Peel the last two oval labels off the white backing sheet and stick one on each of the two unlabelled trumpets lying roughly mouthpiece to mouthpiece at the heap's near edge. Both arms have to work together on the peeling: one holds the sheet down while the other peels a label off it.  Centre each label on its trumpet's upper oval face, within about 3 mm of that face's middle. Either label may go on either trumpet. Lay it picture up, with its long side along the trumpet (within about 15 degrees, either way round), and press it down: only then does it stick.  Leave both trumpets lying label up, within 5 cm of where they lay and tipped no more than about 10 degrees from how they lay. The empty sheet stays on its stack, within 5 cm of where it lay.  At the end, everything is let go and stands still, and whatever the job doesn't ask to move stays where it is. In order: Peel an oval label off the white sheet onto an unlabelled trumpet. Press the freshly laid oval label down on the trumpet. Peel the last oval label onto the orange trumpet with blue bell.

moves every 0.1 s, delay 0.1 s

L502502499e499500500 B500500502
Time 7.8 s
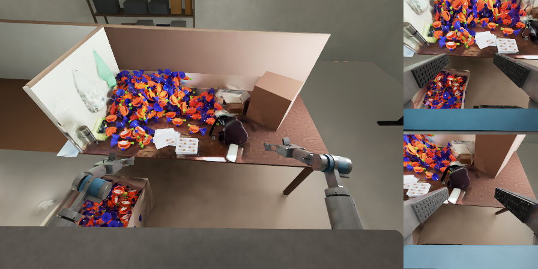C549 R597687397500568574600499502093e603638253 L398702382499569572600501501092e393640239 E500550

L511509494498502498500e498500499
L519515491497504495500e494499498
L527521486496505493500e491499498
L532526481495506492500e488498497
L536530476493507490500e485498497
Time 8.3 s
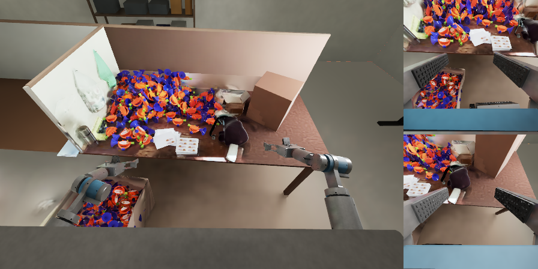C549 R598687397500567574600499502093e603638253 L407708378510572569600492495092e388640238 E500550

L539533470492508489500e482497497
L541534464491508488500e480496496
L540535458490507487500e478495495
L538534453490505486500e477494495
L534533449489504486500e476493495
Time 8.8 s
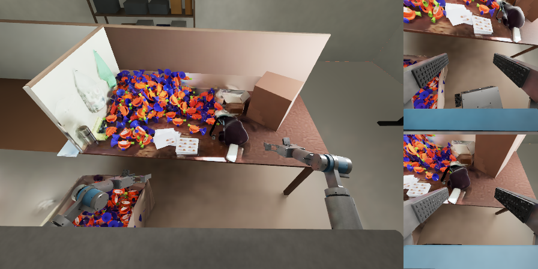C549 R598687397500567574600499502093e603638253 L424722363532576557595471485092e379637237 E500550

L529532445487504487500e476492496
L524529443486502487500e476491497
L519527442486499487500e476490496
L513525443486498488500e477489496
L507523445486497490500e478489497
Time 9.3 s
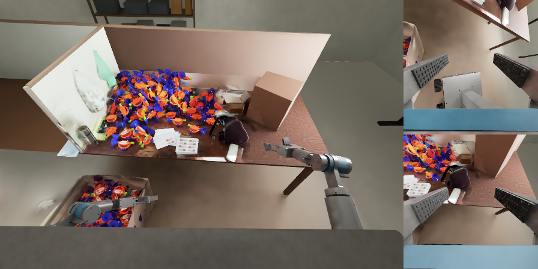C549 R598687397500567574600499502093e603638253 L436737336552576539584447492092e366633235 E500550

L501521448487495491500e479489497
L497520451487495493500e481489497
L493518455487494494500e483489499
L492515459489494495500e484490499
L490514463490494496500e486491499
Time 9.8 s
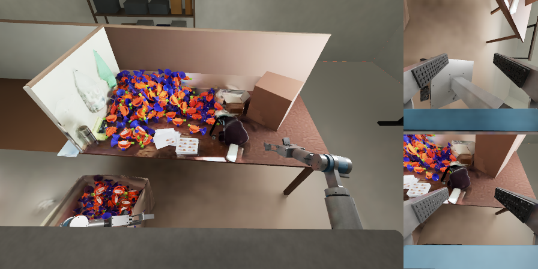C549 R598687397500567574600499502093e603638253 L434746314559575528576436512092e355627235 E500550

L490512468491494497500e489492499
L492510475492495498500e492494499
L495508480494497499500e495496499
L498505486496498499500e497498499
L501503491e499499499
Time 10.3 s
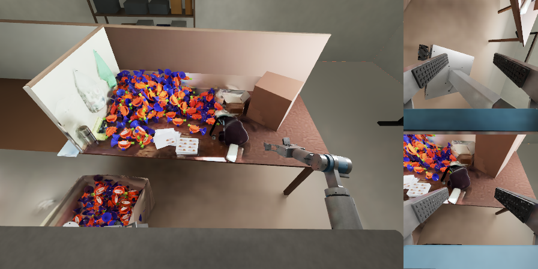C549 R598687397500567574600499502093e603638253 L429750303560576525572435526092e350623235 E500550

L503502494
L504502494
L503501494
L504501494
L504502494
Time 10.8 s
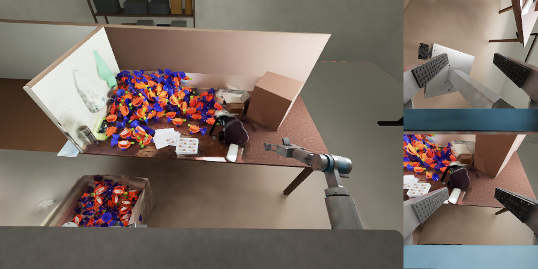C549 R598687397500567574600499502093e603638253 L428751302560577524572436527092e350623235 E500550

L502501496
L501500498
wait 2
R490504500499499502500e498500502
R464513499496497506500e491500507
R429524496493495511500e483499514
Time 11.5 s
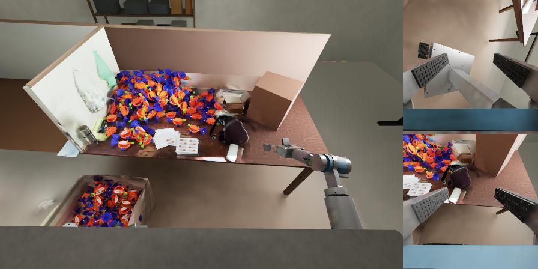C549 R595689397498569573600501503093e602638254 L428751302560576524571436527092e350623235 E500550

R394530490489492516500e474498519
R368531480486489518500e467496525
R350527468483487519500e462492528
R342521452480485517500e458488530
R344513437479484515500e455484531
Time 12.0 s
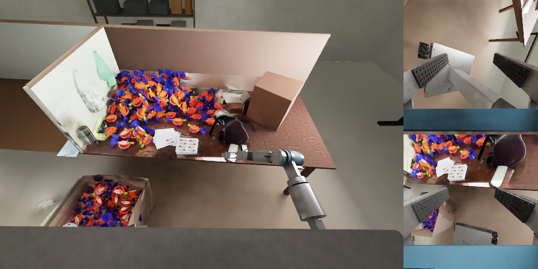C549 R531705385464579550593533515093e587635265 L428751301560576524571436527092e350623235 E500550

R356508424478484511500e454480529
R378505416478484506500e454477527
R402502415480485501500e456474524
R427502419482488497500e459473520
R451502429484490494500e462472516
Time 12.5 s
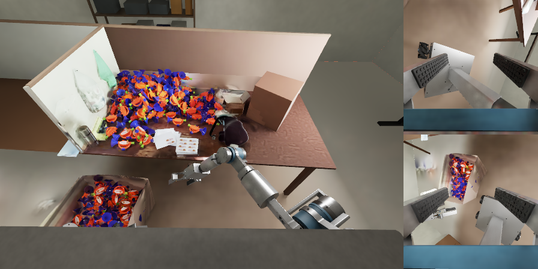C549 R464710339447585500583552520093e563624280 L428751301560577524571436527092e349623235 E500550

R471503442487492492500e465473513
R485503456491494491500e471476509
R495503468493496491500e477480507
R499502480496498493500e483484505
R501504490498498496500e485483502 L499503499e505499499
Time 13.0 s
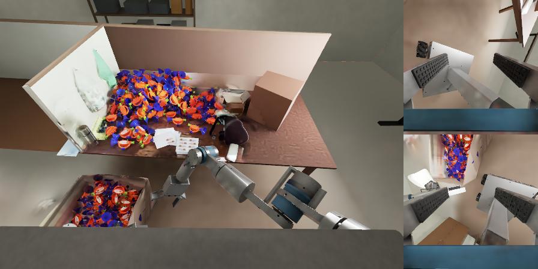C549 R455710318459589482588544519093e550614285 L429750301560576524571435529092e348622235 E500550

R501503497e485475499 Le512495499
Re483470493 L501496500e516490499
Re482468489 L501493500e516486500
Re482468489 L501493500e516486500
Re482468489 L501496499e515486503
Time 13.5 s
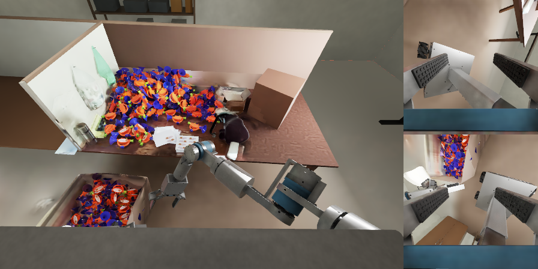C549 R457704316462590480589542519093e553611287 L430744301560576524571435528092e347618234 E500550

Re482468489 L500497500e516487504
Re482468489 Le517487504
Re482468489 Le520489501
Re482468489 Le519489503
Re482468489 Le518488505
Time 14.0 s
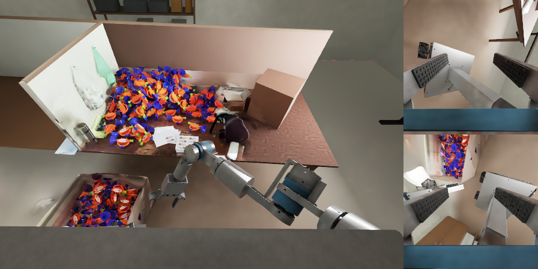C549 R457704316462590480589542519093e553611287 L431743299560576523571436527092e346618234 E500550

Re482468489 Le520490502
Re482468489 Le519489504
Re482468489 Le519489503
Re482468489 Le519489504
Re482468489 Le518488505
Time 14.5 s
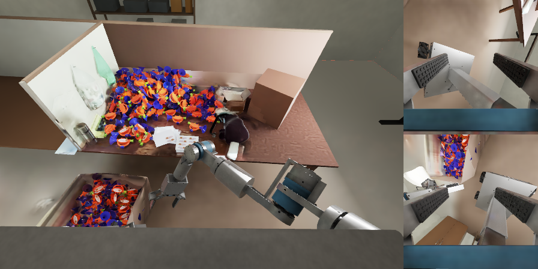C549 R457704316462590480589542519093e553611287 L431743299560576523571436527092e346618234 E500550

Re482468489 Le520490502
Re482468489 Le519489504
Re482468489 Le518488505
Re482468489 Le518488505
Re482468489 Le518488505
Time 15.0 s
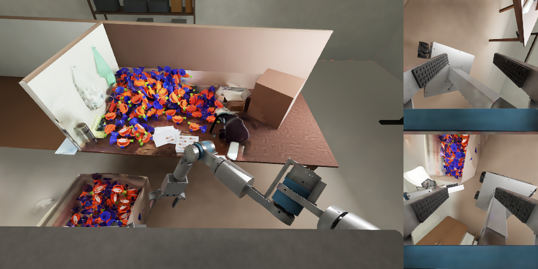C549 R457704316462590480589542519093e553611287 L430743300560576523571436527092e346618234 E500550

Re482468489 Le518489505
B505500500
B510500500
B515501500
B518501500
B519501500
B520501501
B520501501
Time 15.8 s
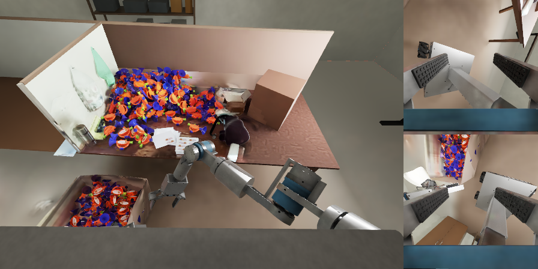C549 R458704316462590480589542520093e553611288 L431743301560576524571436528092e347618233 E500550

B520501501
B520501500
B519501500
B519501501
B519502501
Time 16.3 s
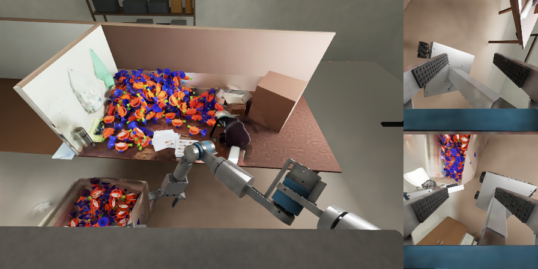C550 R459705316462590480589542519093e554612286 L432744300560576523571436527092e348619233 E500550

B519502501
B520502501
B520502501
B520501500
B520501500
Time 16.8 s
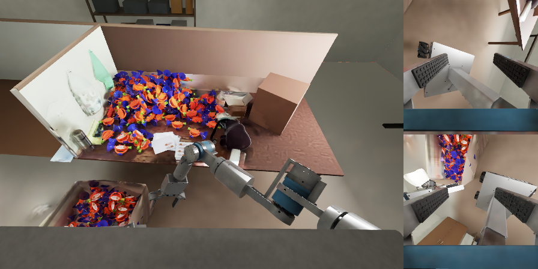C549 R459702321462590479588542521093e555609293 L432742305560576524571436529092e349616236 E500550

B519501501
B519502501
B519502501
B519502500
B520502501
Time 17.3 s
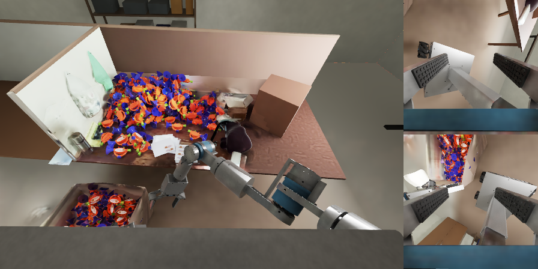C549 R456705318462590480589542520093e551612289 L429745302560576524571436528092e345619235 E500550

B520501501
B520501501
B520501500
B519502500
B519502501
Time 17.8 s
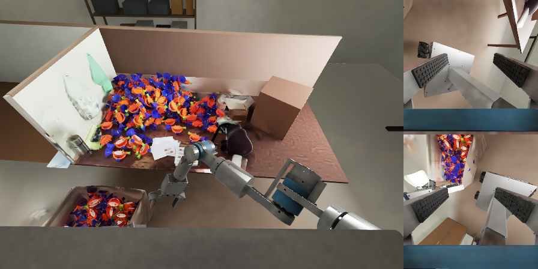C549 R456705314462590480589542519093e551612285 L429744298560576523571436528092e345619231 E500550

B519502501
B519502501
B520501501
B520501501
B520501500
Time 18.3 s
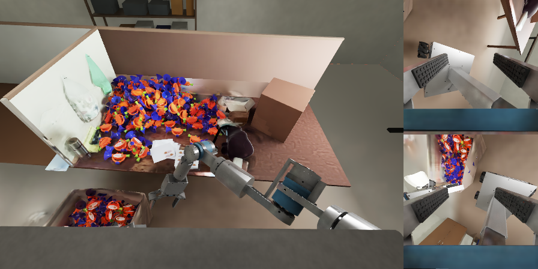C550 R458705316462590480589542520093e554612287 L431744300560576524571436528092e347618233 E500550

B520502501
B519502501
B519502500
B519502501
B520502501
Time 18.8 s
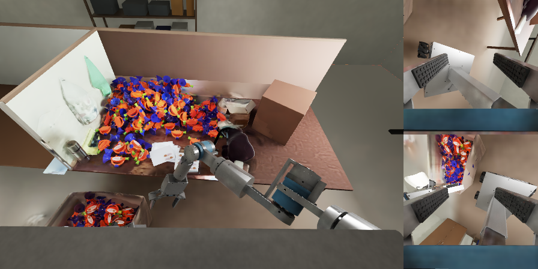C550 R458706314462590480589542519093e553613285 L431745298560576523571436528092e347620231 E500550

B520501501
B520501500
B520501500
B519502501
B519502501
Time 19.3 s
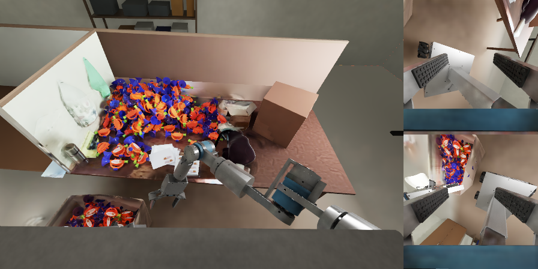C550 R459706315462590480589542520093e555613287 L432745299560576524571436528092e349620232 E500550

B519502501
B519502501
B520501501
B520501500
B520501500
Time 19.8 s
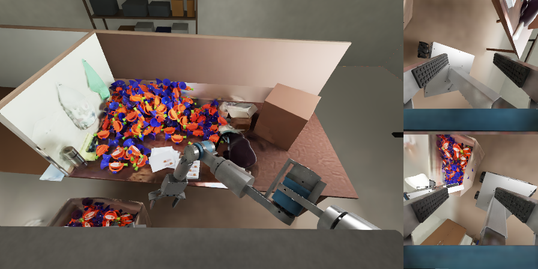C549 R460707319462590480589542520093e555614290 L432746303560576524571436528092e349620236 E500550

B520502501
B520502501
B519502501
B519502501
B519501501
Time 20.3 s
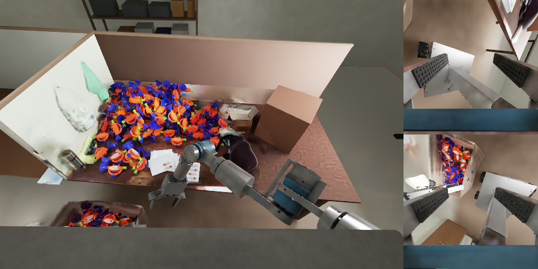C549 R456705318462590480588542520093e551611290 L428744303560576524571436528092e345618235 E500550

B519501500
B520501501
B520502501
B520502500
B520502501
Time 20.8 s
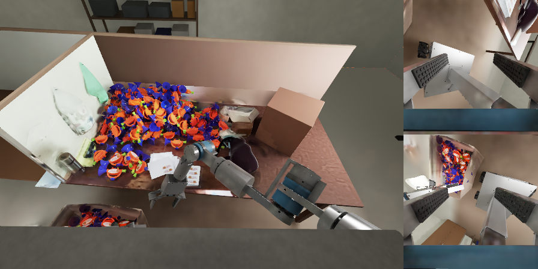C550 R460706314462590480589542520093e556613286 L433745298560576524571436528092e350620231 E500550

B519502501
B519502501
B519502501
B519501500
B520501500
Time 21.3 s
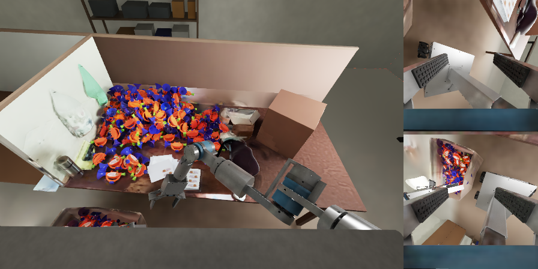C550 R456705315462590480589542519093e551612286 L428745300560576523571436527092e344619233 E500550

B520501501
B520502501
B520502501
B520502501
B519502500
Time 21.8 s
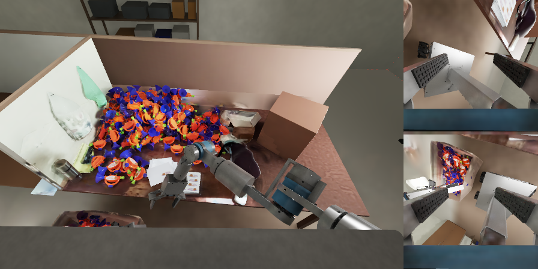C549 R460706320462590480589542520093e556613292 L433745305560576524571436528092e350619238 E500550

B519501501
B519501501
B519501501
B520502501
B520502501
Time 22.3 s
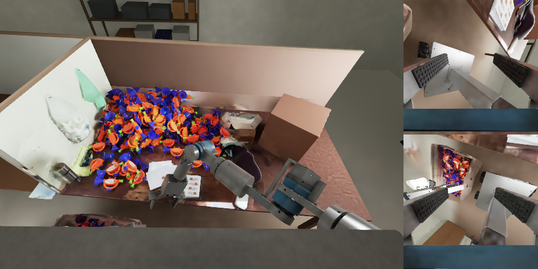C549 R460708314462590479588542521093e556615287 L433747298560576524571436529092e350622230 E500550

B520502500
B520502500
B520502501
B519501501
B519501501
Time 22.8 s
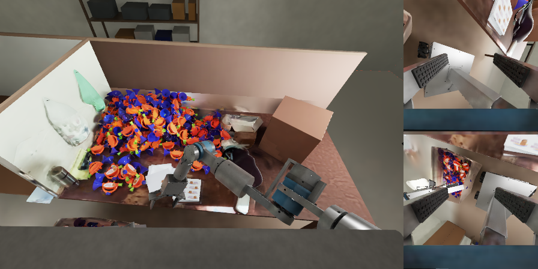C549 R454704316462590480589542519093e549611287 L426743300560576523571436527092e343618233 E500550

B519501501
B519502500
B520502500
B520502501
B520502501
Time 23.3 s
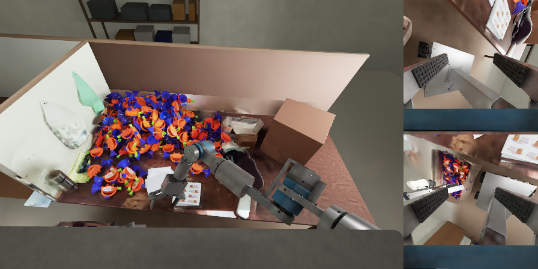C549 R457704318462590480589542519093e552611289 L429743302560576523571436527092e345618236 E500550

B520501501
B520501501
B519501501
B519502501
B519502500
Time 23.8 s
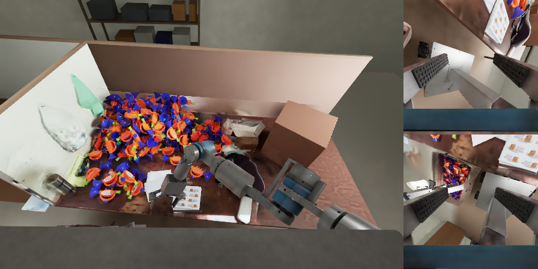C550 R457708317462590480589542519093e552615288 L430747302560576523571436528092e346621235 E500550

B520502500
B520502501
B520502501
B520502501
B519501501
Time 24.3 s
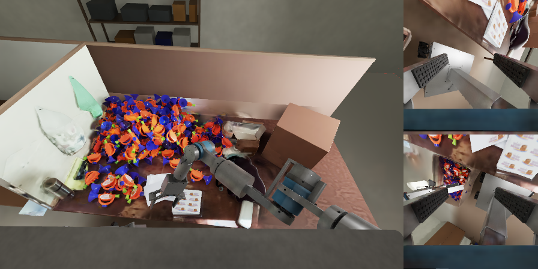C550 R460706316462590479588542521093e556613289 L433745300560576524571436529092e350620232 E500550

B519501501
B519501501
B519502500
B520502500
B520502501
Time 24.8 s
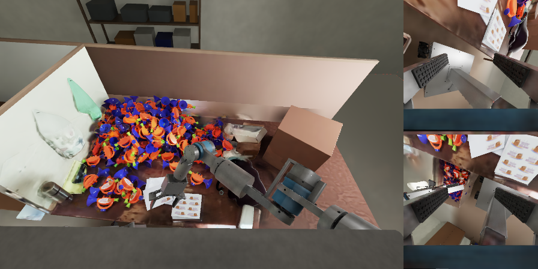C550 R459708313462590479588542521093e554615285 L432748297560576524571436529092e349622228 E500550

B520502501
B520501501
B519501501
B519501501
B519502500
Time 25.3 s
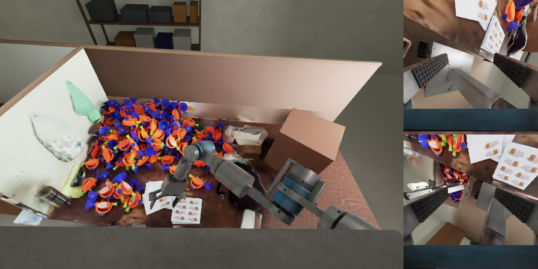C549 R458703318462590480589542519093e553610288 L430742302560576523572436527092e346617236 E500550

B520502500
B520502501
B520502501
B520502501
B519502501
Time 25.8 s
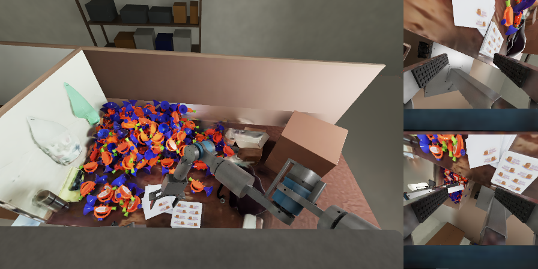C549 R457705317462590480589542520093e552612288 L429744301560576524571436528092e346619234 E500550

B519501501
B519501500
B520501500
B520502501
B520502501
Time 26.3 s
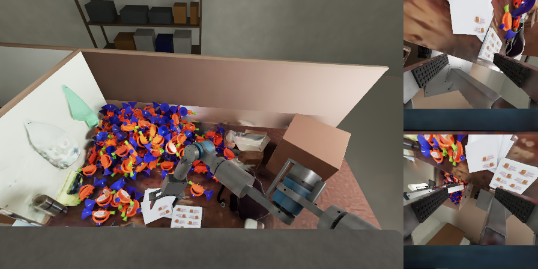C550 R455704317462590480589542519093e550611287 L427743301560576523572436527092e343617235 E500550

B520502501
B519502501
B519501501
B519501500
B520501500
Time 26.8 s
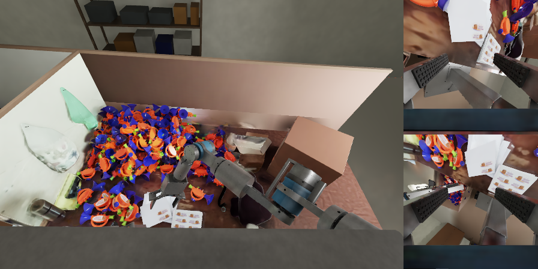C550 R459705316462590480589542520093e554612287 L432744300560576524571436528092e348618233 E500550

B520502501
B520502501
B520502501
B519502500
B519501500
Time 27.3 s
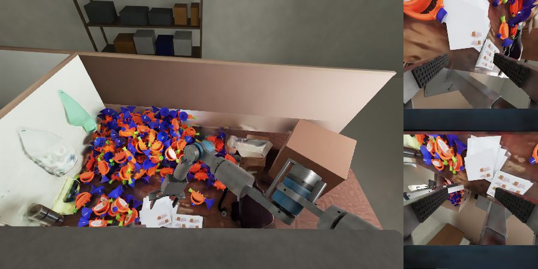C549 R456704318462590480589542520093e552611290 L429743302560576524571436528092e346618235 E500550

B519501501
B520501501
B520502501
B515502500
B510502500
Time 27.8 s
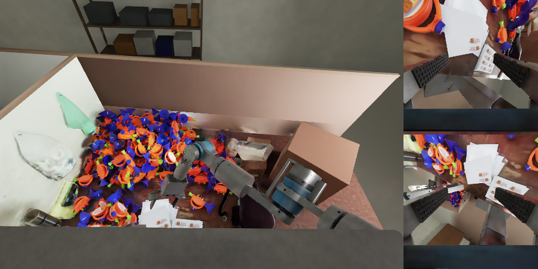C550 R456706315461590480589542518093e551613284 L428745299560576523572436527092e344620233 E500550

B505501500
hold
hold
hold
R499506500500500500460 L502502501501500500460
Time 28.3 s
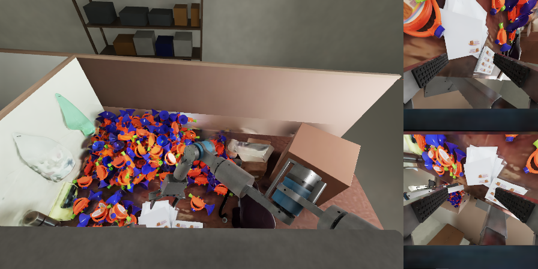C549 R459708317462590480589542520093e554616289 L432747302560576524571436528092e348622235 E500550

R499512501500500500460 L503503502501500500460
R500515501500500499468 L503503503500500500469
R500513501500500499488 L501504501500500501488
R500513501 L501504500
R500514501 L502503501
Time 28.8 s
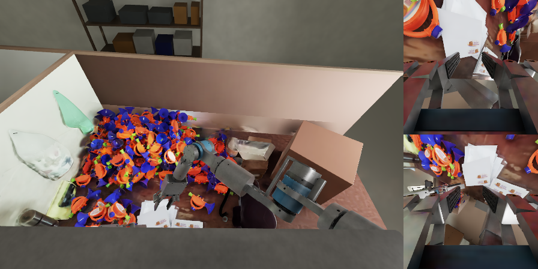C549 R458707319462590480589542519048e554614291 L433741304560576524571435528049e345620235 E500550

R500516501 L501505500
R500511500 L501502500
R500513501e498516497 L501504500
R500513501e498513496 L502503501
R501516500 L501505500
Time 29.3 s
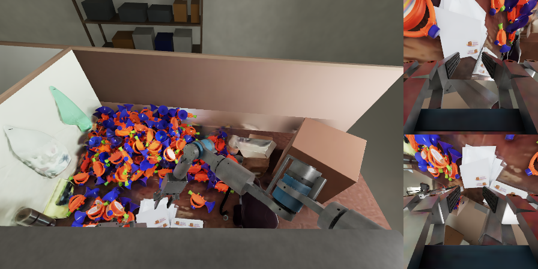C550 R460703316462590480589542520048e556609289 L435732301560576525571435528049e346614229 E500550

R501513500 L501502500
R500514501 L501505500
R500514500 L502503501
R500516500 L501505500
R500513499e497521498 L501502500e497515491
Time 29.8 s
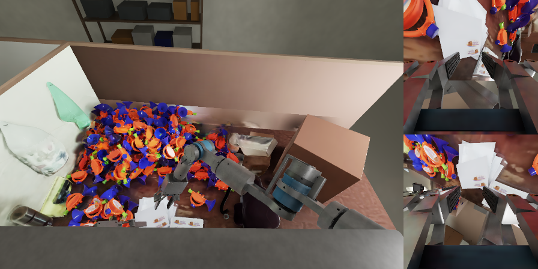C550 R456708314462590480589542519048e552613287 L432731300560576524571435528049e341617226 E500550

R501515500e497517496 L501504500
R502515501 L501504500
R502514502 L502503501
R502514502e499519501 L502503501e496515494
R501515501 L501504500
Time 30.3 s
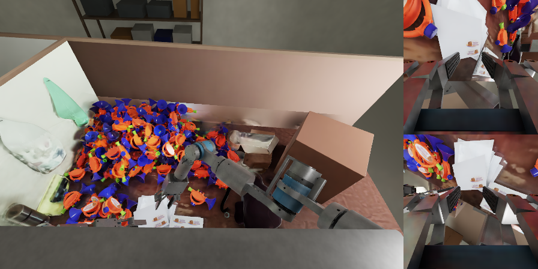C549 R459705318462590481589542519048e554610289 L436722303560576524571435527049e343612227 E500550

R501515501 L501505500
R500515500 L502503501500499500500
R500512500e499519503 L501502501e495515494
R500514501 L501504499
R500515501 L501505500
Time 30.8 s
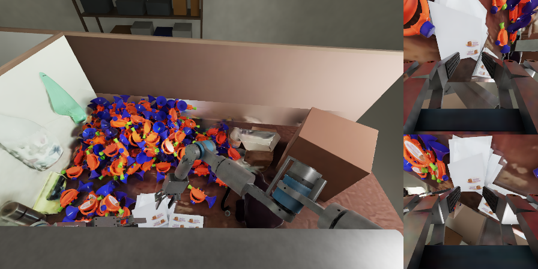C550 R462708317462590480589542520048e557613289 L439719303560576525571435529049e345614223 E500550

R501514500 L501503501
R500512500e499520502 L501502501e495516496
R500512501e499516500 L501504500e497513497
R500511501 L501504500
R500509500 L501502500
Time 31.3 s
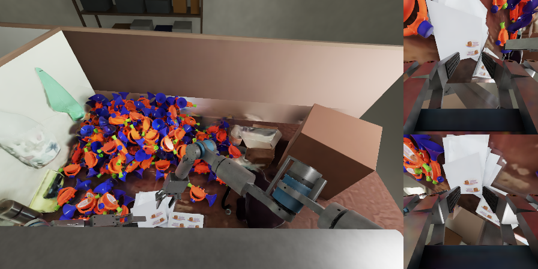C550 R461706317462590481589541519048e555611287 L437713302560576524571435528049e342611222 E500550

R500509500e500511501 L501502500e497508499
R500509501499500499500 L501503500
R500507500 L501502501
R500506501 L500503500
R500505500 L500501500
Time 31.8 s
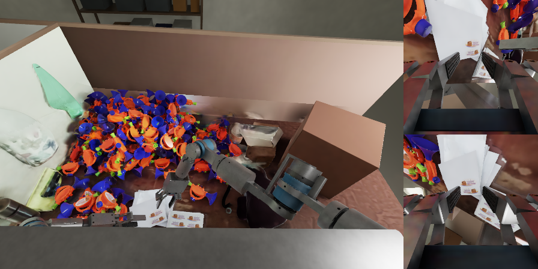C550 R459707316463590480589541518049e553612288 L436710302560576525571435528049e339611221 E500550

R500506500e498510496 L500503500e497504501
R500505500e498506495 L501501500e497500502
R500505499 L501500500
R500505500
R500504501
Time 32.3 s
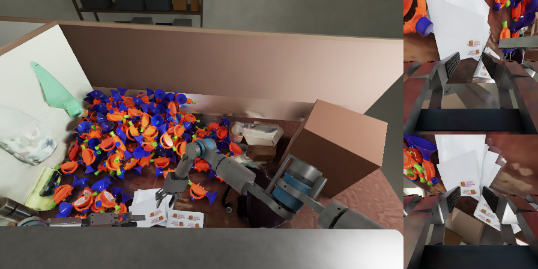C550 R458704314463591480589541519049e552609286 L436705300560576525571435528049e338608219 E500550

R500505501e499501497 Le499498502
R500504500e499503497 L501500500e496497503
R499504499
R500504500
R500504501 L500500500500499500500
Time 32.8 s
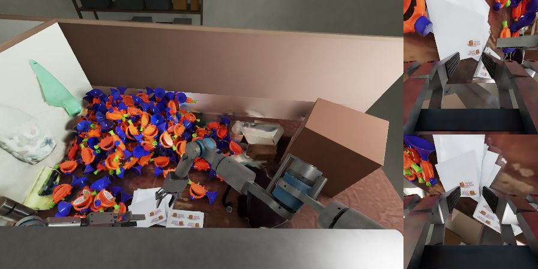C550 R457709317463590479589541519049e552614289 L435709301560576525571436529049e336611222 E500550

R500504501
R500505500 L501501500
R500504500
Re498501495 Le502501498
Re497501494 Le505502494
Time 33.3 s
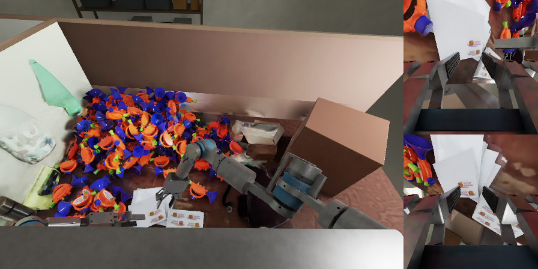C550 R457710317463590479589541520049e552614290 L435709301559577525571436530049e335610223 E500550

Re497501494 Le505503493
Re497501494 Le505503494
Re497501494 Le505503494
Re497501494 Le506504493
Re497501494 Le506504493
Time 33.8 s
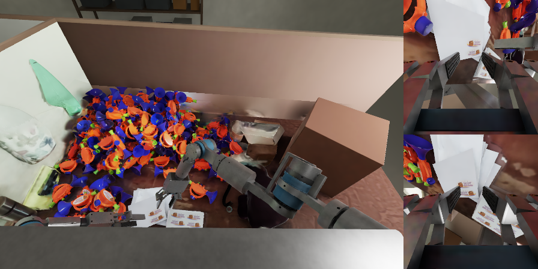C550 R457710317463590479589541520049e552614290 L435709301559577525571436530049e335609224 E500550

R500501500500501500460 L503504496500500500477
R500501500501501500460 L506508492500500500477
R499501499501501500463 L507508492500500500486
R500502500501502500483 L507508491e504505497
Re498507491 L505506493e501502500
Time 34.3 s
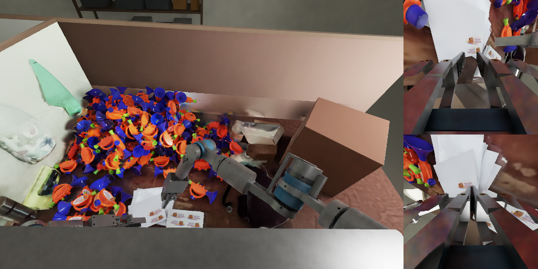C550 R457710317462591481589541518000e553615289 L438711299559576525571436529025e337612221 E500550

R501502500e498508490 L505506494
R500502498500502500500 L507508493
R500501500501503500500 L509509491
R501501501 L508508491
R502503500502503500500 L507510495
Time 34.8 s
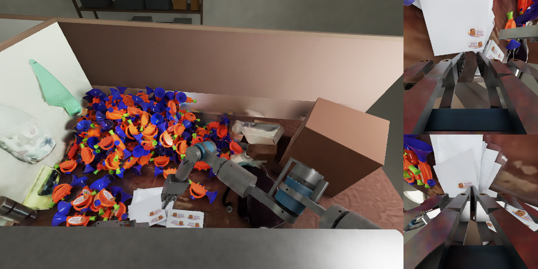C550 R457710316462591482590541517000e554617287 L441714296559576526570435529025e339614219 E500550

R502503500502504500500 L506513498
R502503500502503500500e503510490 L504512502
R502503501502504499500e502509490 L503509505
R501502501502504500500 L502505507e498502511
R502502501502504500500 L501502508e497500513
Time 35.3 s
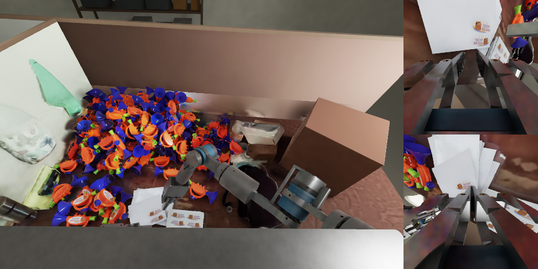C550 R457711315461591487591540513000e556621284 L444720295559576525570436530025e342618220 E500550

R503503501502504500500 L501501509
R502503502502504500500 L502501509
R502502503502505500500 L502500510
R502502502502504500500 L502500510
R502502502502504499500 L500497504
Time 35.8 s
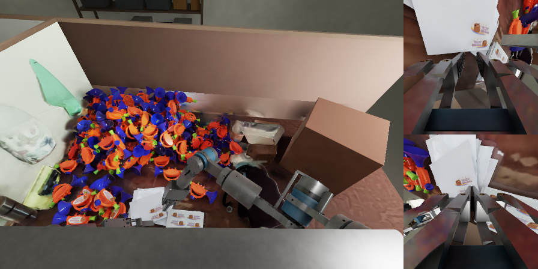C550 R458713315461592491591540509000e559624282 L444720301559577525571436529025e342618224 E500550

R502502503502505499500 L499494499
R502502503503504500500 L498491501
R502502503503503500500 L496489504501499501500
R502501503502503500500 L497491505
R502500504501503500500 L496495506e493494508
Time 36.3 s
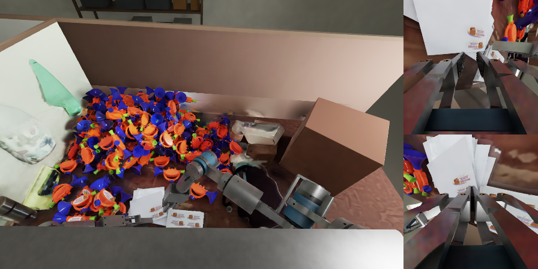C550 R458714314462592495592539506000e561626280 L443716302558577527571436529025e341617225 E500550

R502500504501503500500 L495496508501500501500e492493511
R501500504501503500500 L495496509
R501500505 L496497508502500500500
R501500503e500506492 L496497507
R501500501501502500500e501506492 L496498506501499500500
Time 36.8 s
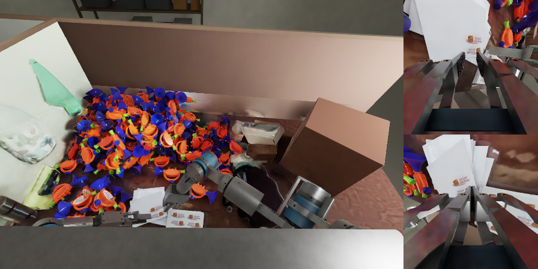C550 R459714315462592497592538504000e561627279 L441714305558577528571436528025e339615227 E500550

L497498506
L499499503
R501501501 L498499503501500501500
L497499504
R500501499501501500500 L497499504e495495507
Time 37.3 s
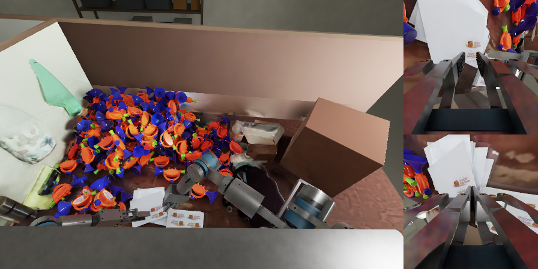C550 R459714315461592498592539503000e561628278 L440713308557577530571436528025e338615228 E500550

L498499503e494495508
L498499503
R501501500 L498499503501500500500
L498499503
R500501500501501500500 L498500503
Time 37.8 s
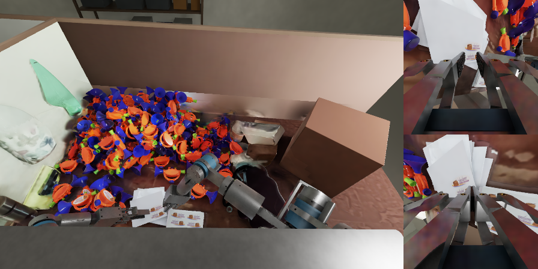C550 R459714315462592499592538502000e561628277 L439712309557576530571436528025e337613230 E500550

L498500503501499500500
L498499503
L499499502e496496507
R500501500500501500500 L498499503e495495509
L498499504
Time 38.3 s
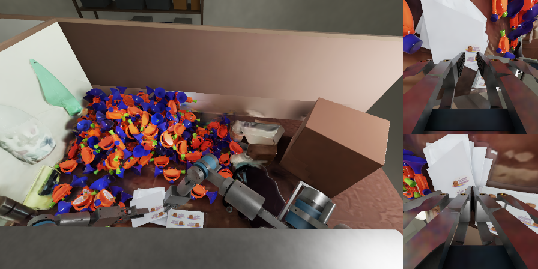C550 R459714315462592500592538502000e562629277 L438711310557576531571435528025e336612230 E500550

L498499503501500501500
L499499502
Le497498504
Le497497505
hold
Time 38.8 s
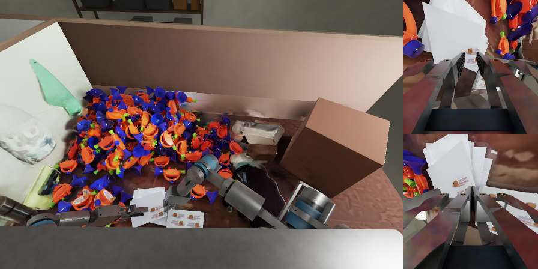C550 R459714315462592500592538502000e562629277 L437711312556576532572436527025e335611232 E500550

hold
hold
R501504499 L500502500
R501506498 L501502501500501500500
R501506497 L501502501
R501505497 L501502501500501500500
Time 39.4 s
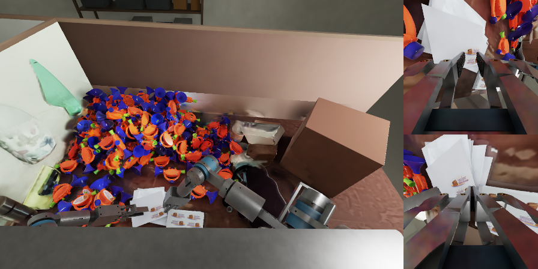C550 R459716314461592500592539501000e562629276 L437711312556576532572436527025e335611233 E500550

R500505498 L501502500e497496510
R500505498 L501502500500501500500e496496510
R501504498
R500504499 L500502501500501500500
R499504499 L501502501500502500500
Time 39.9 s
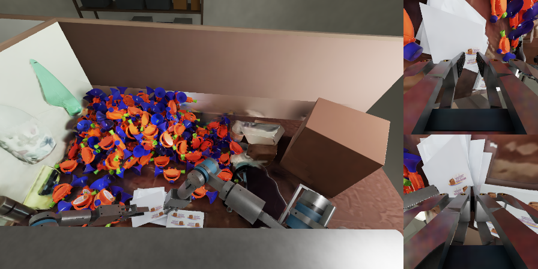C550 R459718313461592500592539501000e562630275 L437712312557576531572436525025e334610236 E500550

R499503498 L501501502
R499503498 L501501502
R499504499 L501502502500502500500
R499504499 L501502502e498497512
R500503500e498502494 L500502503
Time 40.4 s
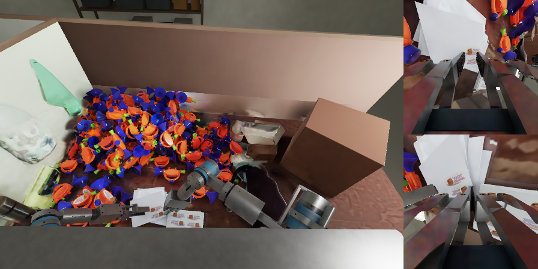C550 R459720313462592500592538501000e562630275 L438713313558576529573436524025e333609240 E500550

R500504500 L501502502500501500500
R499504499 L501502501500502500500
R500504500 L501501501
hold
hold
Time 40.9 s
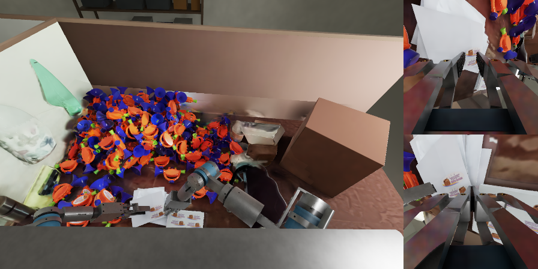C550 R459722313462592500592538501000e561630273 L438713313558576528574436522025e333608243 E500550

hold
hold
R500502500
R500503499
hold
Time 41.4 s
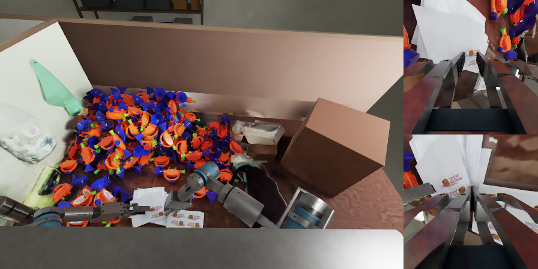C550 R459722313462592500592538501000e561630273 L438713313558576528574436522025e333608243 E500550

hold
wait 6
R500501500 L501503501500501500492
L502505502501501500492
R500502500 L503505503501500500494
R500502501 L503505502
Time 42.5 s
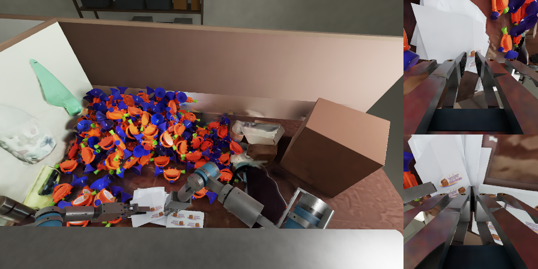C550 R459722313462592500592538501000e561631273 L439715314558576528574436521018e333609244 E500550

L502503501
L502503501501501500500
L502503501
L502503501
L502503501
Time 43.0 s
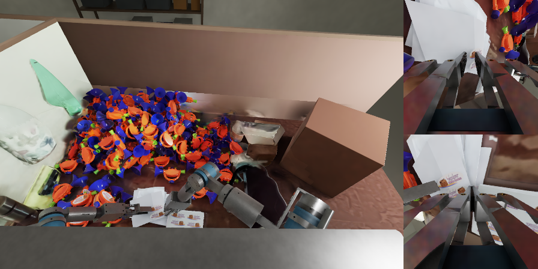C550 R459723313462592500592538501000e560630273 L440717314558576528574436520018e335611244 E500550

L503503501
L502502501
L502500501
L503499501
L503499501
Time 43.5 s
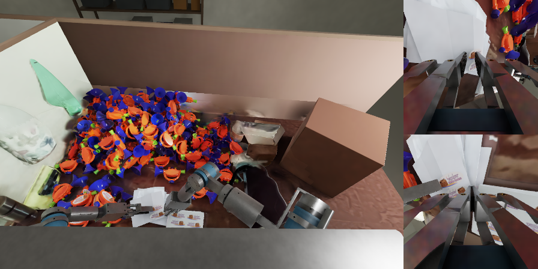C550 R459723313462592500592538501000e560630273 L441717315559576528574436520018e336612244 E500550

L503499501
L503499501
L503500501
L502500501
hold
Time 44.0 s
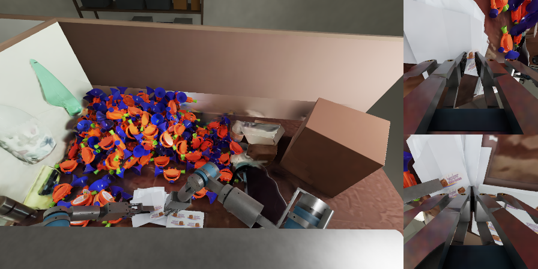C550 R459723313462592500592538501000e560630273 L442717315559576528574436520018e336613244 E500550

hold
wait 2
R500501500500500500507 L500502500500500501495
L500504501500500501495
L501503500500500500494
L500501500500500500495
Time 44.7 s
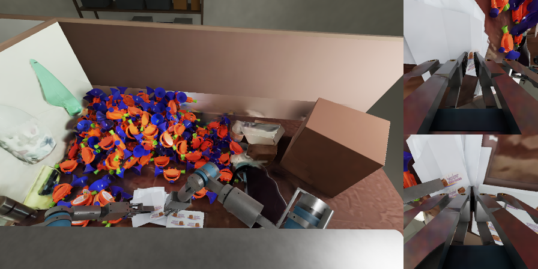C550 R459723313462592500592538501000e560630273 L443717316558576528574436520013e337613244 E500550

L500500500500500500495
L500500500500500500495
R501497501 L499502500499500499495
R502494503 L498504500498499499500
R501492502 L498504501497499499500
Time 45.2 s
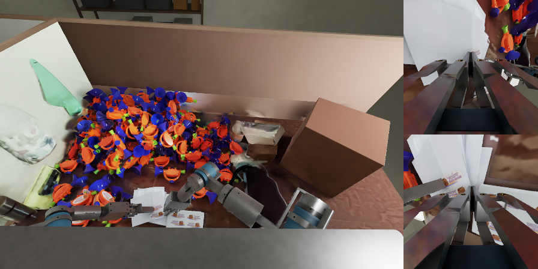C550 R459722313462592500592538502000e561630273 L442718316558576528574436521000e337613245 E500550

R501491501 L499504500497499499500
R500489500
R500488500
R496493504500501502500
R491498508500501505500
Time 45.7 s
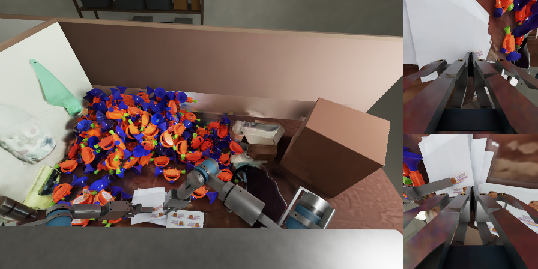C550 R459717313461592500592539501000e561630274 L442719316559576526573436524000e337612247 E500550

R489500510500501505500
R493500506500501503500
R493500507500501504500
R491500509500501505500
R490501510500501505500
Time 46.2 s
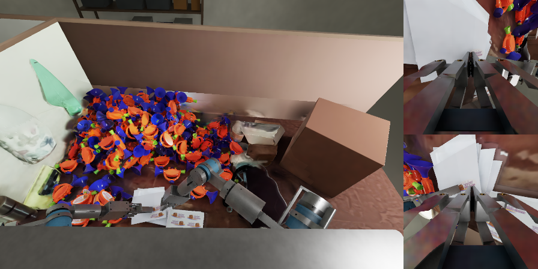C550 R454716317454589501589546500000e561630274 L442719316559576526573436524001e337613247 E500550

R494501506 Le502504496
R494500506500501503500 Le502504496
R491500509500501505500e501497506
R490500510500501505500e500497507
R494500507
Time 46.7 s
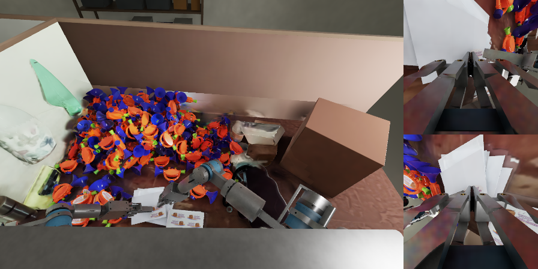C550 R450716321447585501585553499000e561629275 L442719316559576526573436524001e337613246 E500550

R494500507500501503500
R491500509500501505500
R490501510500501505500
R493500505499501503500
R496505502
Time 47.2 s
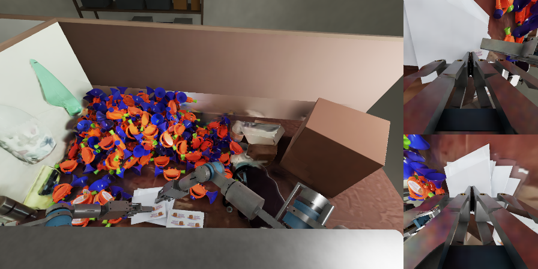C550 R446717325441581502581559498000e559628276 L442719316559577526573436523001e337613246 E500550

R496511502500500501500
R497508501
R499504500
R500504500
R499503500
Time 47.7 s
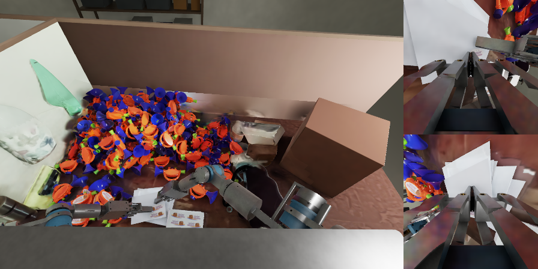C550 R445720326440580502580560498000e557627276 L442719316559577526573436523001e337613246 E500550

R500502500
L500497500
L500494500
L501493500
L501493500
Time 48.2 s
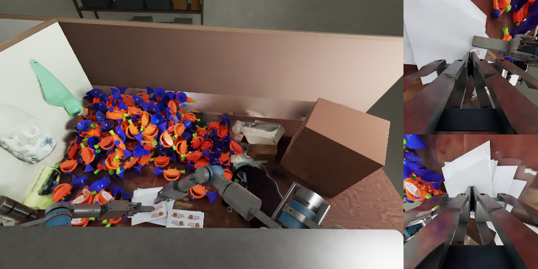C550 R445720326440580502580560498000e556627276 L442717316559576526573435524001e337613246 E500550

L502492501
L503491501
L502490501
L502490501
L501489501
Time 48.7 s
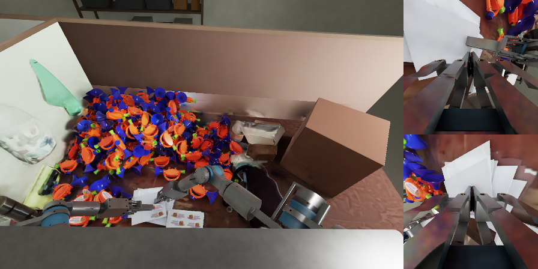C550 R445720326440580502580560498000e556627276 L444712316559576526573435524001e336612245 E500550

L501487500
R501496500 L497487499
R503491500 L494488498
R503493499 L495492498
R507495501 L496495501
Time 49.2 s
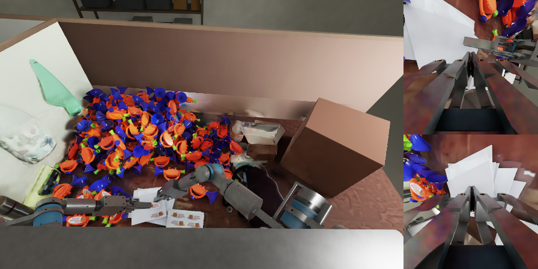C550 R445717327440580502580560498000e559628277 L442705316559576526573435523001e333608246 E500550

R511494502e515504506 L495495503e494489510
R513495503e517504506 L495494505e493487511
R514495503 L495493505
R514495502 L495494506
R513497500 L495496506
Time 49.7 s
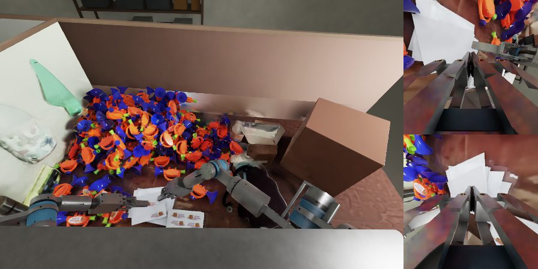C550 R451714328440580502580560498000e566630278 L440702318559577526573436524001e330603249 E500550

R512498499 L495497506
R511498499 L496497505
R510498499 L496497505
R508498499 L497498504
R506499498 L498498504
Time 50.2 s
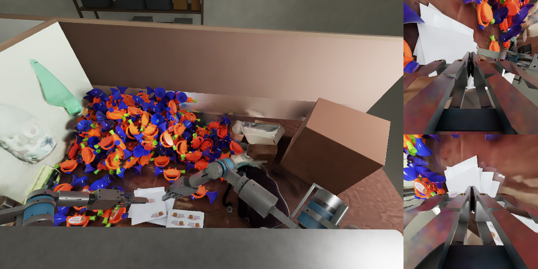C550 R456713327440580502580560498000e572632277 L438701320559576526573436524001e329600251 E500550

R505500496 L498498503
R505500495 L498499503
R505500496 L498499502
R505500497 L499499502
R504500497 L499499502
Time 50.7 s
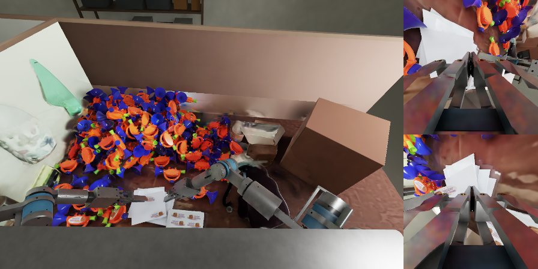C550 R458712325440580502580560498000e575633276 L437700321559576526573436524001e329598252 E500550

R504500497 L499499502
R504500497500500501500 L499499502
R503500497 L499499502
R503500497 L499499501
R503500498 L499500501
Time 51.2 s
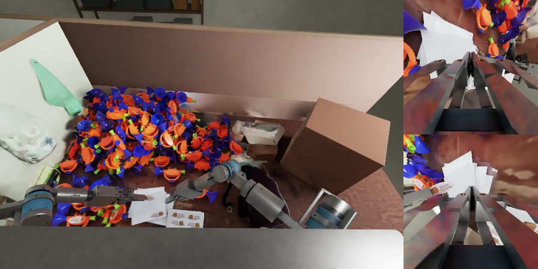C550 R460712324439580502580561498000e577635275 L437699322559576526573436524001e328598253 E500550

R503501498 L499500502
R503500498 L499499502
R503500497 L499499502
R503500497 L499499501
R503500497 L499499501
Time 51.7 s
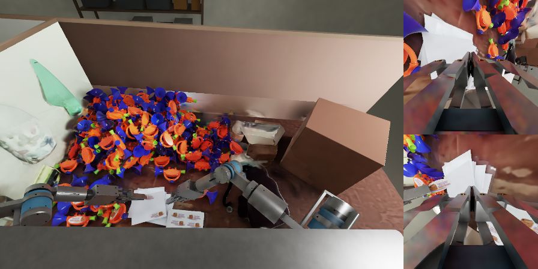C550 R461711323439579502579561498000e579635274 L436699323559576526573436524001e328597253 E500550

R503500498 L499500501
R502501499
hold
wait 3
L501501502e501502502
L503502507500501502500e505509504
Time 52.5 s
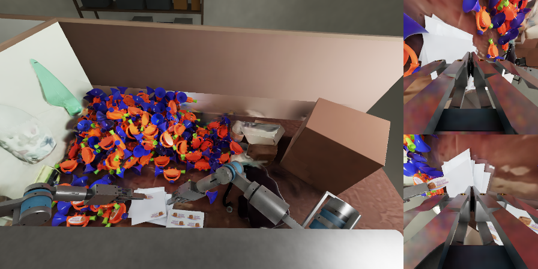C550 R462711322439579502579561498000e580636274 L436698323559577526573436524001e329597254 E500550

L506502514500501504500e511517506
L510502519501502505500e516524510
L513500524501503506500e522528514
L517497528500503507500e528531519
L521492530500503507500e534531525
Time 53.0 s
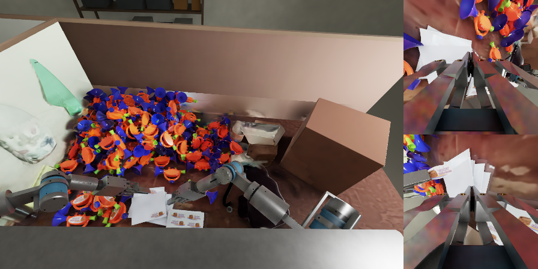C550 R462711322439579502579561498000e580636274 L440700332553582524579443521001e336607259 E500550

L523487529501504508500e538528528
L524483527501504508500e542524531
L525478524500505508500e545519534
L525474521499506508500e546514535
L523471517500505507500e544509533
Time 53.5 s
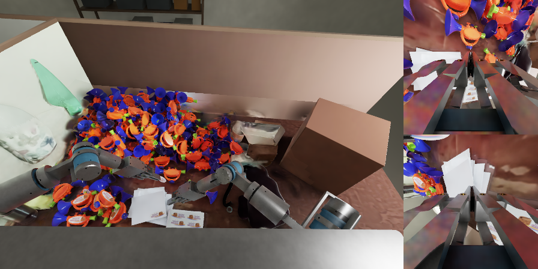C550 R462711322439579502579561498000e580636274 L451692345541589520589456514001e356620274 E500550

L520472512500505506500e539504528
L516476508500505506500e534501524
L512480506500503504500e527499519
L507488504500502502500e516499511
L503496501e507499505
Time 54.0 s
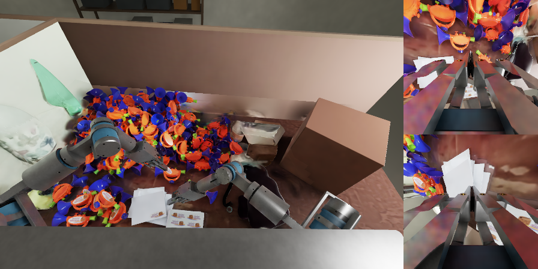C550 R462711322439579502579561498000e580636274 L460680350534593516593465507001e374622286 E500550

hold
hold
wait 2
L501504506500499501500e507502501
L505515520501499503500e524508502
L510528530502500505500e543514501
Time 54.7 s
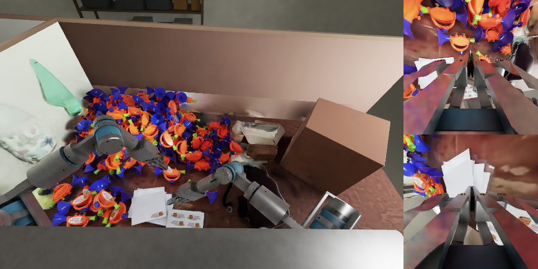C550 R462711322439579502579561498000e580636274 L460682354531593517594467507001e381623287 E500550

L514537528501501507500e556515499
L517540517499502508500e559512498
L517535506498503508500e552507497
L513522499498503505500e534503498
L506508499e514501499
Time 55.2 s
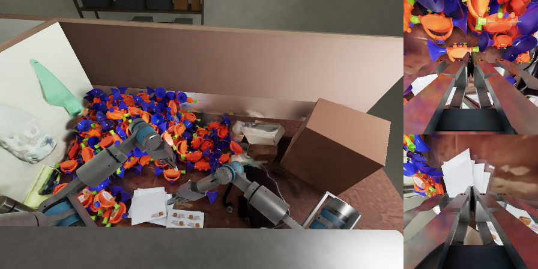C550 R462711322439579502579561498000e580636273 L468699362520597515598480502001e403628287 E500550

L501501500
hold
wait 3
R500500496 L496505500
R501501492 L492508500500499501500
R501502491 L490509500
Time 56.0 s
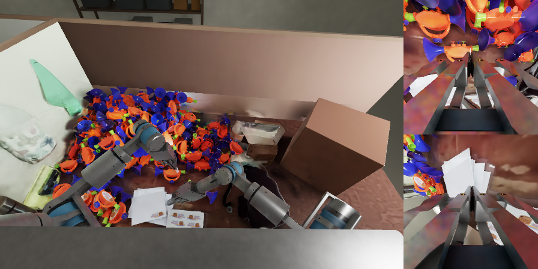C550 R462711321439579502579561498000e580636273 L466701362519597515598480503001e406628287 E500550

R501502490 L493505501500499507500
R502501490 L495502501499498513500
R502501492 L499500501499499511500e512486518
R501502493 L498500501500499510500e509486517
R501501493 L496501501500499511500
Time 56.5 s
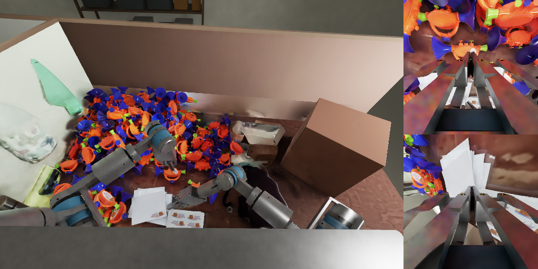C550 R463712316439579502579561498000e582638270 L463703362504599514600496506001e410624291 E500550

R501501493 L497501501500499510500
R501501495 L498500501500500507500
R501501495 L498500501500500506500
R501501495e500503492 L497501501500499507500
R501501495e499504492 L498501501499499507500e514487510
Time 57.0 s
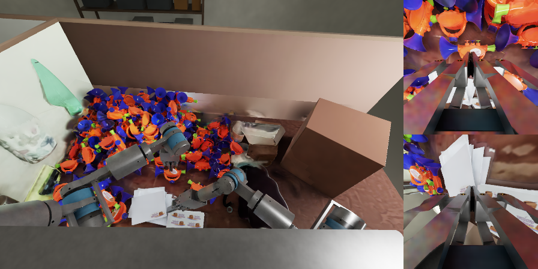C550 R464712313439580502579561498000e583639268 L461705362487598513599513508001e418619296 E500550

R500501495 L498501500499499507500e514487509
R500501496 L498500501500499506500
R500501497 L500500501500499504500
R501501497 L500501501
R501500497 L500503500
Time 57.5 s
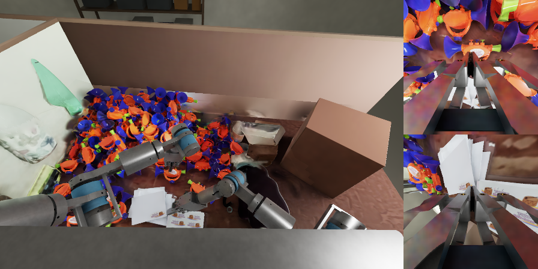C550 R464712311439579502579561498000e583640266 L460705361478597511597521509001e423614298 E500550

R500500497 L500504500
R500501497 L500504500
R501501497 L500504500
R501501498 L500504500
R500501498 L500503501
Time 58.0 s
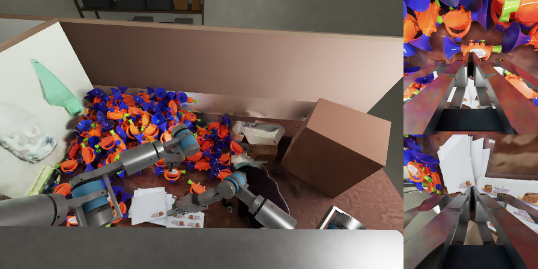C550 R464712310439579502579561498000e584640265 L460706362478597512597521509001e424614298 E500550

R500500497 L500503501
R500500497 L500504500
R500501498 L500503500
hold
hold
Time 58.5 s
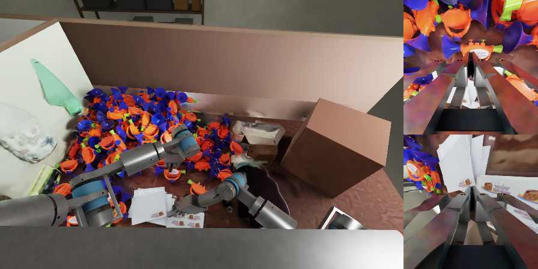C550 R464712309439579502579561498000e584640264 L460708362478597512597521509001e424614298 E500550

hold
hold
L500502501500501499500
L499504502
L499505502
L499503502
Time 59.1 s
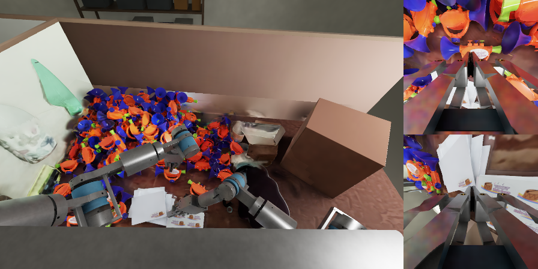C550 R464712309439579502579561498000e584640264 L460709363478597512597521509001e423615298 E500550

L499503501
L500503500
L499504500500499499500
L499504501
L499504501
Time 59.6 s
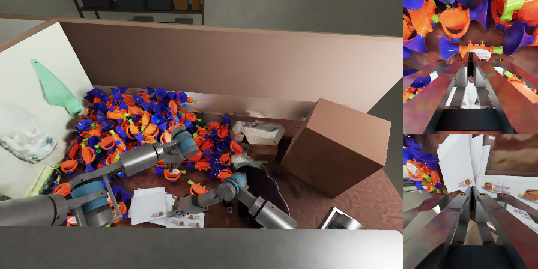C550 R464712309439579502579561498000e584640264 L459710363479597512598520509001e423615298 E500550

L500502500
L500503500
L500504500499501500500
L499504500
L500503500
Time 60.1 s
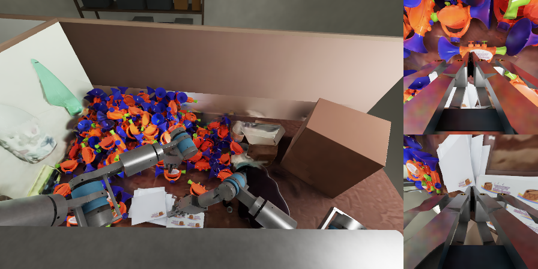C550 R464712309439579502579561498000e584640264 L458713363479597511598520509001e423615298 E500550

L500503500
L500503500
hold
hold
hold
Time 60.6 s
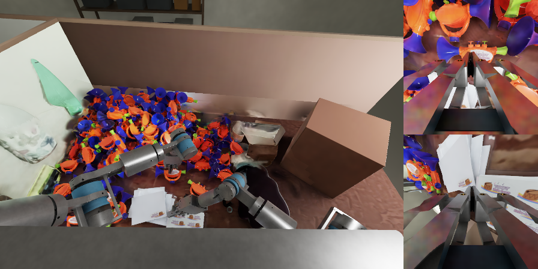C550 R464712309439579502579561498000e584640264 L458713363479597511598520509001e424615298 E500550

hold
L500501499499499499538
L498502499499499499538
L499503499499500499528
L500503499499500499509
L501504498
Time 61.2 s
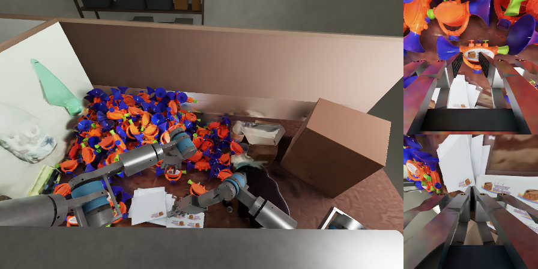C550 R464712309439579502579561498000e584640264 L459714363481598510598519509036e423615298 E500550

L501506498
L501504499
hold
L500496499
L500492499
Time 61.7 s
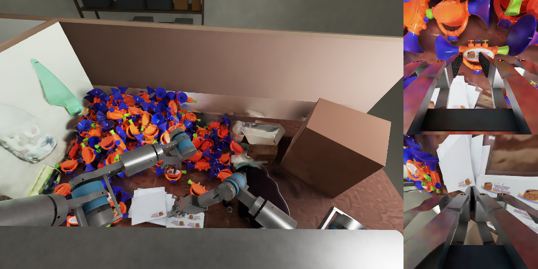C550 R464712309439579502579561498000e584640264 L459714363481598510598519509036e423615298 E500550

L500489497501500502500
L501487497502500503500
L501490497
L501496499
hold
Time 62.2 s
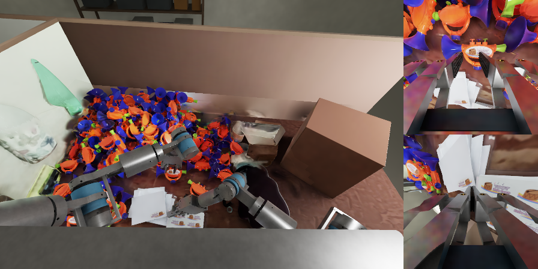C550 R464712309439579502579561498000e584640264 L459710361478597512597521509036e423615298 E500550

hold
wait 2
L499500499e499502499
L498502498501499499500e493505498
L497503498501498497500e485509497
L494503496501497494500e477512495
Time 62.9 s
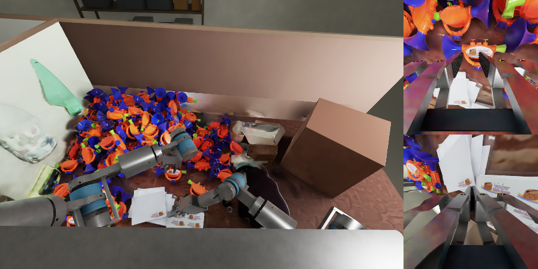C550 R464712309439579502579561498000e584640264 L459710361479597513598520510036e420617297 E500550

L492503493501496493500e470515492
L488502490501496492500e466516490
L488499487501497491500e461516487
L486497484501497491500e459514486
L485494481501497491500e457512484
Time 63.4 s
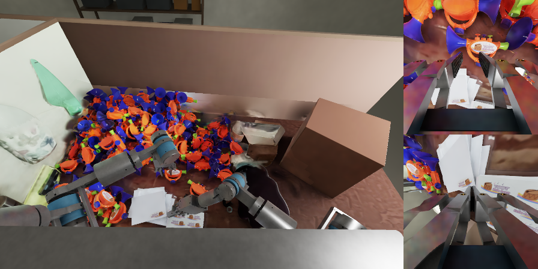C550 R464712309439579502579561498000e584640264 L455709357493599514599504516036e404624292 E500550

L485491478501498492500e457510482
L485487475500498492500e457507482
L486485473500499492500e458504481
L487484473500500493500e460502481
L488483473500500493500e464500482
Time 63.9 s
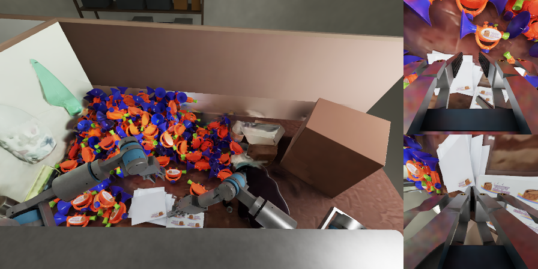C550 R464712309439579502579561498000e584640264 L448702345508598516597489520036e382627283 E500550

L490483474500501494500e469499483
L493486477500501496500e476498487
L495490483500500497500e482497491
L496494490e489498494
L498498496e496500498
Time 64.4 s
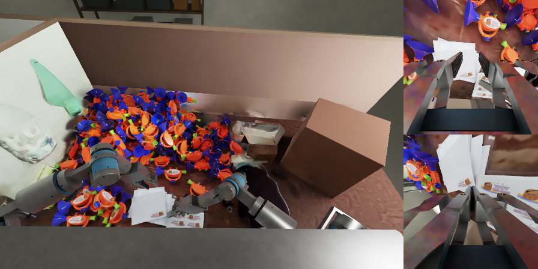C550 R464713309439579502579561498000e584640264 L445695334517597516596480519036e369627276 E500550

hold
hold
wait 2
L500501499e498500499
L500506497500500498500e493500494
L499513494499499495500e487501487
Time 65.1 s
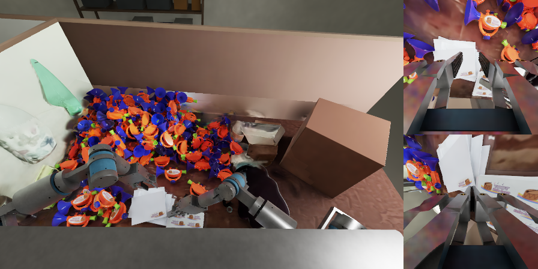C550 R464713309439579502579561498000e584640264 L445695333518597516596479519036e366626274 E500550

L498518490499498494500e481500481
L498521486500498493500e477499477
L497523483500497492500e474497473
L496524481499497491500e471494470
L495522479500497490500e470490469
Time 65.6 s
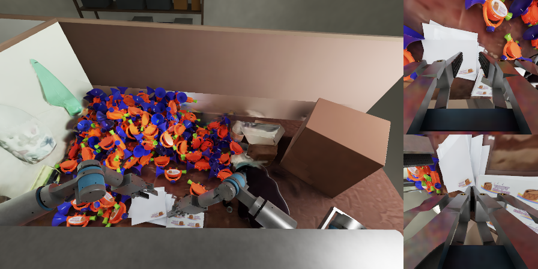C550 R464713309439579502579561498000e584640264 L444706326531594516591465523036e355624262 E500550

L494519477500497490500e469487468
L492515476501497490500e469483470
L492511476501497490500e470480472
L492507475501498490500e473478475
L494503476501498491500e476477479
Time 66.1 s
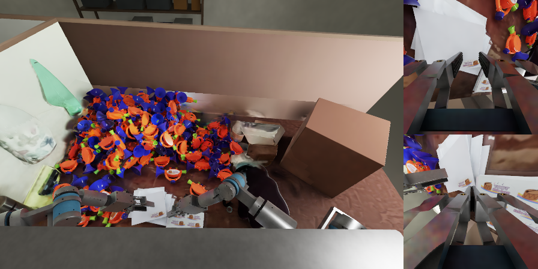C550 R464713309439579502579561498000e584640264 L441712314548585520581448527036e340616248 E500550

L494500476501499492500e479477483
L495497479501500492500e481478486
L496496482501499493500e485480490
L497496485501499494500e488483493
L498496488500500496500e492488496
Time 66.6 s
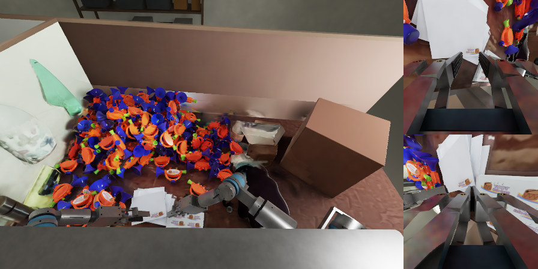C550 R464713309439579502579561498000e584640264 L439710305558578523573438527036e331606241 E500550

L499497493e496493498
L500499497e498498500
hold
hold
hold
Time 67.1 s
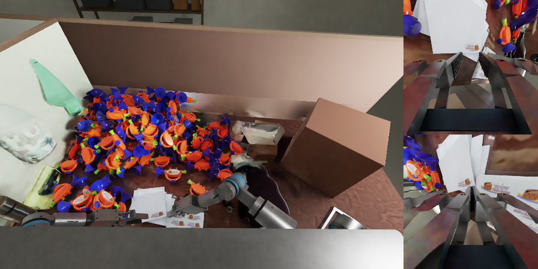C550 R464713309439579502579561498000e583640265 L439709303560577523572436527036e329603240 E500550

hold
R497503503500500496500 L500502501501501500490
R493506506500499492500 L501504502502502500490
R491504507500499492500 L501504502501501500493
R492504506500499493500 L501503502501501500500
R493505505501499493500 L501502502
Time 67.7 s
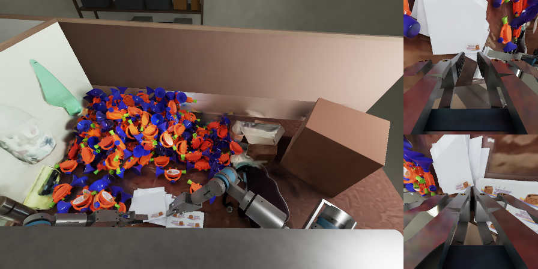C550 R462715311447585501585553498000e576637269 L439711303560576523572436525027e330603241 E500550

R494504504500499493500 L501502502501501500500
R494504504500499494500 L501502502e500499507
R495504503500500495500 L500502502501501501500e500499507
R496503503500500495500 L500502503
R496503503500499495500 L501502502
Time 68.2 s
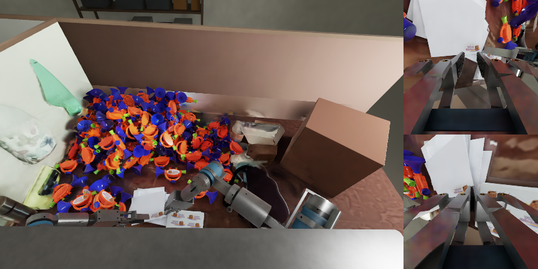C550 R459718313458591501591542499000e566632274 L439712304560576523573435522027e330604243 E500550

R497501502
R498502501e494500496 L500501501501501500500
R499504500e495501495 L501502502
R498504499 L501502502
R498504501 L501502502501501500500
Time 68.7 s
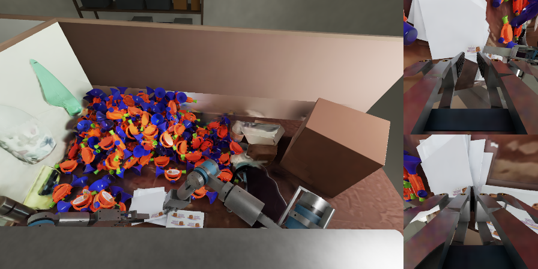C550 R458719313461592501592539499000e561630274 L439712305560576523574436521027e330604244 E500550

R498504501 L500502502
R499503500 L500502502501501500500
R499503500 L501502502
R500503500 L501502501501501500500
R500503499 L501501502
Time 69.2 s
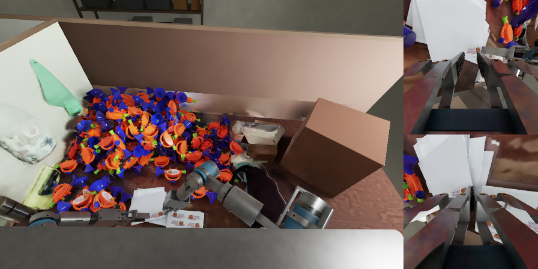C550 R458721314461592501592539499000e560630274 L440713306560576523574435519027e331604245 E500550

R500504499 L501502502501501501500
R500504499 L501502502
R500504500 L501502501501502500500
R500504500 L501502501
R500502499 L501501502
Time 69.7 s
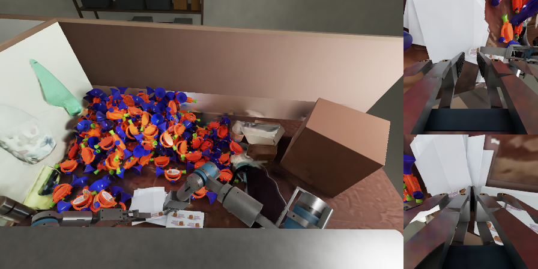C550 R458722314461592501592539499000e560630273 L440714307561576523575436517027e331605246 E500550

hold
hold
hold
hold
L501502501500501500491
L502504502501501500491
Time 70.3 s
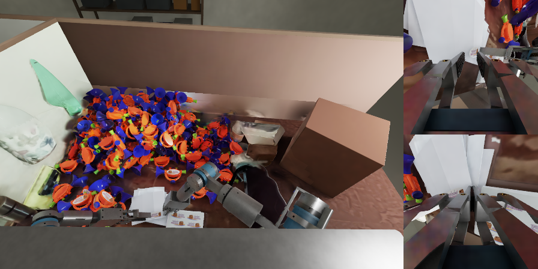C550 R458722313461592501592539499000e560630273 L440715307561576523575436516024e331605246 E500550

L502504503501501500494e503506498
L502503502
L501503501
L502503501501501501500
L503502502
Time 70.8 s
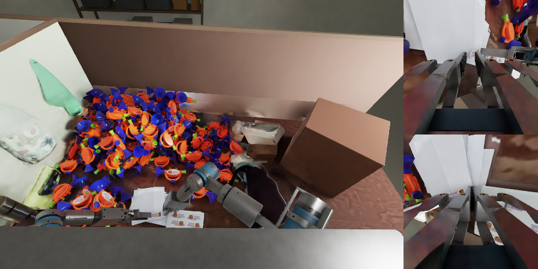C550 R458722313461592501592539499000e560630273 L441716308561576523575436515018e332607246 E500550

L503502502
L503502501
L502502501
L503501501
L503501501
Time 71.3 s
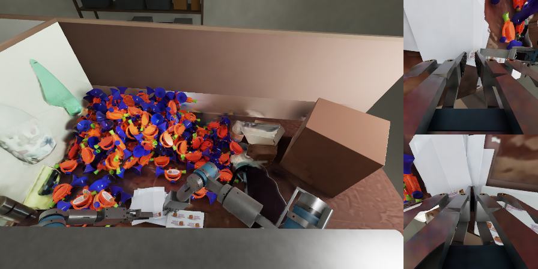C550 R458722313461592501592539499000e560630273 L443717308561576523575436514018e334609246 E500550

L503501501
L503500501e504507494
L504500501e504507494
L503500500
hold
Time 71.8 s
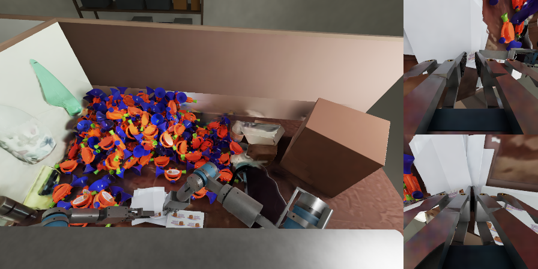C550 R458722313461592501592539499000e560630273 L444717310560576523576436513018e335611245 E500550

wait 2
R500500501 L501501500500500500495
L501502501500500500495
L501502501500500500494
L500501500500500500495
L500500500500500500495
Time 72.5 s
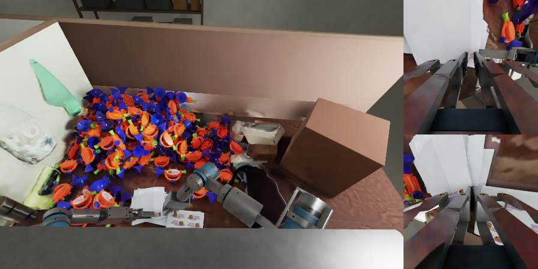C550 R458722313461592501592539499000e560630273 L444717309560576523576436514010e335611245 E500550

L500500500500500500495
R501498502 L500502500499499499495
R501495503500501499500 L500503500498498499500
R501493501 L500504500497498500500
R501491501 L500504500497498500500
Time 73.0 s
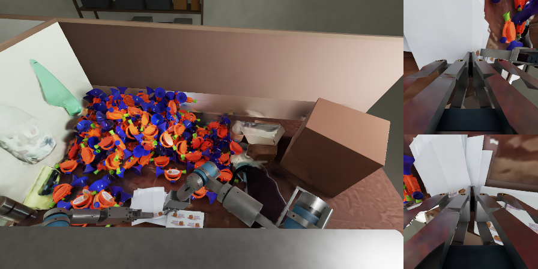C550 R458721314462592501592538499000e560630274 L444718309561576522575436517000e336611246 E500550

R500489500
R500487500
R494492502500499502500
R489498505500499504500
R488500506500500505500 Le502503495
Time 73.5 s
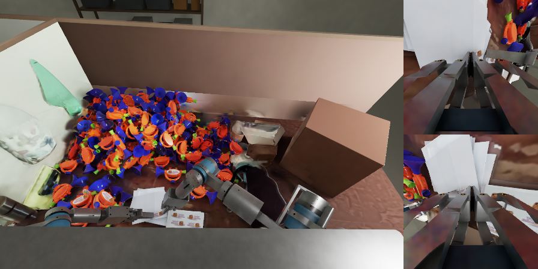C550 R456717315459591500591541499000e560629275 L444719309560577522574436518000e336612246 E500550

R487500506500499505500 Le502504494
R487500506500499505500
R488499506500500504500
R489501506500500504500
R488501506500500505500
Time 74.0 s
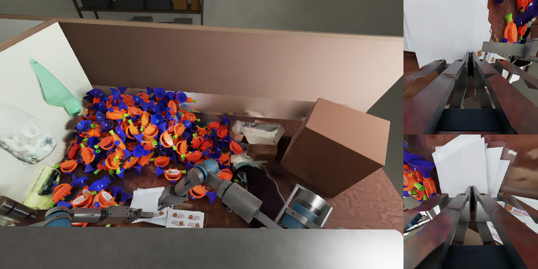C550 R451717317453588500588547500000e559629275 L444719310560577522575436519001e336613245 E500550

R490501505500500504500
R494506503
R496511501
R498509499
R499505499
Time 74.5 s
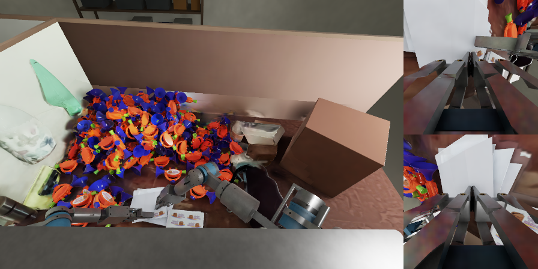C550 R447720319449586500586551501000e556627275 L444719310560577522575436519001e336613245 E500550

R499503500
R499502500
L499497500
L498495500
L499493500
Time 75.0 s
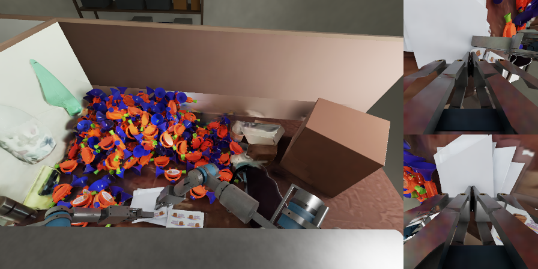C550 R447721319449586500586551501000e555627274 L444717310561576522574436518001e336612245 E500550

L500493500
L502492501
L502491501
L502490501
L502490501
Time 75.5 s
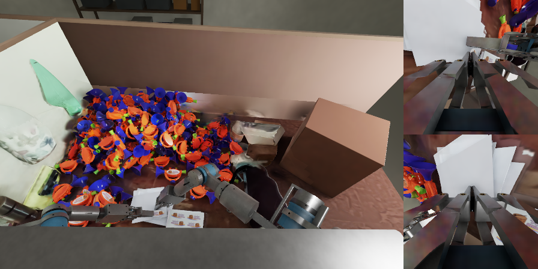C550 R447721319449586500586551501000e555627274 L445713310561576522574436519001e335611245 E500550

L502488501
L501487500
R502495500 L497488499
R504489500 L494489498
R503491501e506500506 L495492498
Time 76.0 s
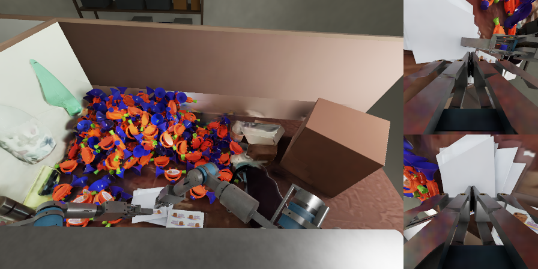C550 R447718319448586501586552501000e557628275 L445706310561576522574436518001e333608245 E500550

R507495502e509501506 L496495501
R512495502 L496495504e494490509
R514495502 L496495505e494489510
R514495502 L496494505
R509497502 L497496503
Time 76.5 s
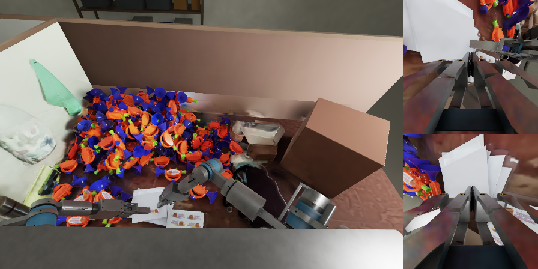C550 R452715320448586500586552501000e563630276 L443703311560577522575436519001e331604247 E500550

R509498499 L497498504
R512497496500501500500 L497497506
R514498495500502501500 L497496507
R514498495 L497497508
R511499497 L497498506
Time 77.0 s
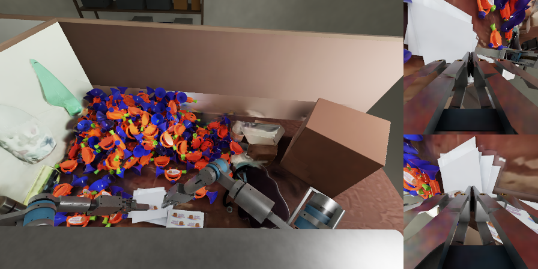C550 R457713318447585501585553500000e569633274 L442702313561577522574436519001e330602249 E500550

R508500494500501502500 L497498505
R508500490500502503500 L498497505
R509501489499503502500 L498497506
R508500491500502502500 L498497506
R507500492500502502500 L498498505
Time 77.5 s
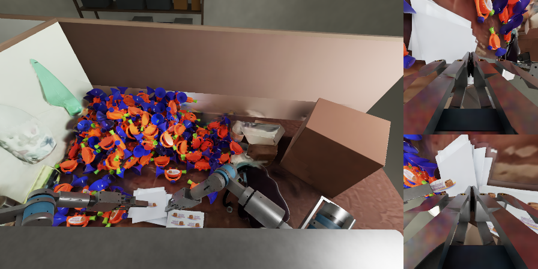C550 R461712314444583503583556498000e577637270 L440700316561577522574436519001e329600252 E500550

R507501492 L498498504
R505500494500501501500 L499498503
R504500495 L499499503
R504501494500501501500 L499499503
R504500495500501502500 L499498503
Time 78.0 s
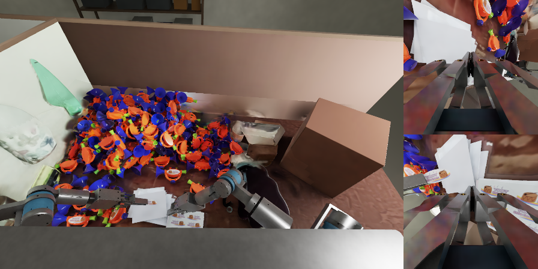C550 R464712310443582503582557496000e581639266 L440699318561577522574436519001e329598253 E500550

R504500495 L498499503
R504500496500501501500 L499499503
R503500496 L499499502
R503501496500501501500 L499499502
R503501497
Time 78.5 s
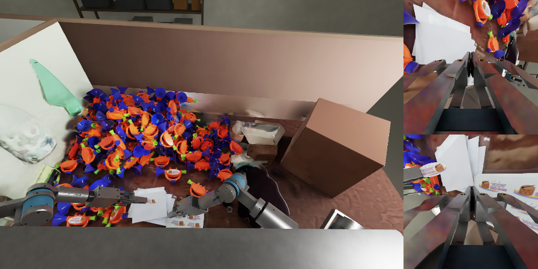C550 R465712308441581504580559495000e585641262 L439698319561577522574436519001e329598254 E500550

R503501497 L500500502
R502500497500501500500 L499500502
R502500497
R503500498500501501500 L500499501
R503500498 L499499502
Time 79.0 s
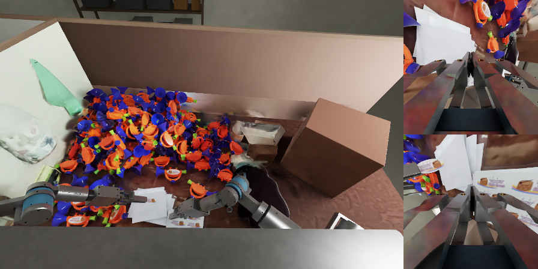C550 R467712306441580505580560494000e586642260 L439698320561577522574436519001e328597255 E500550

R502500497 L499499502
R502500497500501501500 Le501503497
R502500497 L499500501e501503497
R503501497 L499500501
R502501498
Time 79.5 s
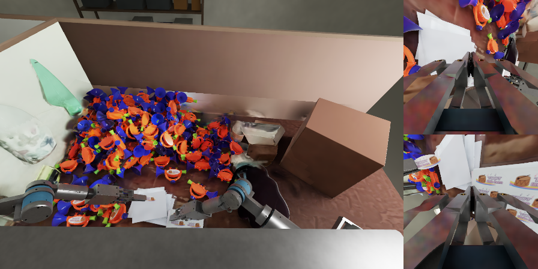C550 R468712305439579506579561493000e589642258 L438697321560577522574436519001e328597254 E500550

hold
hold
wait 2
L501501502e502503501
L506503506501502501500e506510503
L512504511501504502500e513520507
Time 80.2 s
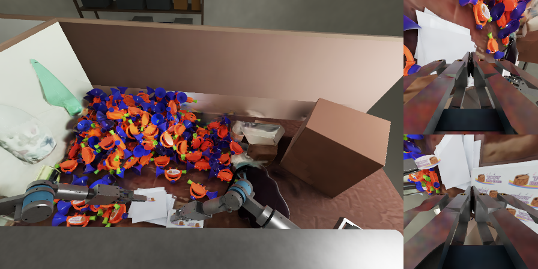C550 R468712305439579506579561493000e589643258 L439698321560577522575436518001e330599255 E500550

L519504516502506503500e520528512
L526502520502508504500e528532517
L534498520502511504500e535535523
L541492519502513503500e542533528
L547486515502515502500e547530532
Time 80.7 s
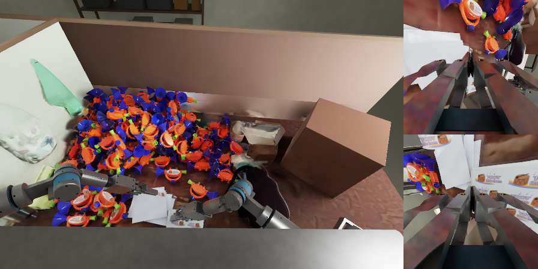C550 R468712304439579506579561493000e589643258 L451699329558580515581441504001e343613263 E500550

L550480512501517502500e551524535
L550475507501518502500e553518537
L548470503502518502500e552511535
L542470499502517502500e548505531
L535473497501515501500e541501526
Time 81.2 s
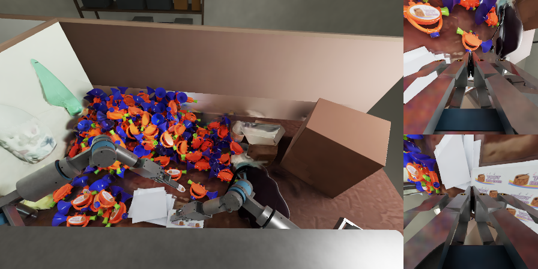C550 R468712304439579506579561493000e589643258 L475688333556583499580446476001e368623280 E500550

L525478496501512500500e531499519
L515486497501507500500e518499511
L506495499e507499504
hold
hold
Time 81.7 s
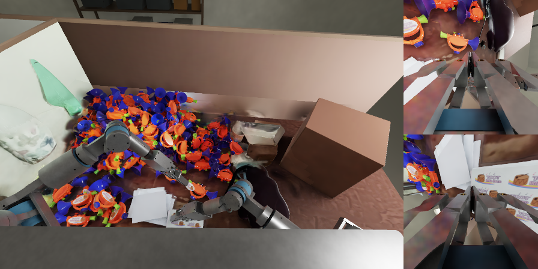C550 R468712304439579506579561493000e589643258 L484681332555583492576447464001e381624288 E500550

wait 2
L501503504e504501501
L505509513502502501500e516503502
L509516522504504502500e530505504
L514523525503506503500e540505505
L517526520502508503500e547503506
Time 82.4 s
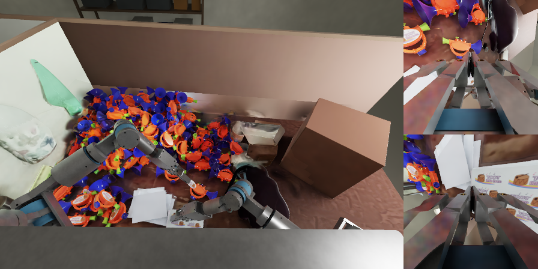C550 R468712304439579506579561493000e589643258 L487688339551585492575450457001e391625289 E500550

L520525509501509502500e548502503
L520524499499510502500e544500502
L518519493498509502500e537497502
L513510494499505501500e522498501
L506503497e508500500
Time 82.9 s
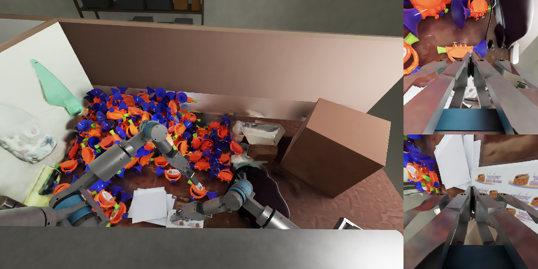C550 R468712305439579506579561493000e589643258 L495698340547587484569453446001e409625290 E500550

hold
hold
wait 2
R501497498500500500540 L497505503
R503495495500500500540 L495509506
R504496494500500500539 L495510506501499501500
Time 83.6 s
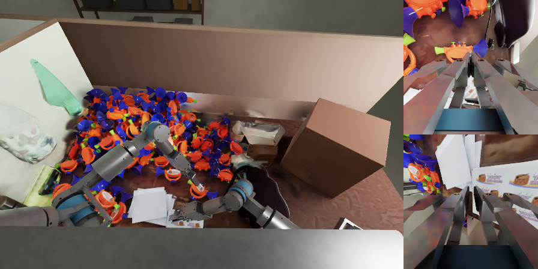C550 R468711304439579506579561493020e590643257 L495700340546587484569453445001e411625290 E500550

R505495494500500500519 L497507503504498506500
R505494494500500500508 L498505500507498510500e496499502
R504496496 L500503499506500509500e495497505
R503497496 L497504501505500508500
R503496496 L498503503506499508500
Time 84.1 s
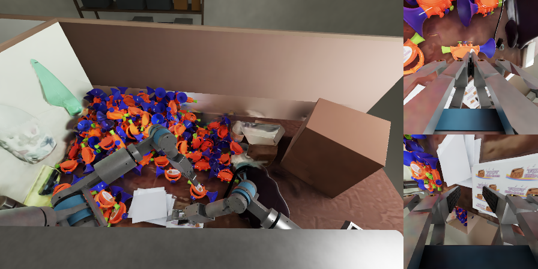C550 R470708301439579506579561492048e592643256 L493703342534594493576468444001e411624291 E500550

R503496495 L499503502506499508500
R503497497 L499502501505499507500
R503498497 L498502501504499506500
R503497497 L498503501504499506500e505498502
R502497497 L499503501504500505500
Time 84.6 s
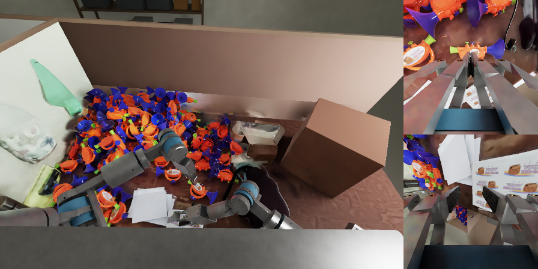C550 R472706300439579506579561492048e594643255 L493704343523597501581482443001e414624291 E500550

R502498498 L499502502503500505500
R502498498 L498502502503499505500
R502499498 L499501501503499504500
R501499498 L500502500
R502498498 L501503500e506504494
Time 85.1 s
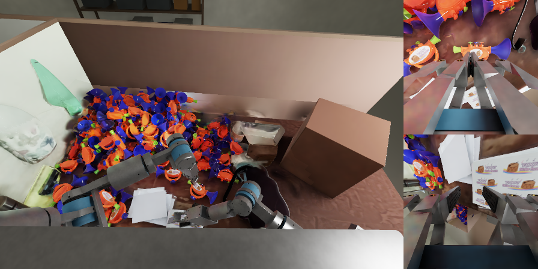C550 R472705299439579506579561492048e595643254 L492705344515599507582492444001e416623291 E500550

R502498498 L501504501e506504494
R502499498 L502504499
R501499498 L501504500
R501498498 L501504500
R502498498 L501504500
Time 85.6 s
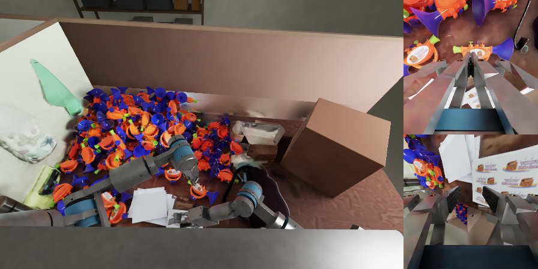C550 R473704298439579506579561492048e595644254 L492707344514599507582492444001e418624290 E500550

R502499498 L502503500
R501500499 L501502500
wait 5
L501499500
L501497501
L501500501
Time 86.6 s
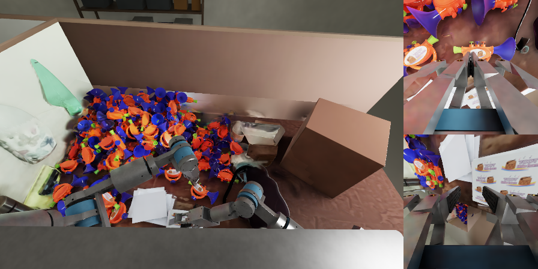C550 R474703297439579506579561492048e596644253 L493708343514599507582492444001e419624290 E500550

L501504501500500499500
L501504501
L500504501
L500504501499500499500
L500503501
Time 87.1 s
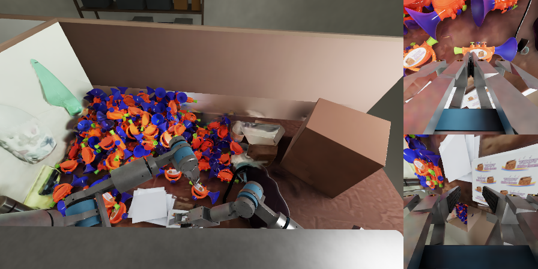C550 R474703297439579506579561492048e596644253 L493709344515599507582491444001e419624290 E500550

L500503500
L501504500500501499500
L501504500
L501504500
L500504500499500499500
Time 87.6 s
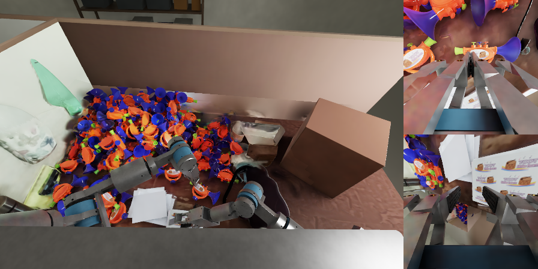C550 R474703297439579506579561492048e596644253 L493711345517598506582490443001e418625290 E500550

L500503501
L501503500
L501502500
hold
hold
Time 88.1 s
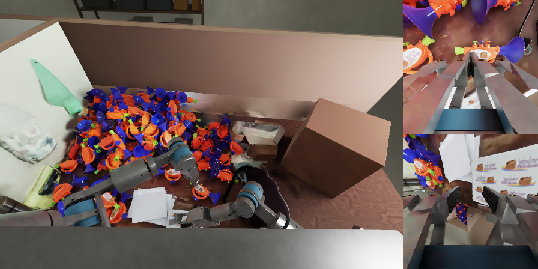C550 R474703297439579506579561492048e596644253 L493712344517598505582489443001e418625289 E500550

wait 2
L499496499501499502500
L499491498502499503500
L499489499
L498489500
L500493499
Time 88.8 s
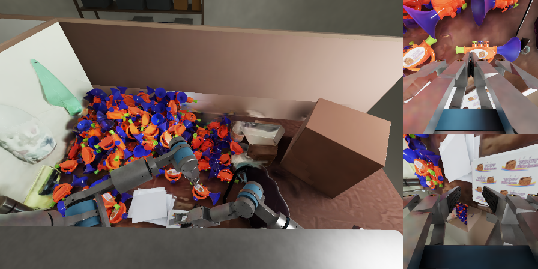C550 R474703297439579506579561492048e596644253 L493709344515599507582491444001e419625289 E500550

L502498498
L503500497
L503500498
L503500498
L503500498
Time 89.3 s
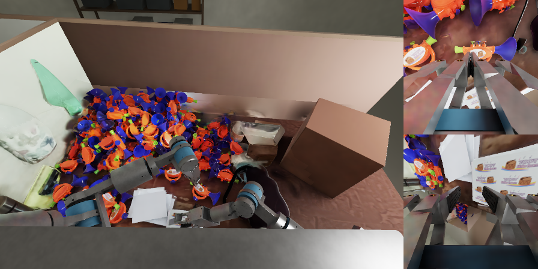C550 R474703297439579506579561492048e596644253 L494707343515599507582491444001e419624289 E500550

L503499498
L502499498
L502501498
L503502498e506502496
L503502499e506502496
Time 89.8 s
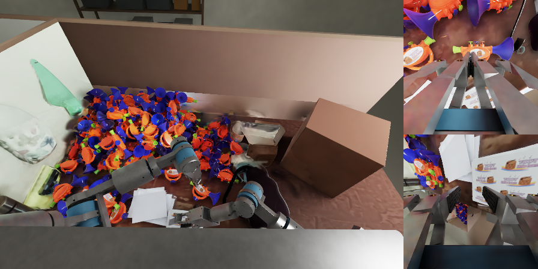C550 R474703297439579506579561492048e596644253 L496707342515599507582492444001e420625289 E500550

L502502498
hold
hold
hold
hold
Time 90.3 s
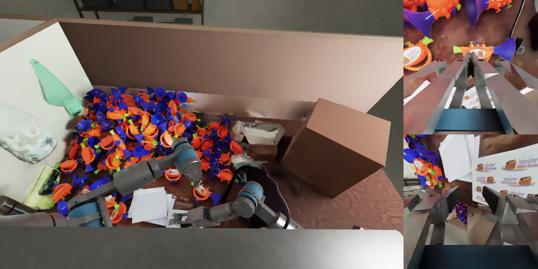C550 R474703297439579506579561492048e596644253 L496708342515599507582492444001e421625288 E500550

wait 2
L499495501499500499500
L497489502499500498500
L496489502499500498500
L498490500498501497500
L501488498497501496500
L501487497496500495500
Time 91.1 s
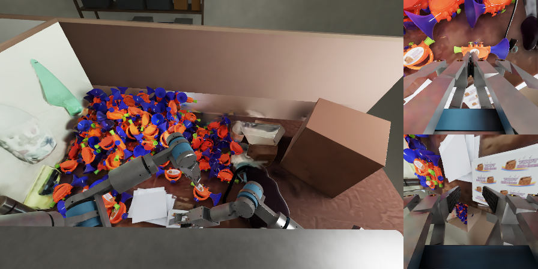C550 R474703297439579506579561492048e596644253 L495703341519598504581486443001e419625289 E500550

L501492498498500497500
L504496496498501496500e492498505
L509495492496501494500e490498505
L510494492495501494500
L506497495497501496500
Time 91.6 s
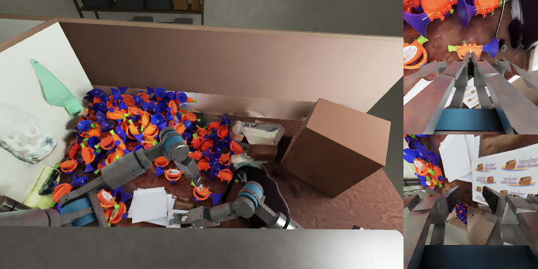C550 R474703297439579506579561492048e596644253 L498699339528596498579476444001e415625290 E500550

L507501496498500497500
L510504494497500496500
L509503495498501496500e495498503
L504504498e494497505
L500507501
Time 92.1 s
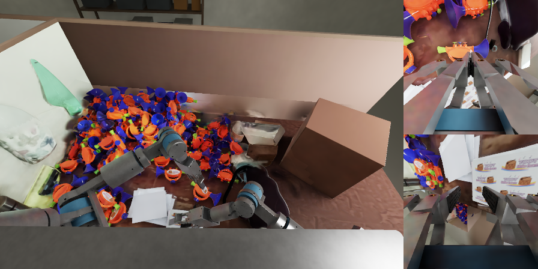C550 R474703297439579506579561492048e596644253 L502699336535594493576468444001e414624291 E500550

L497506502501500502500
L495504503502499504500
L494505504503499506500
L495506504504499507500
L496505503504499506500
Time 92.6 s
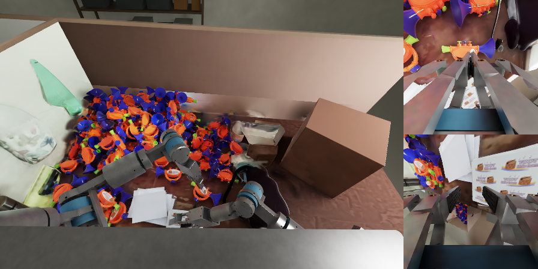C550 R474703297439579506579561492048e596644253 L500702338528596497579475444001e415624291 E500550

L497504503504500505500
L497505503503500504500
L497504502503499504500
L497504502503499504500
L498504502502500503500
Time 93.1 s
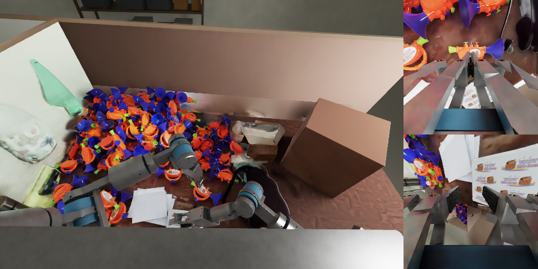C550 R474703297439579506579561492048e596644253 L498704340520598504581486444001e418623291 E500550

L499503502e508503494
L499502501501500502500e508504493
L499503500
L500503501501500501500
L499504502501499501500
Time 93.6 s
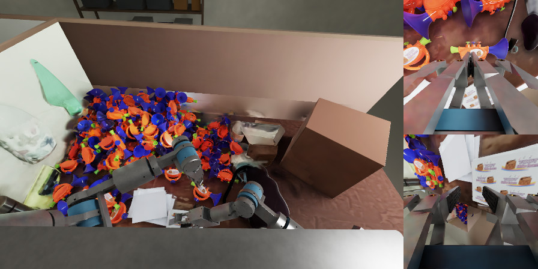C550 R474703297439579506579561492048e596644253 L497706340516599506582490443001e421624290 E500550

L499503502501499502500
L499503501
L499503501
L498503502e501504495
L498503502e502504495
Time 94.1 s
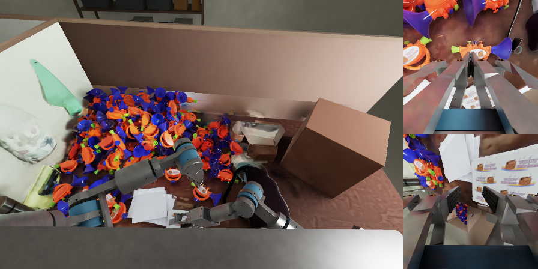C550 R474703297439579506579561492048e596644253 L497707341514599507582492444001e422624289 E500550

L499503500
L499502500
hold
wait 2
L500502500
L501504500499500499500
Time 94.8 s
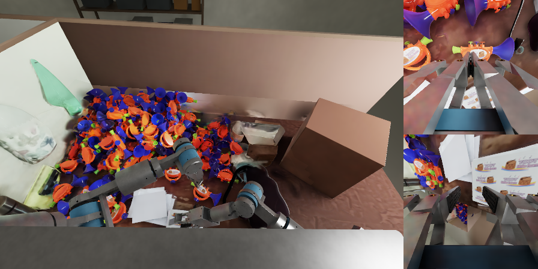C550 R474703297439579506579561492048e596644253 L496708341514599507582492444001e422625288 E500550

L502505500
L501504500
L501503500
L501503501500500499500
L500504501
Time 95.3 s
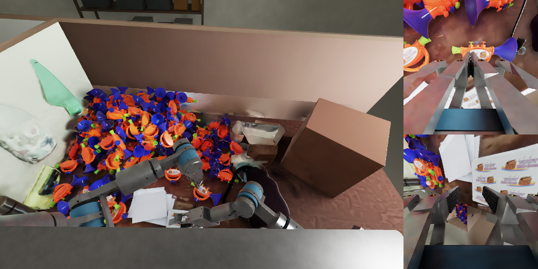C550 R474703297439579506579561492048e596644253 L497710342515599506582491444001e422625288 E500550

L500504500
L501504500499501499500
L501502501
L500502501
L500503500
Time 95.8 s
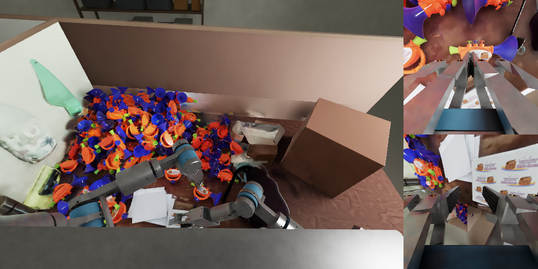C550 R474703297439579506579561492048e596644253 L497712341517598505582489443001e422625288 E500550

L501503500
L501504500
L501504501499500499500
L501503501
hold
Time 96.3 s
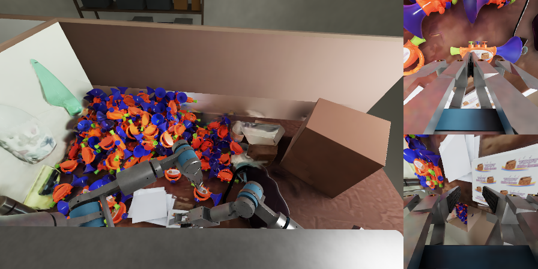C550 R474703297439579506579561492048e596644253 L497714342517598504582488444000e422625288 E500550

hold
hold
hold
L500501500500500500538
L500503500500500499538
L500504500500500499528
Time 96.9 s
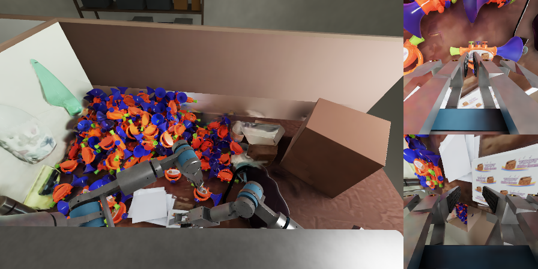C550 R474703297439579506579561492048e596644253 L498714342518598504582488444019e422625288 E500550

L501504500499500500509
L500505499
L500506498499500499500
L500504499
hold
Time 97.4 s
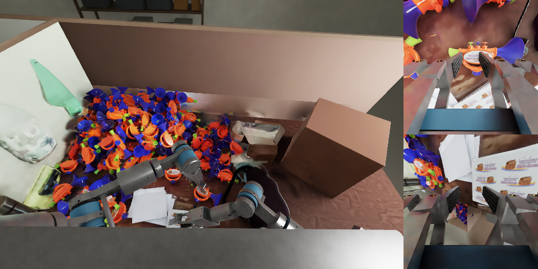C550 R474703297439579506579561492048e596644253 L498716342519598503581486444036e422625288 E500550

L498497499500500501500
L497493499501500502500
L496489499502499503500
L495488499503499503500
L496490499503500503500
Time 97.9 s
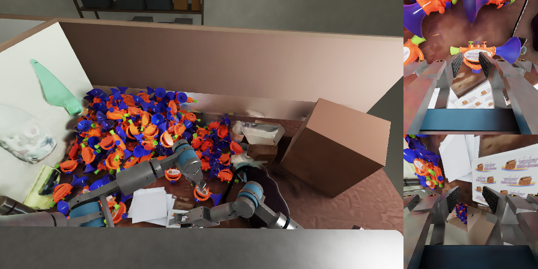C550 R474703297439579506579561492048e596644253 L497711341516599506582490444036e422625288 E500550

L497496499
hold
hold
hold
L498494500e497501500
L492478501500499500500e493500503
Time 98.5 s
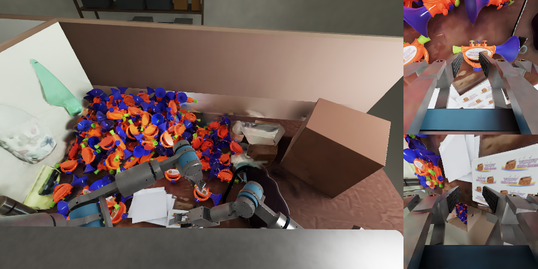C550 R474703297439579506579561492048e596644253 L496709341514599507582492444036e421625288 E500550

L485461502e487499506
L479453502e485498507
L478457501e485498507
L485472500e489499504
L494489500e495500501
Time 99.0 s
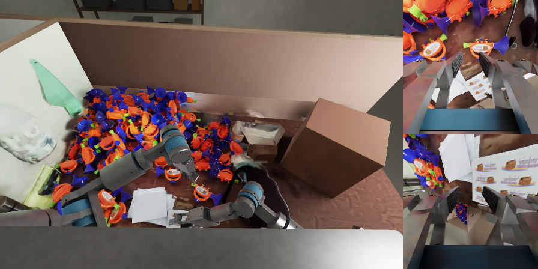C550 R474703297439579506579561492048e596644253 L488691341514599507583492444036e416624290 E500550

L498498500
hold
hold
hold
hold
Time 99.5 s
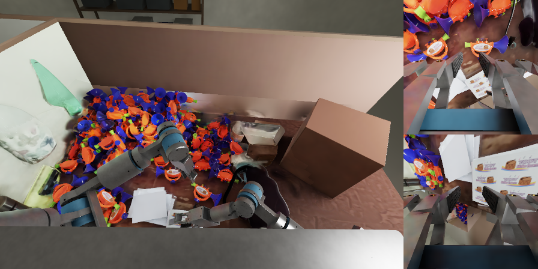C550 R474703297439579506579561492048e596644253 L487689341514599507583492444036e415624291 E500550

hold
hold
hold
hold
hold
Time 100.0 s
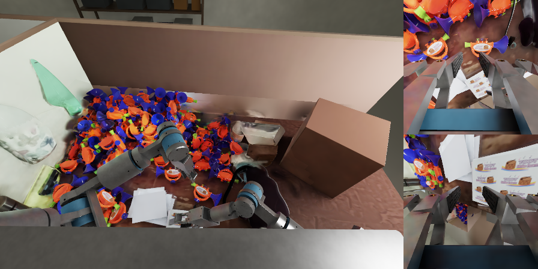C550 R474703297439579506579561492048e596644253 L487689341514599507583492444036e415624291 E500550

hold
hold
hold
hold
hold
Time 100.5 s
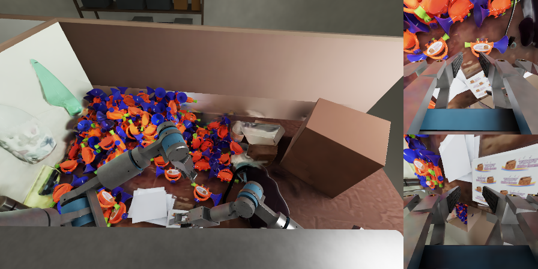C550 R474703297439579506579561492048e596644253 L487689341514599507583492444036e415624291 E500550

done
